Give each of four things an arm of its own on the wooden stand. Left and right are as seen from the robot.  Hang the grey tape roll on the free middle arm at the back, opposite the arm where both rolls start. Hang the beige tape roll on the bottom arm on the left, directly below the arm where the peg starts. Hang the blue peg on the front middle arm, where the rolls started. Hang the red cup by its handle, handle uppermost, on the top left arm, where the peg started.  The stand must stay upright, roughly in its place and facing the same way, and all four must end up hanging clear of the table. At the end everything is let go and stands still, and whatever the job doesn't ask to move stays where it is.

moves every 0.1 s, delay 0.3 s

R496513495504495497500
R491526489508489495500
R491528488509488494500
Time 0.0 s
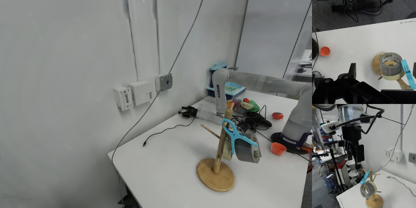C526 R620517333495599485417488446087e670448233

R489533483512486494500
R490535482514484494500
R493528484513487496500
R492530481513486497500
R491532481514486498500
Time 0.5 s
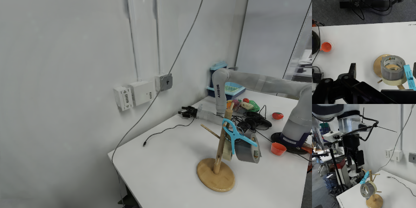C526 R616526331502600492422497437087e670448231

R492532482514487498500
R490535481514488499500
R489537480514489500500
R487538480514491501500
R491527484511494501500
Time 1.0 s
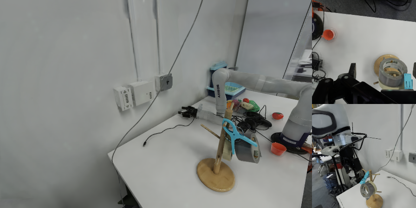C526 R610540326507599509435511425087e674449224

R490527485511497501500
R488528486511500502500
R484533485512501503500
R488527487510501503500
R487529487511505503493
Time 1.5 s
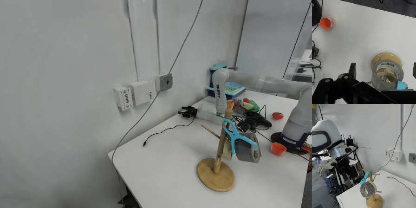C526 R605553321505598521441520421087e675450220

R485531489512508504493
R484533490513510504495
R482537490514513504500
R480539491516516505500
R479537493517518505495
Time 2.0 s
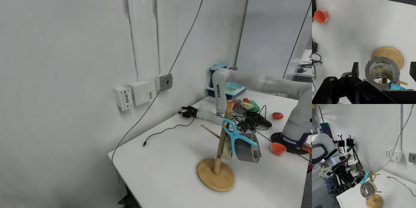C526 R599565315502594534436528428080e671449219

R478536493517519505495
R478532495517520505493
R477528497518520505500
R474523501519520504500
R474520503519520503500
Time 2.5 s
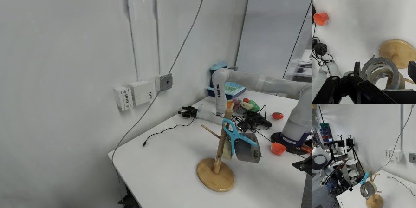C526 R593578310508585553422538450075e657449222

R471519504520519503500
R469519504519519503500
R468521503518519503494
R468524503517519502494
R468527501517519501494
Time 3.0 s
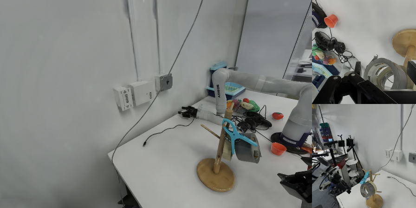C526 R588585309521567571414547481073e645452238

R470528501518519499500e434562578
R471527502519518497500e428567557
R472524503520518495500
R471520505521517493500
R471517506521517492500
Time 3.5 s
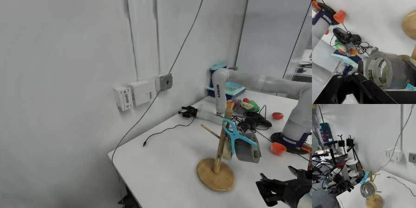C526 R579590309537549579413547512066e630465266

R472514508520517492500
R474511508518516492500
R478508507516514493500
R481505505513512494500
R484503503511510495500
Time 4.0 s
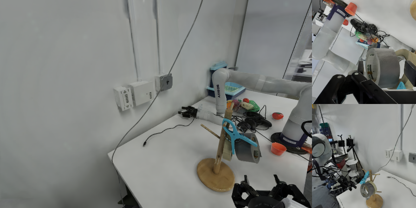C526 R571595311554525580421547538066e609485273

R486501502510509495500
R487499502509509495500
R488498502509508495500
R489499501508508495500
R492499500505506496500
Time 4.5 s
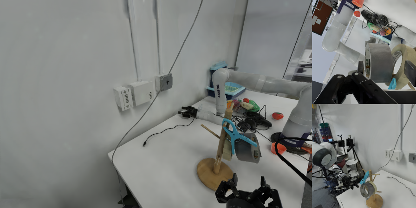C526 R565597313563512577428546552066e599500272

R494498499503504497500
R496497498502503498500
R497495498501503498500
R498495499501502498500
R498495498501502498500
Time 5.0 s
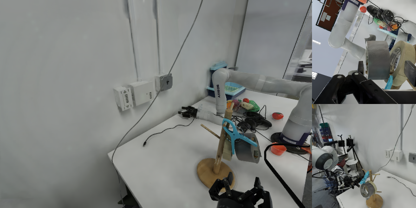C526 R563598313566506574431544558066e595506270

R498496498
R499498498
R500500498
hold
hold
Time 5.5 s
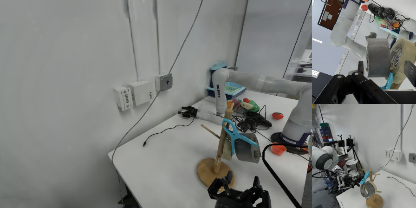C526 R563596313567504574432544559066e594507269

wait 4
R509504512
R517509523
R526507533
R531506539499499502500
R533505540499497503500
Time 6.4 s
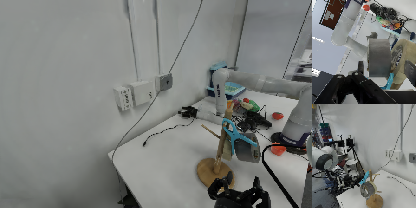C526 R563596314568504573434545560066e594508269

R533502540499496504500
R526499531499495504500
R518498522500494504500e514474506
R509498511500494503500e508481500
R502499504501495502500
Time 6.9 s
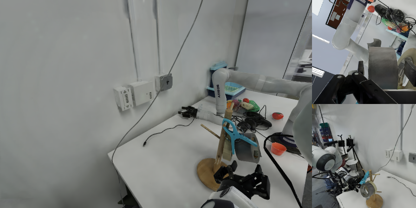C526 R575599327572503569438546563066e598506276

R499499500501496502500
R498500500501496502500
R499500500500496502460
R500500501500496502460
R501500502500497502460
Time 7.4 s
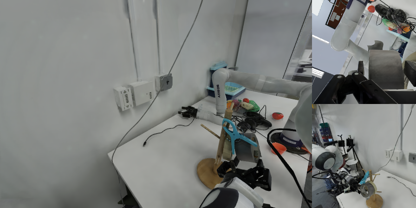C526 R578599329572503570437546563066e600504277

R501500502500497502460
R501500502500497502460
R501500502500497502460
R501500502500497502460
hold
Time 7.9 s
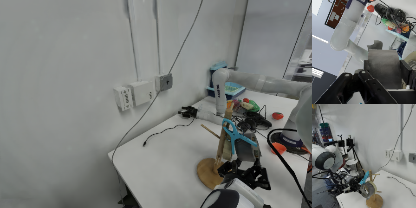C526 R577599329571503570437546562050e600503277

hold
hold
hold
R503496502
R507491503499500501490
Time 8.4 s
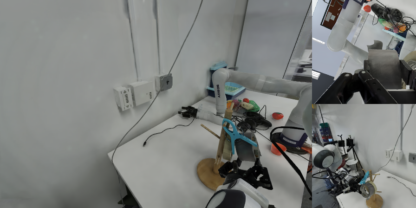C526 R578599329569505572434545560050e601501277

R512486502
R516482502499500502490
R523476495
R528473489
R532471477
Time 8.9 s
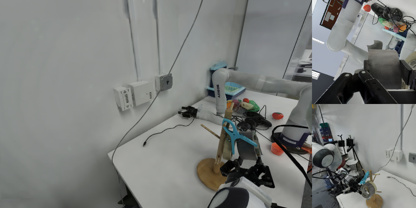C526 R580597331569505573434545560050e603498277

R533471468500501500490
R528475468
R512484463500496502490
R499492458500492504490e502479478
R490498455500490506490e497484477
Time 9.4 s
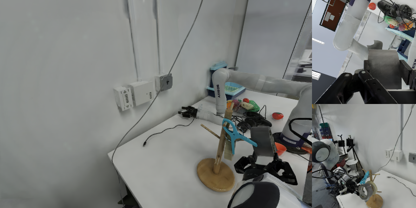C526 R589590326568505573433544560050e608489276

R477502458501488507490
R467504464501488508490
R459506469501488508490
R465504480501491506490
R461505488501491507490
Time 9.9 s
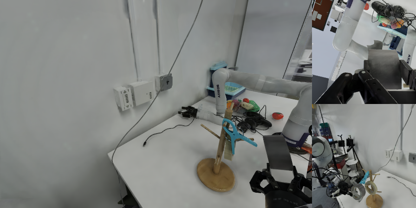C526 R588590313558508581424540551050e608483271

R455507494500491508490
R448510497500490509490
R456508497500493507490e490509492
R454508500500494508490e489510493
R451508503499494508490
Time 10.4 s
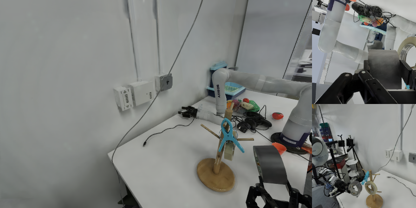C526 R575593307544514589413531538050e605483266

R445507508500494510490
R454506508500496507490
R455505512500498508490
R453506516499499508490
R449506520499499510490
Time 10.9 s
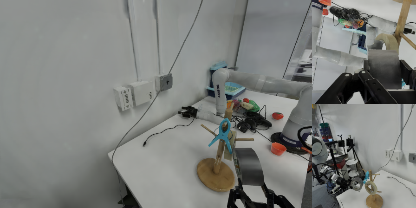C526 R560595308533520592407522529050e604484264

R457505517499500507490
R459504521499503507490
R459503524498504508490
R454502529498505509490
R462503526498505507490
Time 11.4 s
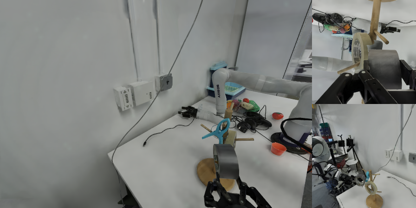C526 R547595314528524593404511526050e603486265

R464502530498507506490
R466502533497508506490e488526507
R463500538497510507490e487529507
R469501531497509505490
R473499532497511505490
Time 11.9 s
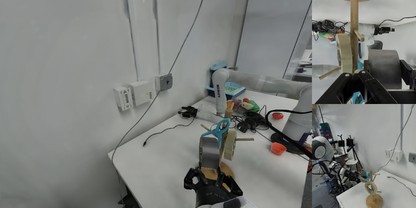C526 R536594323529529591405500531050e601490267

R476499532496513506490
R476498537496515507490
R480500531496513505490
R485500534496515505490
R489500536496517505490
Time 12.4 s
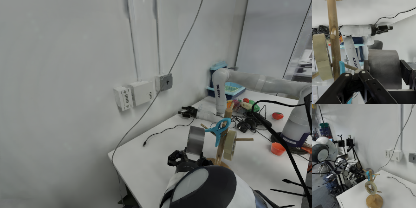C526 R528590335534533588408491538050e600495269

R492498539496518505490
R495499533496516503490
R503500528496516502490
R509502522496515501490
R512502518496514501490
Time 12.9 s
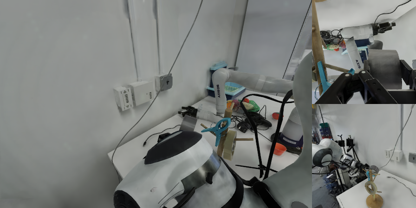C526 R522586348541537583415482550050e598502272

R513502515496513500490
R513502512497512499490
R512503509497510499490
R511504507496510499490
R511505506496509498490
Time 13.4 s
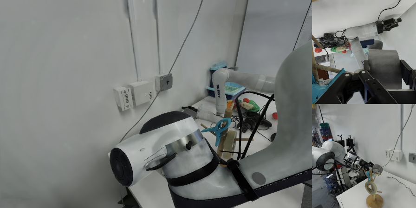C526 R523583357548540578422478559050e597508274

R512504506496509498490
R512504506496509498490
R511505503496508498490
R510506501496507498490
R509507499496506497490
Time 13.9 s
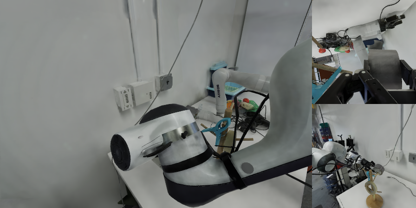C526 R525582361551541576426476563050e596510275

R509507498496506497490
R509507497496506497490
R509507497496506497490
R506505498497505498490
R502500500499503499490
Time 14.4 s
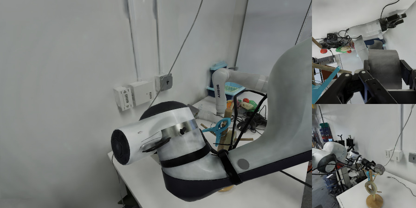C526 R525582362552542575427476564050e596511275

R499495501
R497492502
R497492502
R499494502
R500498501
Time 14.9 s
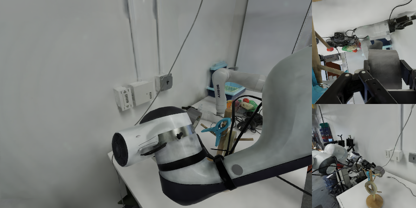C526 R528585361556542571429481568050e595515275

hold
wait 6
R511507494500500501490
R521513488499500501490
R526514485
R527511484
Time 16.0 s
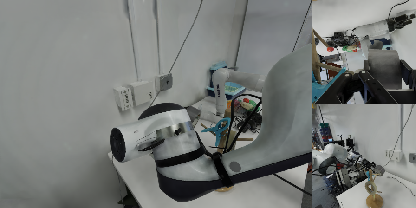C526 R527584361556542571429480568050e595514275

R525507485500498503490
R523506486500498503490
R522506486500498503490
R522507486500498503490
R520508487500498503490
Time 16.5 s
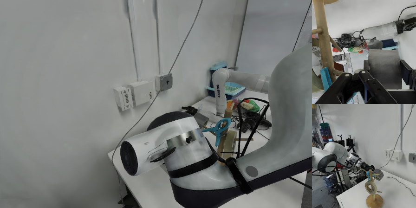C526 R535590356558543570430482569050e598509277

R518509489500498504490
R513505493500498504490
R507506497501499503490e504487497
R502507500501500503490e500494496
R499508502502500503490
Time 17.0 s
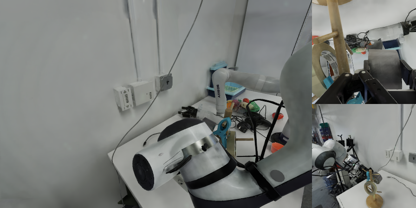C526 R542594351557542570430482569050e601503278

R497509503502500502490
R496509503502500502490
R498507501
R499505500500500502490
R499504500
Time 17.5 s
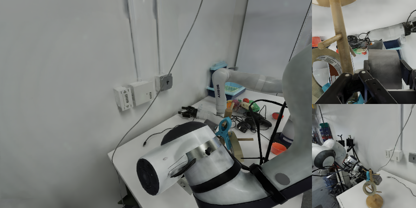C526 R543595351557542571429481568050e601502278

R499504500
R499503500
R499503501
R499503501
R499502501
hold
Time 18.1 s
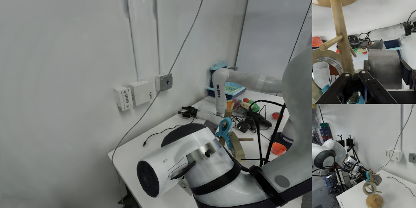C526 R543596351558542570430482569050e601503278

hold
hold
R500498500
R500497500
R500497500
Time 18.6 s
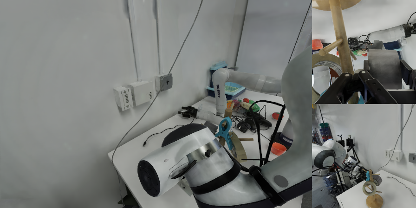C526 R543597351557543570430480569050e601503278

R500498500
hold
hold
hold
hold
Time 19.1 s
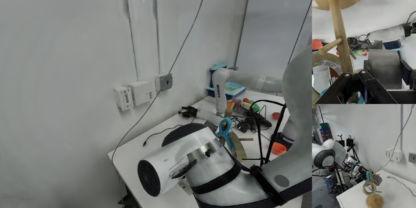C526 R543597351557543570430480568050e601502278

hold
R500500500500500500518
R500500500500500500518
R500500500500500500518
R500500500500500500511
hold
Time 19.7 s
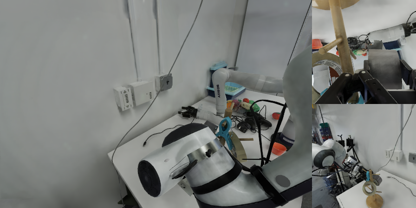C526 R543597351557542571430480568056e601502277

R500502499
R500502499
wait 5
R494498493499501500500
R489495487499502499500
R481489476
R475483469
R480485475
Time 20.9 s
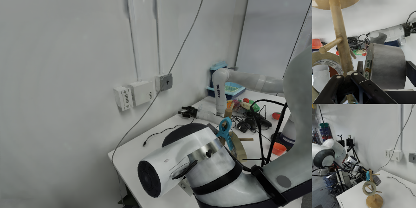C526 R542597350556543571430480568067e600502276

R492486471497496496500
R506487469495491494500
R522489469493485490492
R532489468492481488492e528443492
R536491472491478487491e532440490
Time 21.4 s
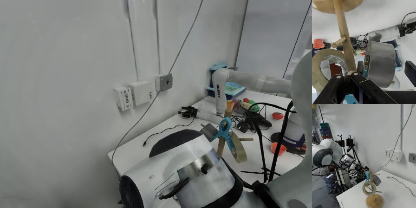C526 R535593339554543572427481566067e599499272

R539491475492476486500
R540491478493476485494
R539491480494475484500
R537492480496474483492
R534492479496474483500
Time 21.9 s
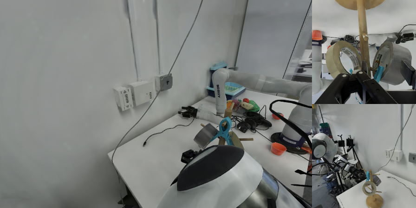C526 R543592329546543578415496552056e605487269

R532493478497474483493
R529492479498476484500
R522491483499480487500
R517491486500484490495
R511491489500486492495
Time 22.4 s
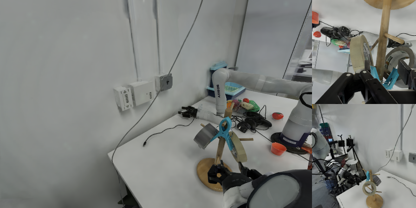C526 R558593320531539587405518526045e613474264

R507492491500488493500
R504492493500489494500
R502493494500490495500
R500493495499491495500
R499493495499491495500
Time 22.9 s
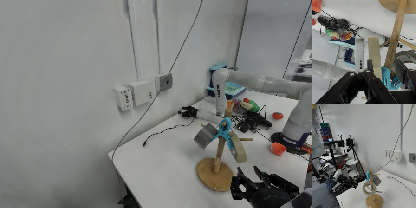C526 R566592315524536590405528515040e617469261

R498493495500491496500
R496493496500492497500
R493494498500493498500
R491494499500495498500
R489494500500495499500
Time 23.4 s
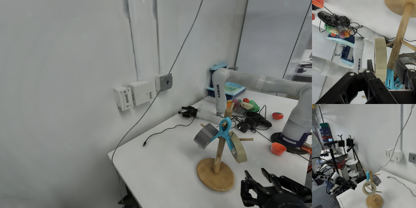C526 R570592313522535591406532510040e618467259

R489494501500495499500
R489494501500495499500
R491495501499496499500
R494497501
R497499501
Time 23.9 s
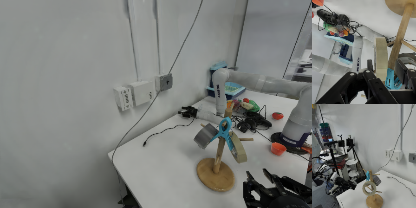C526 R569592312520534592406533508040e619466259

hold
hold
hold
hold
hold
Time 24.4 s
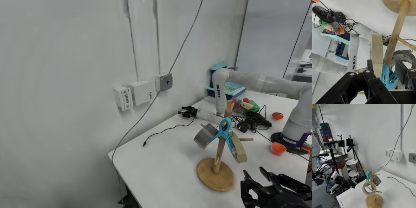C526 R567591313518535592406534505040e620466259

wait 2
R502508512500500502500
R504516525500499503500
R506520536500500503500
R509524543500501503500
R509526543499502503500
R506526542499502502500
R502522533
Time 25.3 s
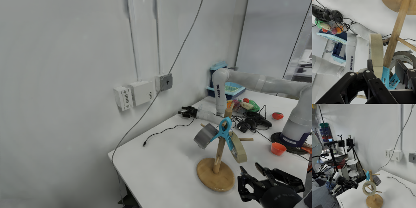C526 R569593320515535592406533503040e621467262

R499518525
R498511513
R498505505501501502500
R497503501
R497503501
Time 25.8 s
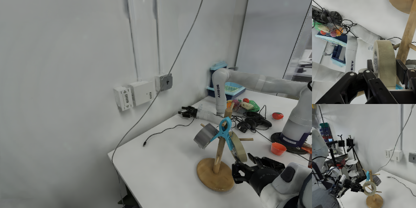C526 R572598331516536592406533503040e621469267

R497503501502501502460
R497503501502501502460
R497503501502501502463
R497503501501501501473
R498503501501501500475
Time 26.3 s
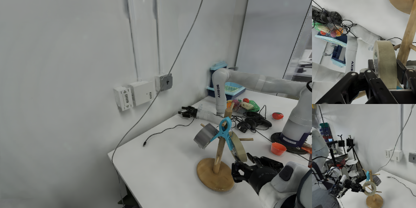C526 R572598332516536592406533503027e621469268

R498503501501501500475
R498503501501501500475
R498503501
R499503501
R499502500
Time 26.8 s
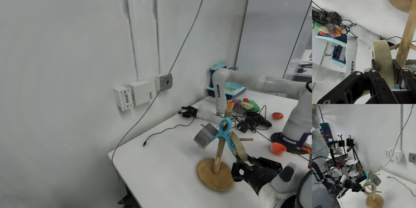C526 R572598332516535592405531504025e620470268

R500502500
R503497497
R507492494497499499490
R511486492498501499490
R514480491499502499490
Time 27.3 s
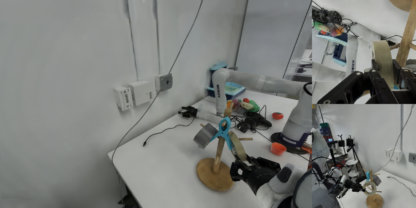C526 R571598332516535592405531505025e620470268

R519474486499506499490
R523468483500510498490
R531463477500512498490
R538459474501514498490
R544458471501511499490
R548458470501508499490
R545461474502505499490
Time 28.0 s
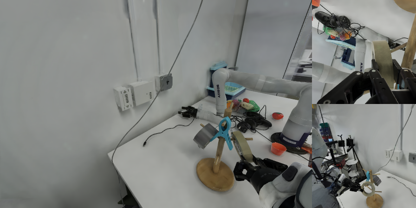C526 R575595328525537589406531514025e621468265

R541469468500501500490
R536477461498499500490
R530484463497498501490
R516491462494495502490
R504498462491492504490
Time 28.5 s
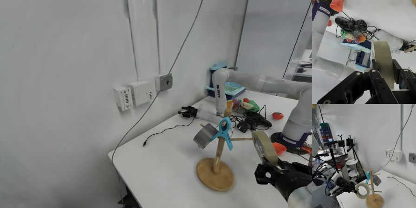C526 R586588317532539586407531521025e628460257

R499499467490492504490
R491501470488490505490
R485502473486489505490
R490498481489491503490
R484498486489489504490
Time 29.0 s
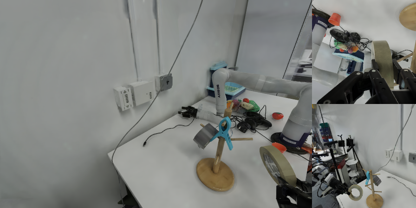C526 R584592303522551583404528509025e632456250

R479500489488486505490
R486498495491489504490
R482499501490487505490
R476501505489485505490
R482499506492487504490
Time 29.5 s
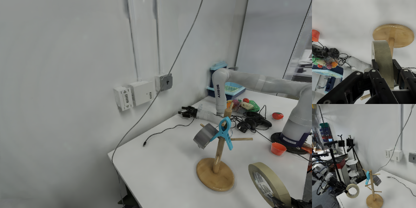C526 R573597295507566575403520491025e635455248

R477499512492486506490
R471500514490485507490
R477500512492488506490
R475502519492487506490
R474504522492486507490
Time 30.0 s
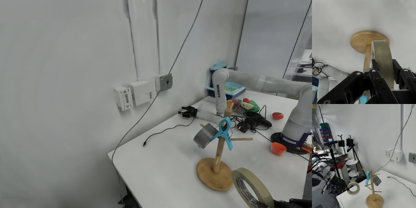C526 R564599295492574566404512475025e636455251

R475504521492487506490
R482506524492490506490
R487506522493492506490
R491505519495492506490
R493503516495494505490
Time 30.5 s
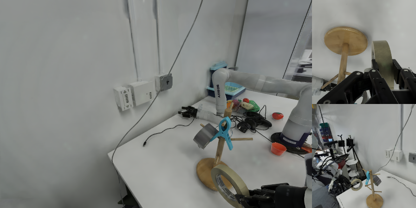C526 R552600303475579555409500458025e635457259

R495501513496495504490
R495499510496496504490
R496498509497496504490
R497497508497497504490
R498497508497497504490
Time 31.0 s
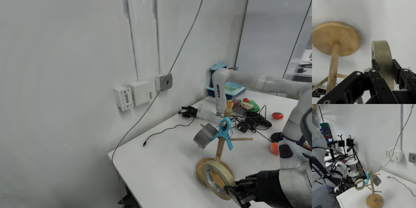C526 R550603309468581550412494452025e634461266

R499496505497498503490
R501494503498498502490
R503492500
R503491499
R504491499
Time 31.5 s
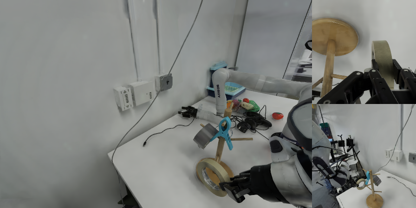C526 R548605312464581547414491449025e634463270

R504491499
R504491500
R504491500
R504491500
R503491500
R502492499
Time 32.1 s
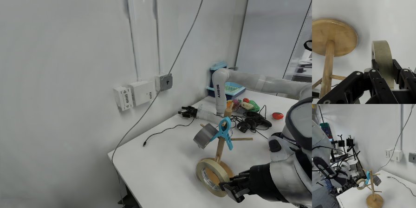C526 R548605312463581545415490448025e634463270

R501494498
R502497497
R503500497
R503501498
R503502499
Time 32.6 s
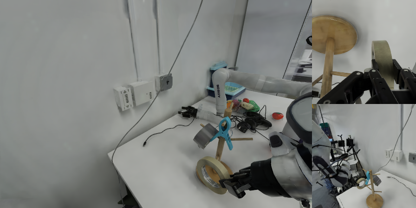C526 R548602313462581545415489448025e635462270

R501501501
hold
hold
hold
hold
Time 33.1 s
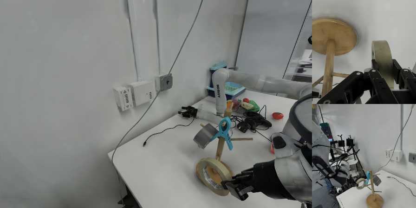C526 R549602312462581545415489448025e636462269

hold
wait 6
R504508512
R509515524
R514520531
R517525533497499500490
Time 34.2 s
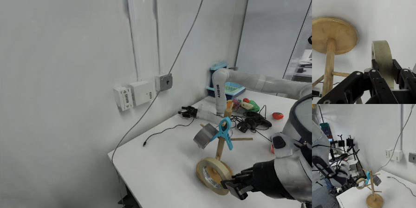C526 R549602312462580546415490448025e636462270

R518528532496499500490
R516528528496499500490
R510523519495499501490
R507521514495499501490
R505519511495499501490
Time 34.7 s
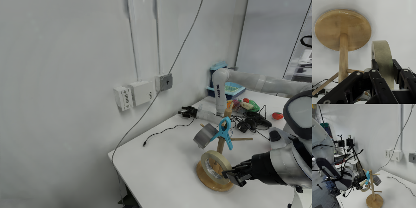C526 R556607324463579548415491448025e638464275

R504517509496499501490e508515524
R503515507496498501490e508514522
R501516505496498501490
R500517504498498500490
R497518502
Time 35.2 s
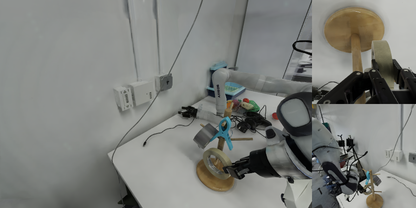C526 R560611330462580547414490449025e639468281

R496517501
R498512499e503510513
R501508499499499499490e505506509
R501506499
R502506499
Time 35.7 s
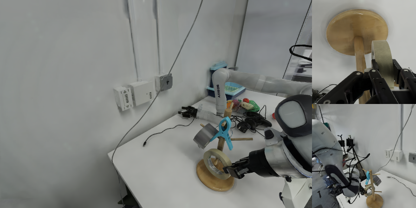C526 R561614331462580547415489449025e641470284

R502507498
R502508497
R502508497
R502507497
R502506498
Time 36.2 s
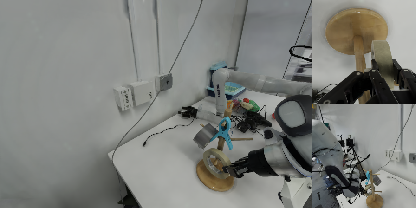C526 R560613332462580547415489449025e642470285

R501504499
hold
hold
hold
hold
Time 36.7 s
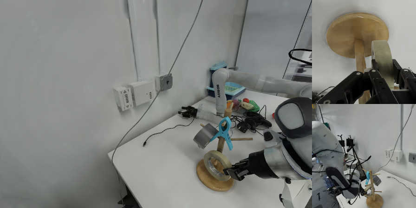C526 R561615331463580546415490448025e642471287

R499500500500500500517
R499500500500500500517
R499500500500500500517
R499500500500500500510
hold
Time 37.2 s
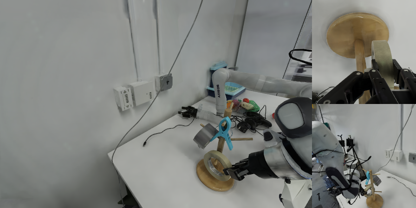C526 R561615331463581546415490448032e642471287

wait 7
R505490494
R511480489
R513469480499502500500
R516459471498503500500
R514451461495510499500
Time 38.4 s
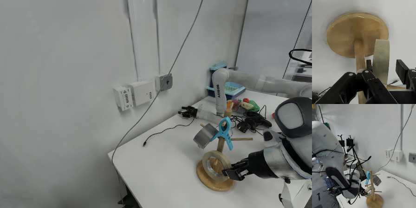C526 R561615331463580546415490448042e642470285

R511447455493516497500
R509457463495513497500
R508458468496515497505
R511468478497512498505
R511468481496514498505
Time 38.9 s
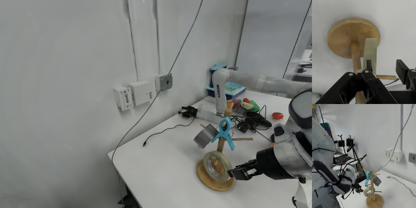C526 R560603320469584544409487460042e643462274

R512474486497511498500
R509470487496514497500
R509475490498512497500
R507469489497516496500
R505464491498520495500
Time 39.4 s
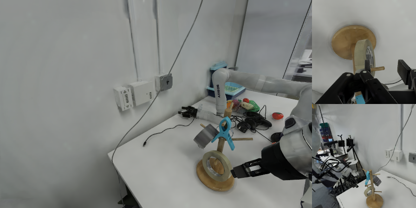C526 R559593314478588542404487477047e644455260

R502459493497524494500
R499455498498526494506
R496454504499527494506
R494455511500527493506
R492458516500528493500
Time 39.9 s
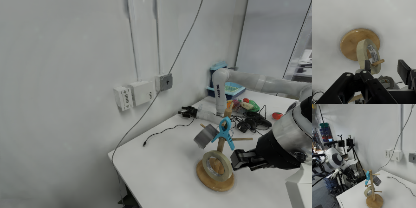C526 R557582311492592539401490503049e645452250

R490461522500529494500
R487464525500530494500
R484468530501531494500
R483471535501532494500
R486480535502527496507
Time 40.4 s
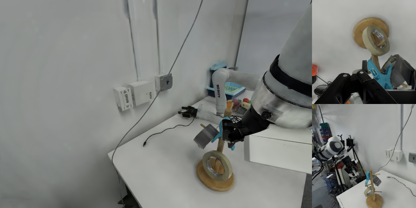C526 R554565317511591539406497535054e644452248

R490488534502521496507
R495495531503516497505
R498497527504513497500
R500496523504511497500
R501494520505509497500
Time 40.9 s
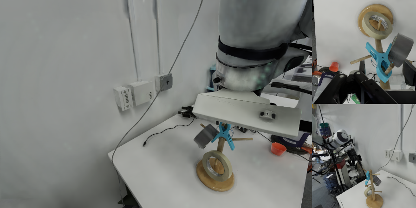C526 R550557326526591533419502559061e638456258

R501493519505508497500
R502493519505508497500
R502493519505508497500
R502494517505507497500
R502495514505506497500
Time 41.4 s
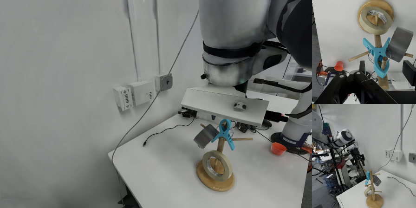C526 R550557330530590531424503565061e635459263

R502496512505504498500
R503496510505504498500
R504496510505504498500
R504495510505504498500
R503496508504503498500
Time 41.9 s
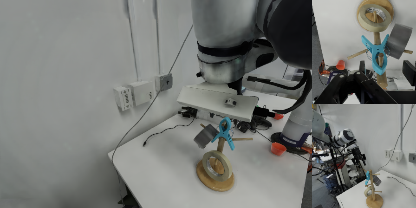C526 R549557332531590530426503567061e633460265

R501498505502502499500
R500499503
hold
hold
hold
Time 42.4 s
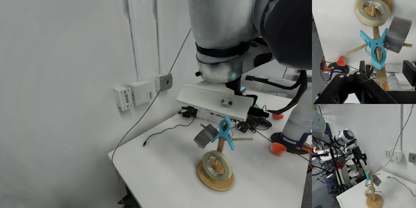C526 R550555334534588533428502570061e633461265

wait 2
R502508506499498499500
R504516513497496498500
R509524516497495497500
R512528517496494497500
R512529517496495498500
R511528516497495500500
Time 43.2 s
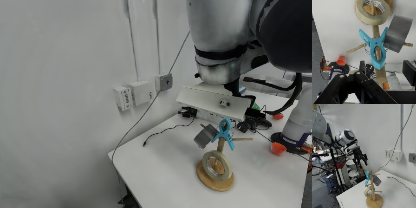C526 R552558336536588532428504569061e632462267

R511527515498496502500
R511527514499497502500
R510524510499497502500
R508520507500497502500
R505512502499497502500
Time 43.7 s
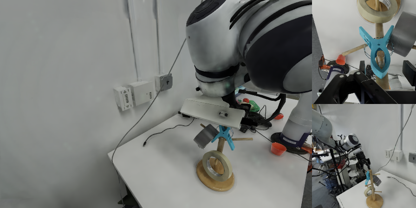C526 R556568342538587531427508568061e631465271

R504504499499498502500
R503501498499498502500
R502500498499498503500
R502500498499498503460
R502500498499498503460
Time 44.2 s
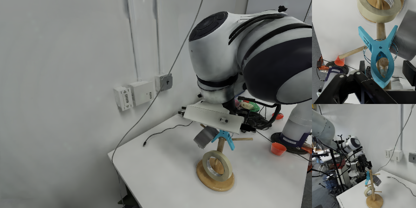C526 R558572344539587531427509568061e631466273

R502500498499498503460
R502500498499498503460
R503500497499498502461
R503501497499498502466
R502501497499498501466
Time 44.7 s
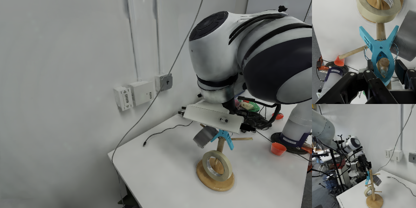C526 R558571344538587531427508568034e631466273

R501501498499499501466
hold
hold
hold
hold
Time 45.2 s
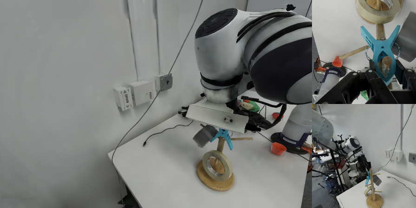C526 R558572343536588532425507566034e633465272

R499498498495500497490
R498496497492499495490
R497493496490498494490
R495490497489498493490
R491488495490498493490
R488488492491498493490
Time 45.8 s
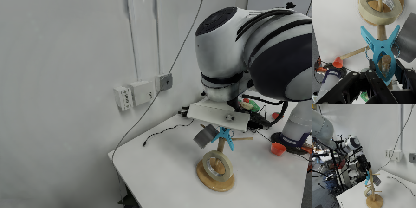C526 R559571342537589528424511564034e633465272

R484488487493500494490
R482488483495501496490
R482485480498501497490e485506496
R483483479e488502491
R484482479501501497490
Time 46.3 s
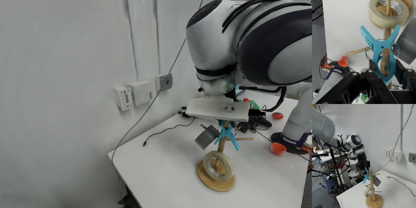C526 R557567339540589520423521560034e631466273

R485481480501502497490
R485482481501503497490
R484483482501504497490
R482485482501504498490
R481486482501504498490
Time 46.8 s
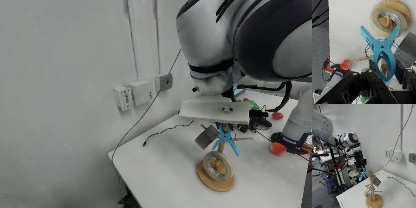C526 R552564331540589519422523558034e629466271

R480486480501504498490
R480486478501504498490
R488484474500500500490
R496483470498496502490
R510486473495490504490
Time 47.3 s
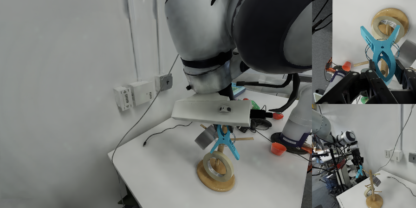C526 R547560324541589519422523558034e627466269

R522488478492484507490
R530491485491480508490
R535494490492478508490
R536496493493476507490
R534498492494475507490
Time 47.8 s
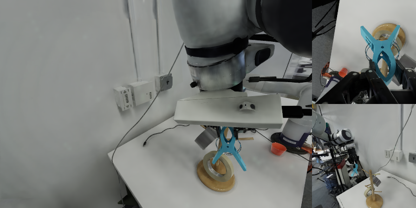C526 R546557314532594515413523544034e632461263

R532498492495474506490
R531498493495473506490
R530498494496473505490
R529498496497473505490
R528498498498472504490
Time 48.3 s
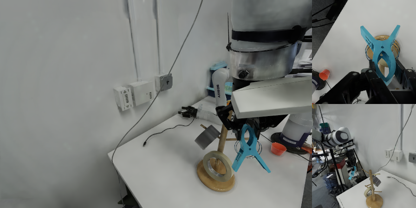C526 R557558313518598511402517512034e643453251

R527498499499472504490
R526499500499472504490
R525499501500472504490
R524500503500472505490
R523501503501471505490
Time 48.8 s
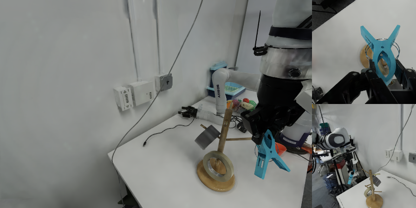C526 R567561312509599509403510477034e649449240

R522503504501471505490
R521504504502471505490
R517505506503472506490
R513506507503475506490
R508504506503479505490
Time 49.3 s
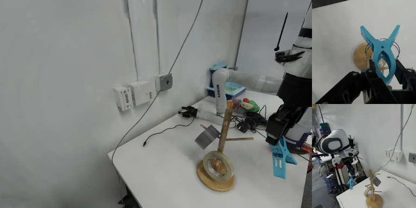C526 R575563315500600509415505448034e653449233

R501504505502483504490
R495502504502486504490
R491502504502488503490
R489502504501489503490
R488503504501490503490
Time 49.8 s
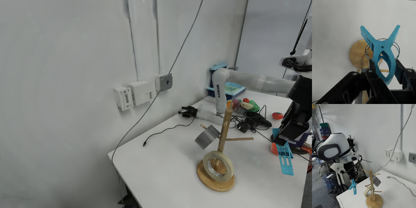C526 R582567319490599510432501426034e656448232

R487505505500490503490
R487505505500492503490
R487504503500494502490
R488502501500496502490
R488500499499497501490
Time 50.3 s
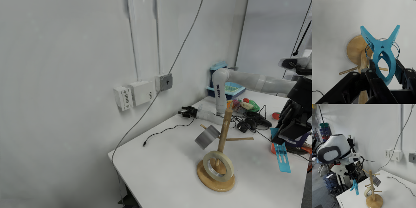C526 R582568321486598511441501419034e656448233

R488499498
R488499498
R489499499
R491499501
R494499503
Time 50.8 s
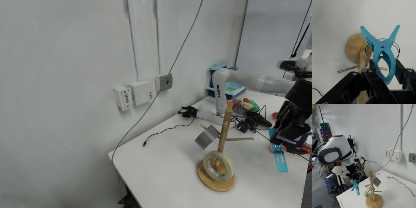C526 R581569321485598511443501418034e656448234

R497499503
hold
hold
R502500499
R502499498
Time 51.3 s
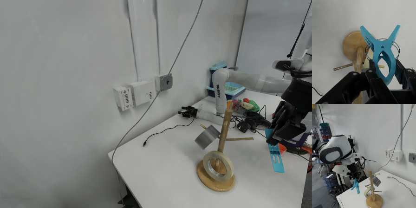C526 R579569322484598510444500417034e656448236

R502499498
R502499498
R502499498
R502499498
R502499498
R502499499
R501498499
R501498500
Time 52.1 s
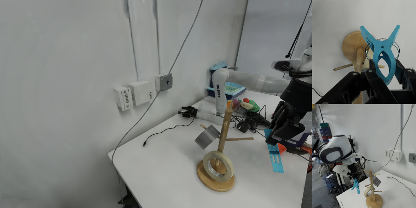C526 R579569322484598510444499417034e655448236

R501498500
hold
hold
hold
hold
hold
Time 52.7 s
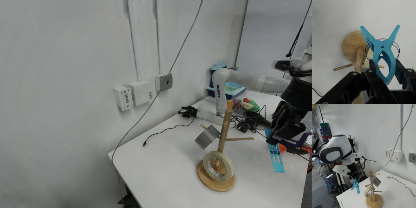C526 R579569322484598510444499417034e656448236

hold
R512508506504499502490
R524515512508498504490
R527525521508498504490
R528532527507498504490
R518531531504499503490
R507529534503499502490
R494525529
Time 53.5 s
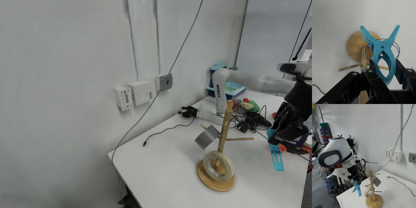C526 R585573325483597515445503416034e656448237

R485520524501500502490
R486513516
R491506510
R495503507
R497502506
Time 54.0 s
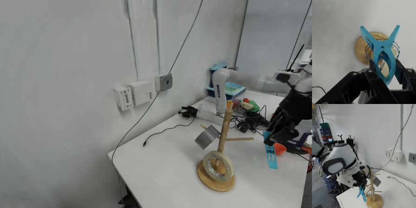C526 R586580332482597515445503416034e653449245

R489506511
R482511516
R477514519
R473517520
R472519521
R471520521
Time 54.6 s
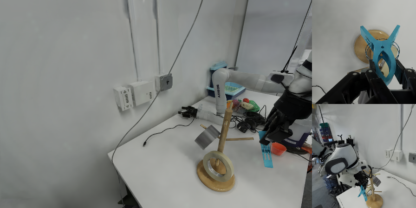C526 R584581334482597516446504416034e652450248

R470520521
R469520520501501502490
R474517517501501502490
R476517516501502502490
R479517515501502502490
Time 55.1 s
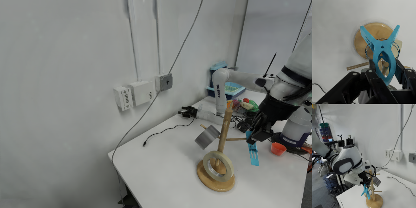C526 R577585339482597516446504416034e648453257

R482516514502502502490
R487516511502501502490
R492516507502501502490
R496515504502501502490
R498514503502501502490
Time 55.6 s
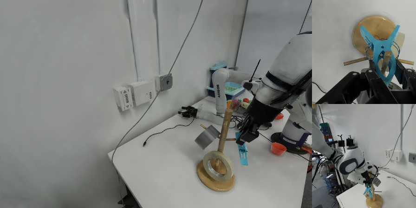C526 R572588342482597516446504416034e645456263

R499510501
R499506500500501502490
R499505500
R499505500
R499505500
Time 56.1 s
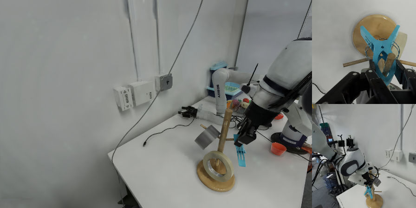C526 R572591342482597516446504416034e644457265

R499505500
R499505500
R499504500
R499503500
R499502500
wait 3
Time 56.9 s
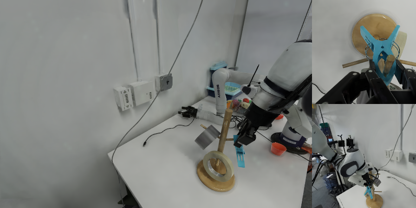C526 R571591342481597517445503417033e644457265

hold
hold
R500500500500500500520
R500500500500500500520
R500500500500500500520
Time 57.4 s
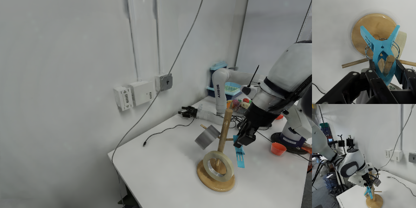C526 R571592342480597516445503416033e644457265

R500500500500500500514
R500499500500500500505
hold
hold
hold
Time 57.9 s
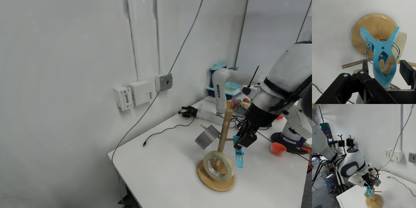C526 R571592342480597516445503416054e644457265

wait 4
R504488496
R508478492500499499500
R511464491
R515453489500500498500
R527454484500502498500
R538459480499505498500
R547467476499506497500
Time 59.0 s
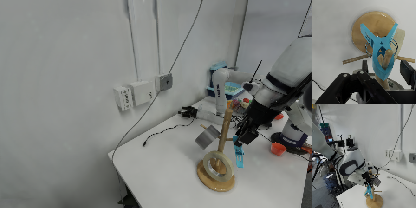C526 R571586342479596517445503416054e646455261

R540478479499505497500
R543487484499508497505
R546495488498513497505
R551499492498516497505
R554503497498520496500
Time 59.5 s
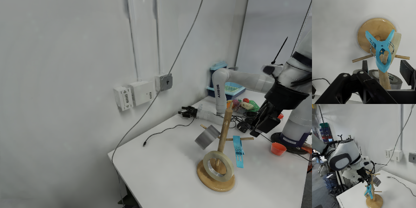C526 R582574338481596519441504420054e652450247

R554506501498522496500
R546506502499520496500
R545509506500522497500
R545511509501523497500
R537509509501520497500
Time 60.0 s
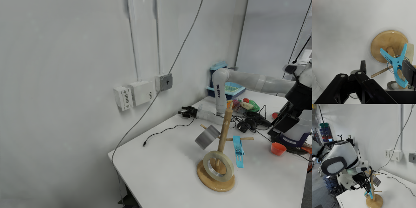C526 R599577339487597520425504434059e655449242

R537512512502521497506
R537515515503523498506
R528514513503519498505
R529519515503521499500
R530521518503523499500
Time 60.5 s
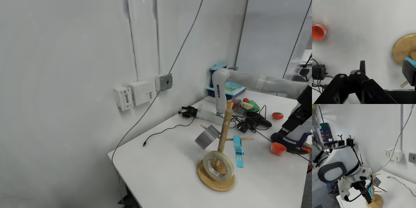C526 R612580342494597522412506452063e656449243

R523517515502519499500
R525520517503520500500
R526522520503522500500
R520517519503518500500
R523521522504520500505
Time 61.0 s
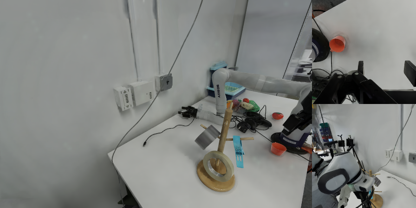C526 R625586347502597526403509477065e657450250

R525523526505522500505
R520519523504518500500
R522523525504519501500
R524526528505521501500
R520523524505518501500
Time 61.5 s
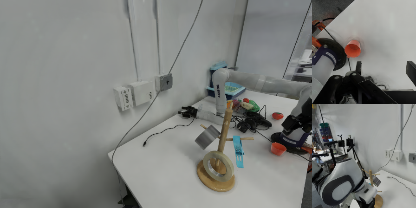C526 R634593352510595529400510502071e659452258

R522527526506519501500
R522531527506520501500
R518528525506518500500
R517533527506518500506
R516536528507518500506
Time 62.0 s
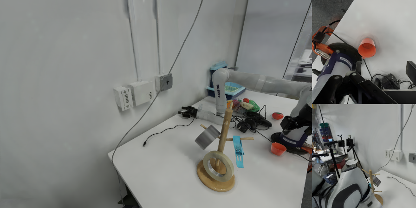C526 R643600358515594531403508525071e661456269

R516536528507517500505
R511537525507515500500
R505535521506512500500e480527534
R501531518506510500500e479525529
R499527515505508500500
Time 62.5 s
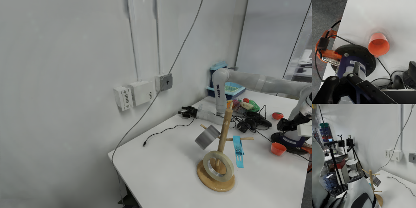C526 R650611364522592532411505546077e659462279

R499522514505506499500
R501518513504505499500
R502515512504504499500
R503513511504503499500
R503513510504503499500
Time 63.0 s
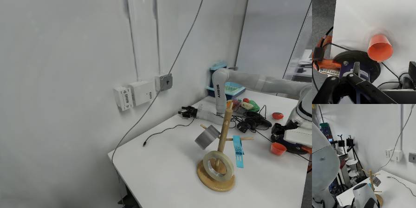C526 R650619367524591533416502554077e656468287

R503512509503503499500
R502509508503502499500
R502506507
R502503507
R503502506
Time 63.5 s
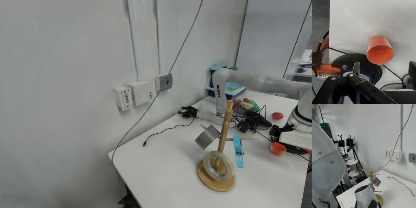C526 R650623368525591534419501558077e654471290

R503502506
R502502505
R501503503
R500502502
hold
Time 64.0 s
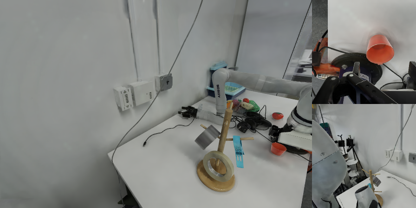C526 R651623369526590535419501559077e653472291

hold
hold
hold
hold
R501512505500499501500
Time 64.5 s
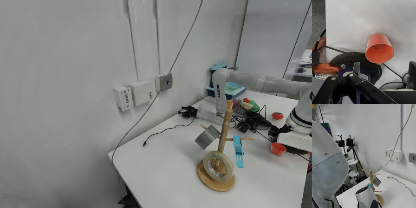C526 R651624370527589536419501559077e652473292

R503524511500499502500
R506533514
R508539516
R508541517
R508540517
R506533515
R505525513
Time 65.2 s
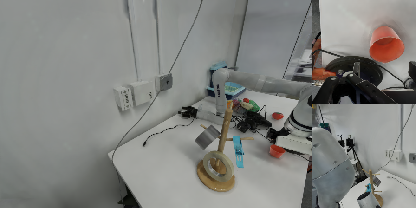C526 R653633373526590536418500558077e651479297

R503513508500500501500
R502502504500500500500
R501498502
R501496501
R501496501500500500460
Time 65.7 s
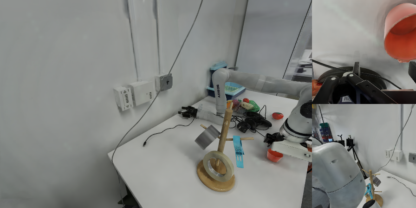C526 R655641376526590536418500558077e651487303

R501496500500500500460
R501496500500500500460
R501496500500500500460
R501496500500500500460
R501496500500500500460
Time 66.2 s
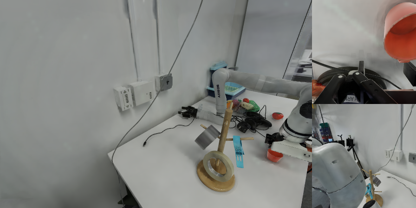C526 R655641376526590536418500558054e651488303

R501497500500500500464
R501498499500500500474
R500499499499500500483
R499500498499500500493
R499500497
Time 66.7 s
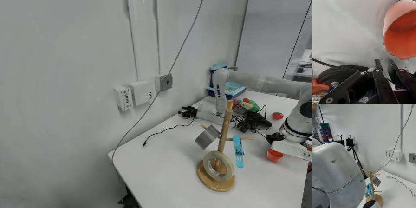C526 R655641377526590536419500558007e651487303

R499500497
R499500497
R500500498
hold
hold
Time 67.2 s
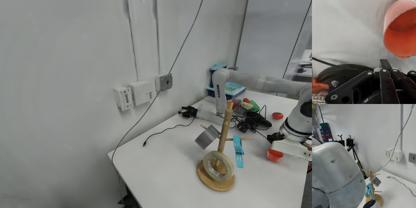C526 R655640377526590536418500557000e652487303

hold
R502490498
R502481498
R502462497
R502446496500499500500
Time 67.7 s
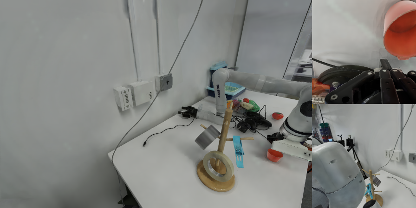C526 R655640376525590535418500558000e652486302

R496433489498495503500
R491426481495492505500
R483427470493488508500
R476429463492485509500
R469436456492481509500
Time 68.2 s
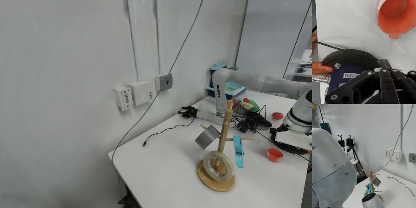C526 R654624376522591534417499555000e656475293

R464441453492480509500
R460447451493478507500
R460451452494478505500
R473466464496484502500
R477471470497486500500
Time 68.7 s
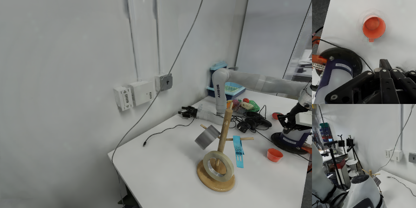C526 R640601364501596527407490536000e664459274

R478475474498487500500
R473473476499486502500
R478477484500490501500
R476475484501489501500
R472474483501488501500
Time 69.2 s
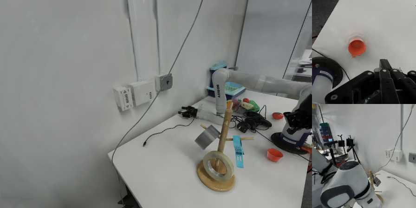C526 R628591351491597521402487516000e660451257

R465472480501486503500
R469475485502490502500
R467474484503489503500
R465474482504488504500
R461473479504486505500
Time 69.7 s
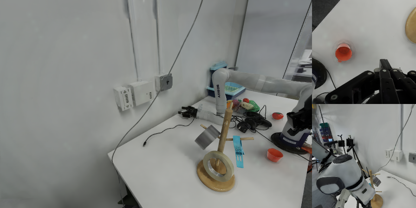C526 R619585343485597520401485500000e654449245

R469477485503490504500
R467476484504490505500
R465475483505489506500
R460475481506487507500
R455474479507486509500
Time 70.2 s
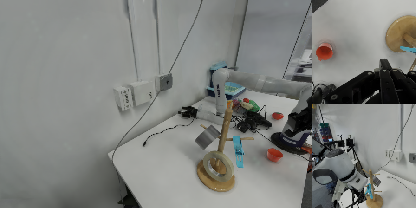C526 R609580336479595521403482484000e651449235

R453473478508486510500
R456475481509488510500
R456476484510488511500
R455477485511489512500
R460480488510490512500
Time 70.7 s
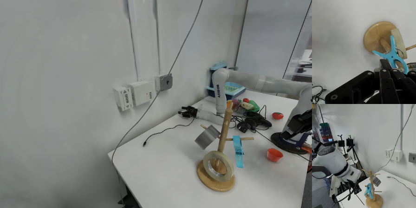C526 R596574328468592523409476468000e653449227

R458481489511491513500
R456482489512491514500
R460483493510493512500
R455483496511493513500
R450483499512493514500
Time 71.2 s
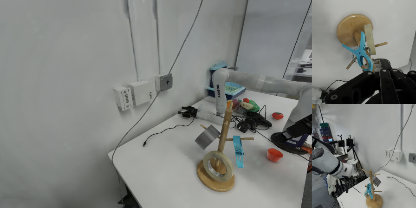C526 R583569320451583528419469451000e657449224

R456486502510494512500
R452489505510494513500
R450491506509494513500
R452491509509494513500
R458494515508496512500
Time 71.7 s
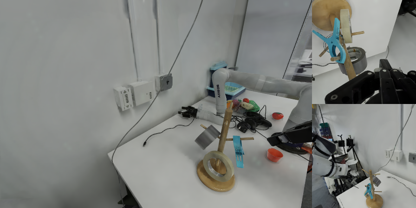C526 R570564314435568534430465437000e657449225

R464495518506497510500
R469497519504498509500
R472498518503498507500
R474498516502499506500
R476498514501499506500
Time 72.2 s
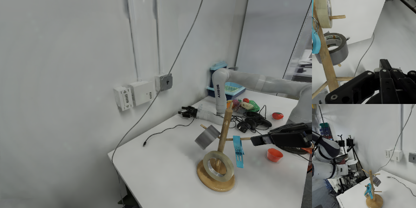C526 R559563315425556536439464429000e654449228

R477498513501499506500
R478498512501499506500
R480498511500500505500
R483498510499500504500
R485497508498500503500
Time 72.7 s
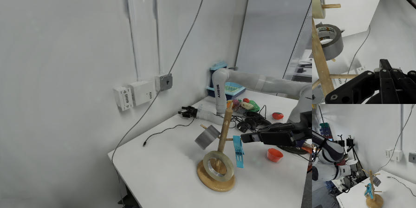C526 R555563318421549537443465426000e652449234

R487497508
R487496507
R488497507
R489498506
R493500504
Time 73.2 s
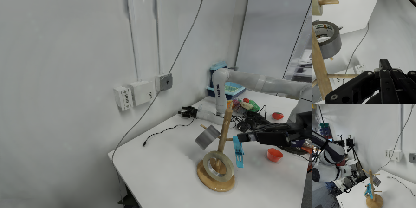C526 R553563319420547537444464425000e651449236

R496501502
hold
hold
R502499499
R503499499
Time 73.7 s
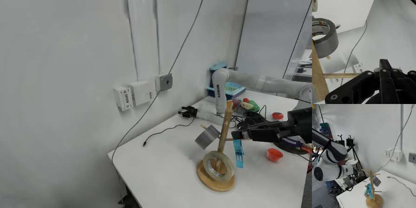C526 R550562320419546537445462426000e651449239

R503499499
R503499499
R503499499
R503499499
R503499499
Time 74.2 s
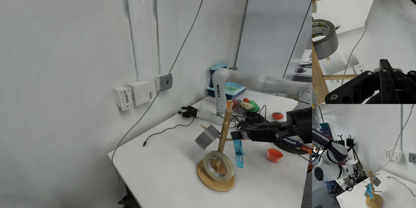C526 R550562320419546537445461426000e650449239

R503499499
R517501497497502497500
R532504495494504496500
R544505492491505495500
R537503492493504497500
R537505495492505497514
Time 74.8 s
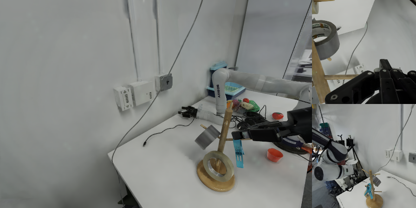C526 R553563321421549536443461428000e651449237

R538508498491506496505
R542512501488507495500
R531510500491505496495
R530512502490506496511
R531515504489507495511
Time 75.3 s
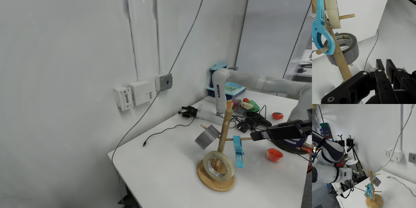C526 R568566322427558536435457437005e654448232

R534517506487507494510
R536519510486509493511
R537521512485510493509
R532521510487510494509
R531525512486510493510
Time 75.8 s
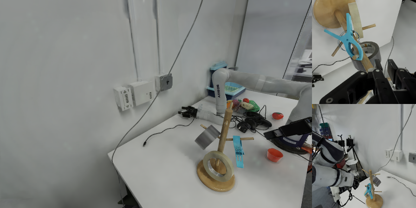C526 R582570326435567535426454450016e656448231

R533528513485511492509
R529527513486510493506
R530529515486512493509
R531530517486513492509
R526528516488511493507
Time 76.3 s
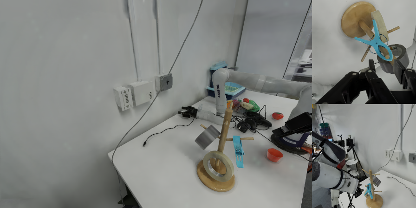C526 R594574332445577532417455466034e656448234

R527529518488512493508
R528531520488513493508
R524529519489512494506
R525531520488513493509
R527533521488514492509
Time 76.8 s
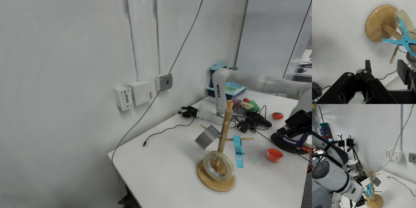C526 R607581338459586529409461486049e656449241

R524532519489513493507
R525535520489514493510
R527537521489514493510
R525536519490513493507
R527540520490514493508
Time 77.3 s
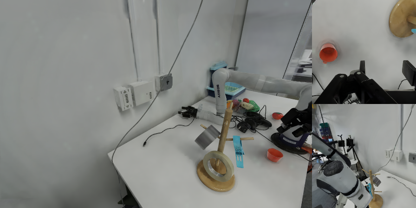C526 R619588346474593526404472508063e656450251

R527542521490515492508
R526543520490514492507
R524547520491514492500
R522551519491513492500
R521552518491512491500
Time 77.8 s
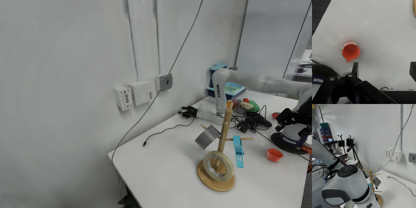C526 R631596354488597522405482527079e656454263

R517545514492509493500
R512544510493508493500
R508541506493506494500e475525531
R506539504494505494500
R505536502494504495500
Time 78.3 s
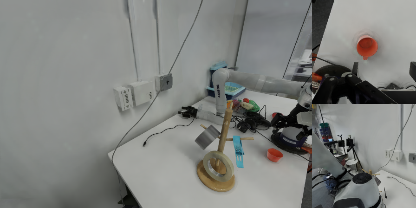C526 R637607361498598519409490541079e652459274

R505533501495504495500
R506530500495504496500
R506527499495504496500
R506526499495503497500
R506525498496503497500
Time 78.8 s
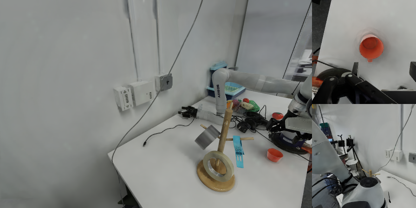C526 R638615364503599517412495547079e647465280

R506524497496502497500
R505521496496502497500
R504517494496501498500
R504515494496501498500
R504514494496500498500
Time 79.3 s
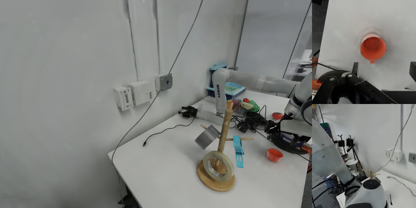C526 R639619365506599516413497550079e644467283

R505514494496500498500
R505514494496500498500
R505514494496500498500
R505514494496500498500
R504513494496500498500
R502510495496500499500
R501506497
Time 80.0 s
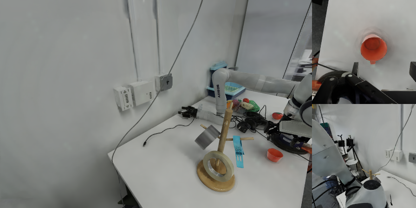C526 R639620364507599515414498550079e643468284

hold
hold
R500497500
R501497499
R501498498
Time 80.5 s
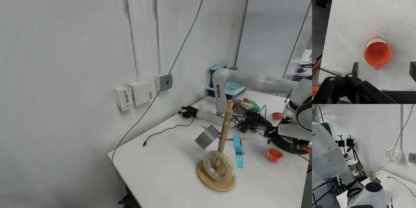C526 R640623364508599512414501551079e642470286

R501498498
R501498498
R501498498
R501498498
R501498498
R500498498
R500498498
R499498498
R499499497
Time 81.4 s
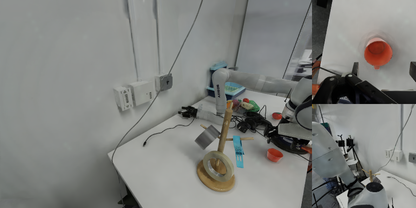C526 R640623364508599512414501550079e642470286

R499499498
R499500498
hold
hold
hold
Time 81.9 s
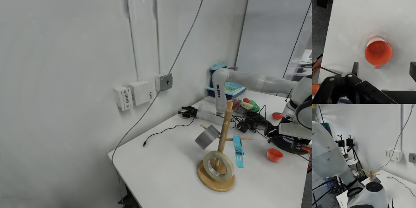C526 R640622363508599512414501550079e642470285

hold
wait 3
R501514505
R501527509501499501500
R502538510
R503545514
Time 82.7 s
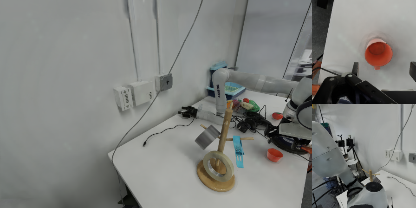C526 R640623363507599511414501550079e643471286

R503539515
R501536515503500499500
R499532515503500500500
R498529515503500500500
R499526514
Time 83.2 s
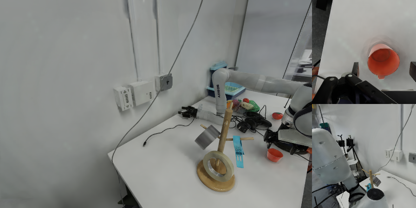C526 R642632363507599510413501550079e643476291

R500521513
R500519513
R500518512
R499518512
R500513508
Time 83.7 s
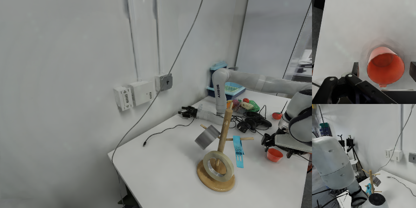C526 R641638364507599510413501550079e642480295

R501509505502501499500
R501507505
R501506505
R501506505
R501506505
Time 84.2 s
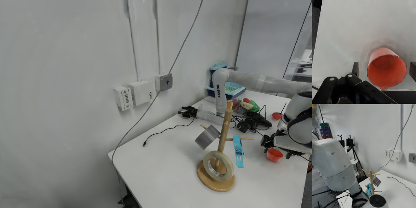C526 R642640364507599510413501550079e642482296

R501506505
R501506505
R501506505
R501506505
R500505504
R500503504
R500501503
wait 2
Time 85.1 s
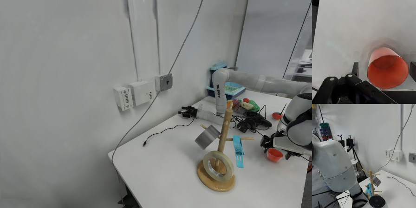C526 R642641365508599512414500550079e641483297

hold
hold
R499499498
R499499498
R499499498
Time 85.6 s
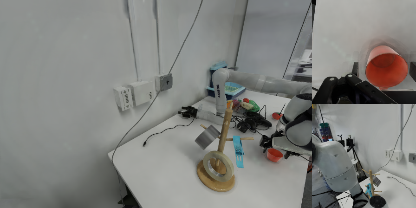C526 R642641366508599512414500550079e640484297

R499499498
R499499498
R499499498
R499499498499500500460
R499499498499500500460
R499499498499500500460
R500499498499500500460
R500499498499500500460
R500499498499500500460
R500499498499500500460
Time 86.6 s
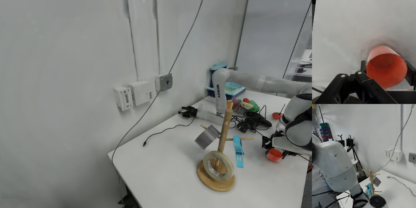C526 R642641366508599513413500550058e640484297

hold
hold
hold
hold
R501490499
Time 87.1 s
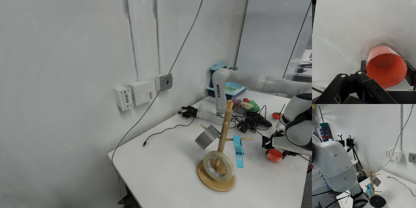C526 R642641366508599512414501550058e640484297

R501481498
R502461497500499500490
R504444496501498501490
R500429489501494504490
R495421482502489506490
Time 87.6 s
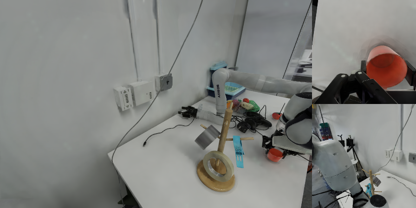C526 R641639366507599511414501551058e642480294

R487421472502483508490
R480424465502480510490
R472430459504477511490
R467435457505476511490
R463442456506475510490
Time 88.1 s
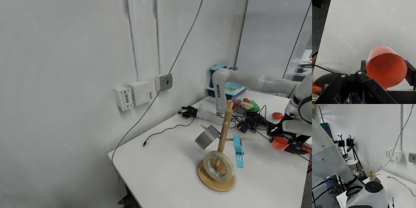C526 R636614362499599513409494541058e648465280

R461447457507474510490
R459452458509474509490
R459455461511474509490
R464461466511476507490
R467466470511479506490
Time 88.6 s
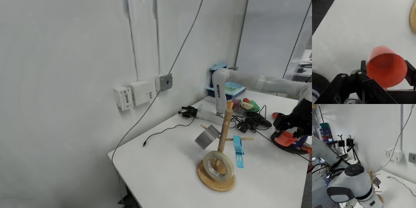C526 R619594347480597515403478512058e655453259

R472472475511482505490
R471475477512483506490
R470477478512483507490
R473479482512485506490
R473479483513486507490
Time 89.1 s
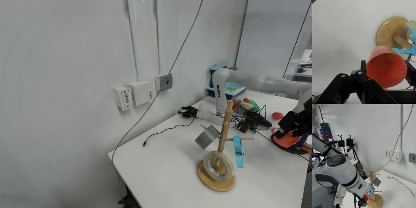C526 R604582335466592518406469484058e656449242

R472479484514486507490
R476481488514488506490
R476482489516489506490
R475483490517489507490
R480486493516491506490
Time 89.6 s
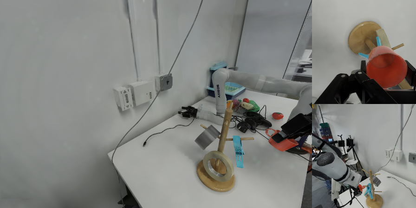C526 R589575325452586520416461463058e658448235

R477486495517491506490
R473486497518492507490
R477488500516494506490
R473489500516494506490
R468491499517493507490
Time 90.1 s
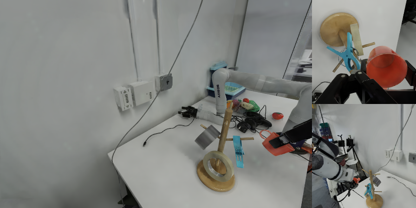C526 R578570318440576524426458447058e660448231

R472493500515494506490
R469496504515495507490
R470500509515496506490
R471503511514497506490
R476508517512498504490
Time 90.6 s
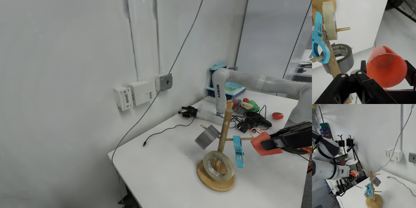C526 R563563313426560530440459431058e659448231

R482512520510499502490
R486514522508499501490
R490515520506500500490
R492515518505500499490
R494515516504501499490
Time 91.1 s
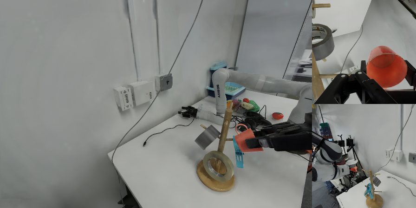C526 R553560314417545534448463423058e655448234

R495515515504501498490
R495515514504501498490
R496515514503501498490
R499514512502502497490
R502514511501502496490
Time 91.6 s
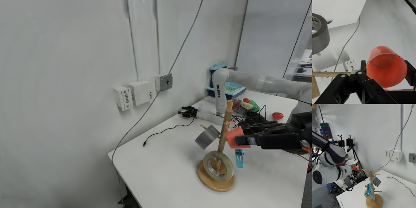C526 R549561317415540534451465420058e653449239

R504514509501502496490
R504514508501502496490
R505514508501502496490
R505514508500502495490
R505513507500502496490
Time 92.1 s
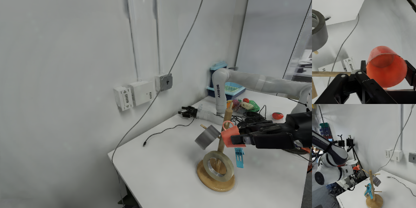C526 R547561318414538534453466419058e651449241

R503510505500502496490
R501506503500501497490
R500503501
hold
hold
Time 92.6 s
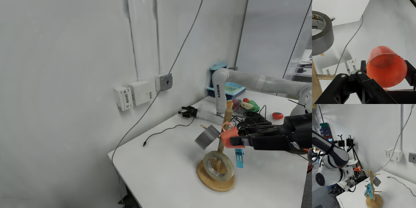C526 R548564320416540536450468420058e650450243

R501498499
R501499499
R501499499
R501499499
R501499499
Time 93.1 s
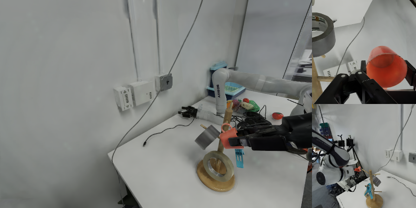C526 R548565321416541536450468420058e650450244

R501499499
R501499499
R503502503
R505505506500499501490
R507507510499499502490
R507508512499499503490
R505506509499499502490
R503503504
hold
R499500499500498502490
R500503505499498502490
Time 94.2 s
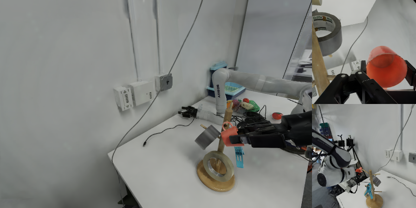C526 R551566324417541537448468420058e650450246

R501507512498497503490
R504509516498498503490
R505511519498498503490
R506512519498499503490
R504511517498498503490
R502509513498498503490
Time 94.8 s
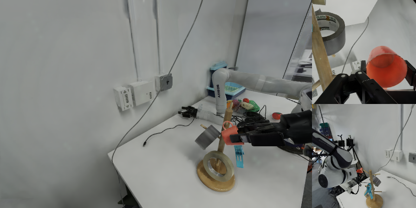C526 R552567327417541537449469420058e650450248

R500508510499498503490
R499508508499498502490
R499508506500498502490
R499505503
R500501500500498502490
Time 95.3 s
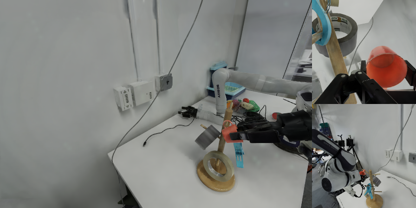C526 R555570331417541537449468420058e649451252

hold
hold
hold
hold
hold
hold
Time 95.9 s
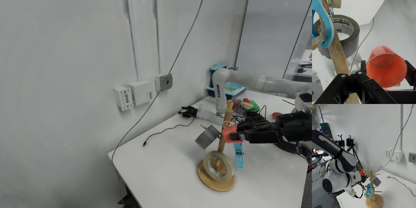C526 R555571332417541537449468420058e649452253

R501502498
R500503497
R500502498
hold
hold
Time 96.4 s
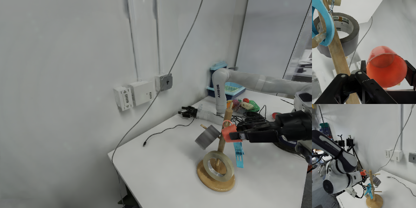C526 R555571332415540536451468419058e649452253

hold
R500500499499500500517
R500500499500500500517
R500500499500500499517
R500500499500500499512
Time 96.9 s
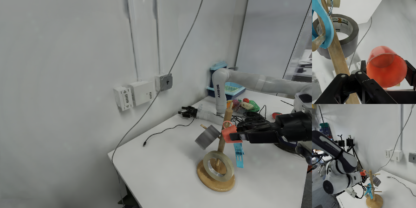C526 R555571332415539535451467419058e649452253

hold
hold
hold
hold
hold
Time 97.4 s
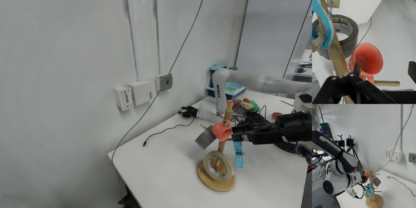C526 R555571332415540535451467419076e649452253

hold
hold
hold
R509492497500501501500
R518486492
R530480487
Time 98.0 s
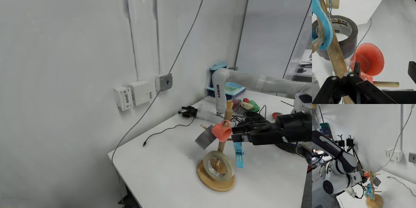C526 R555571331415540535451467419076e649451252

R538476484
R536477485
R542470482
R548465478
R538471483
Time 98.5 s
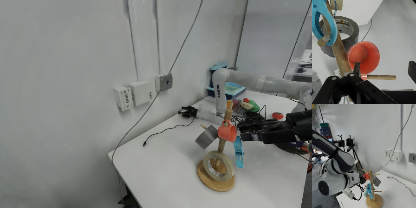C526 R563567329416541535450467420076e653450245

R525479488501500502500
R512488492
R505496495
R502499497
R502500498
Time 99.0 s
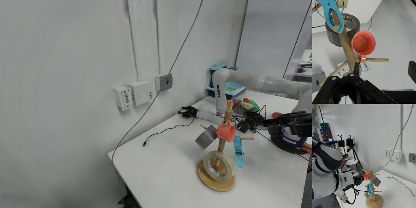C526 R574559324416541536450468420076e660448231

hold
hold
hold
hold
hold
hold
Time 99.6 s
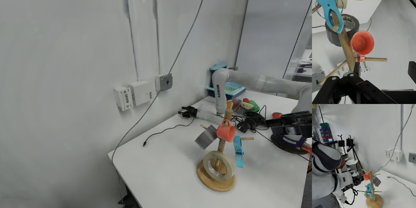C526 R574560324416541535450468420076e661448229

hold
hold
hold
hold
hold
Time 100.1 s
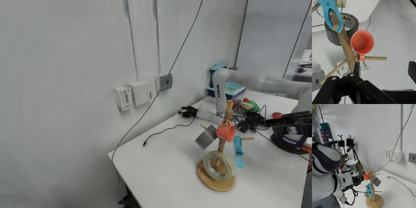C526 R574559324415540535451467419076e661448229

hold
hold
hold
hold
hold
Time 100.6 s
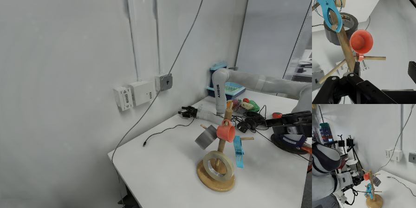C526 R574559323415540535451467419076e661448228

hold
hold
hold
hold
hold
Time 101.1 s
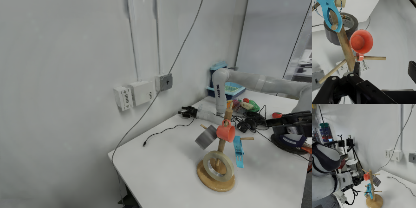C526 R574559323415540535451467419076e661448228

hold
hold
hold
hold
hold
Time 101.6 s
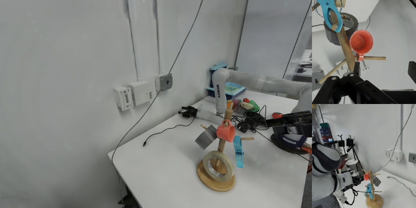C526 R574559323415540535451467419076e661448228

done
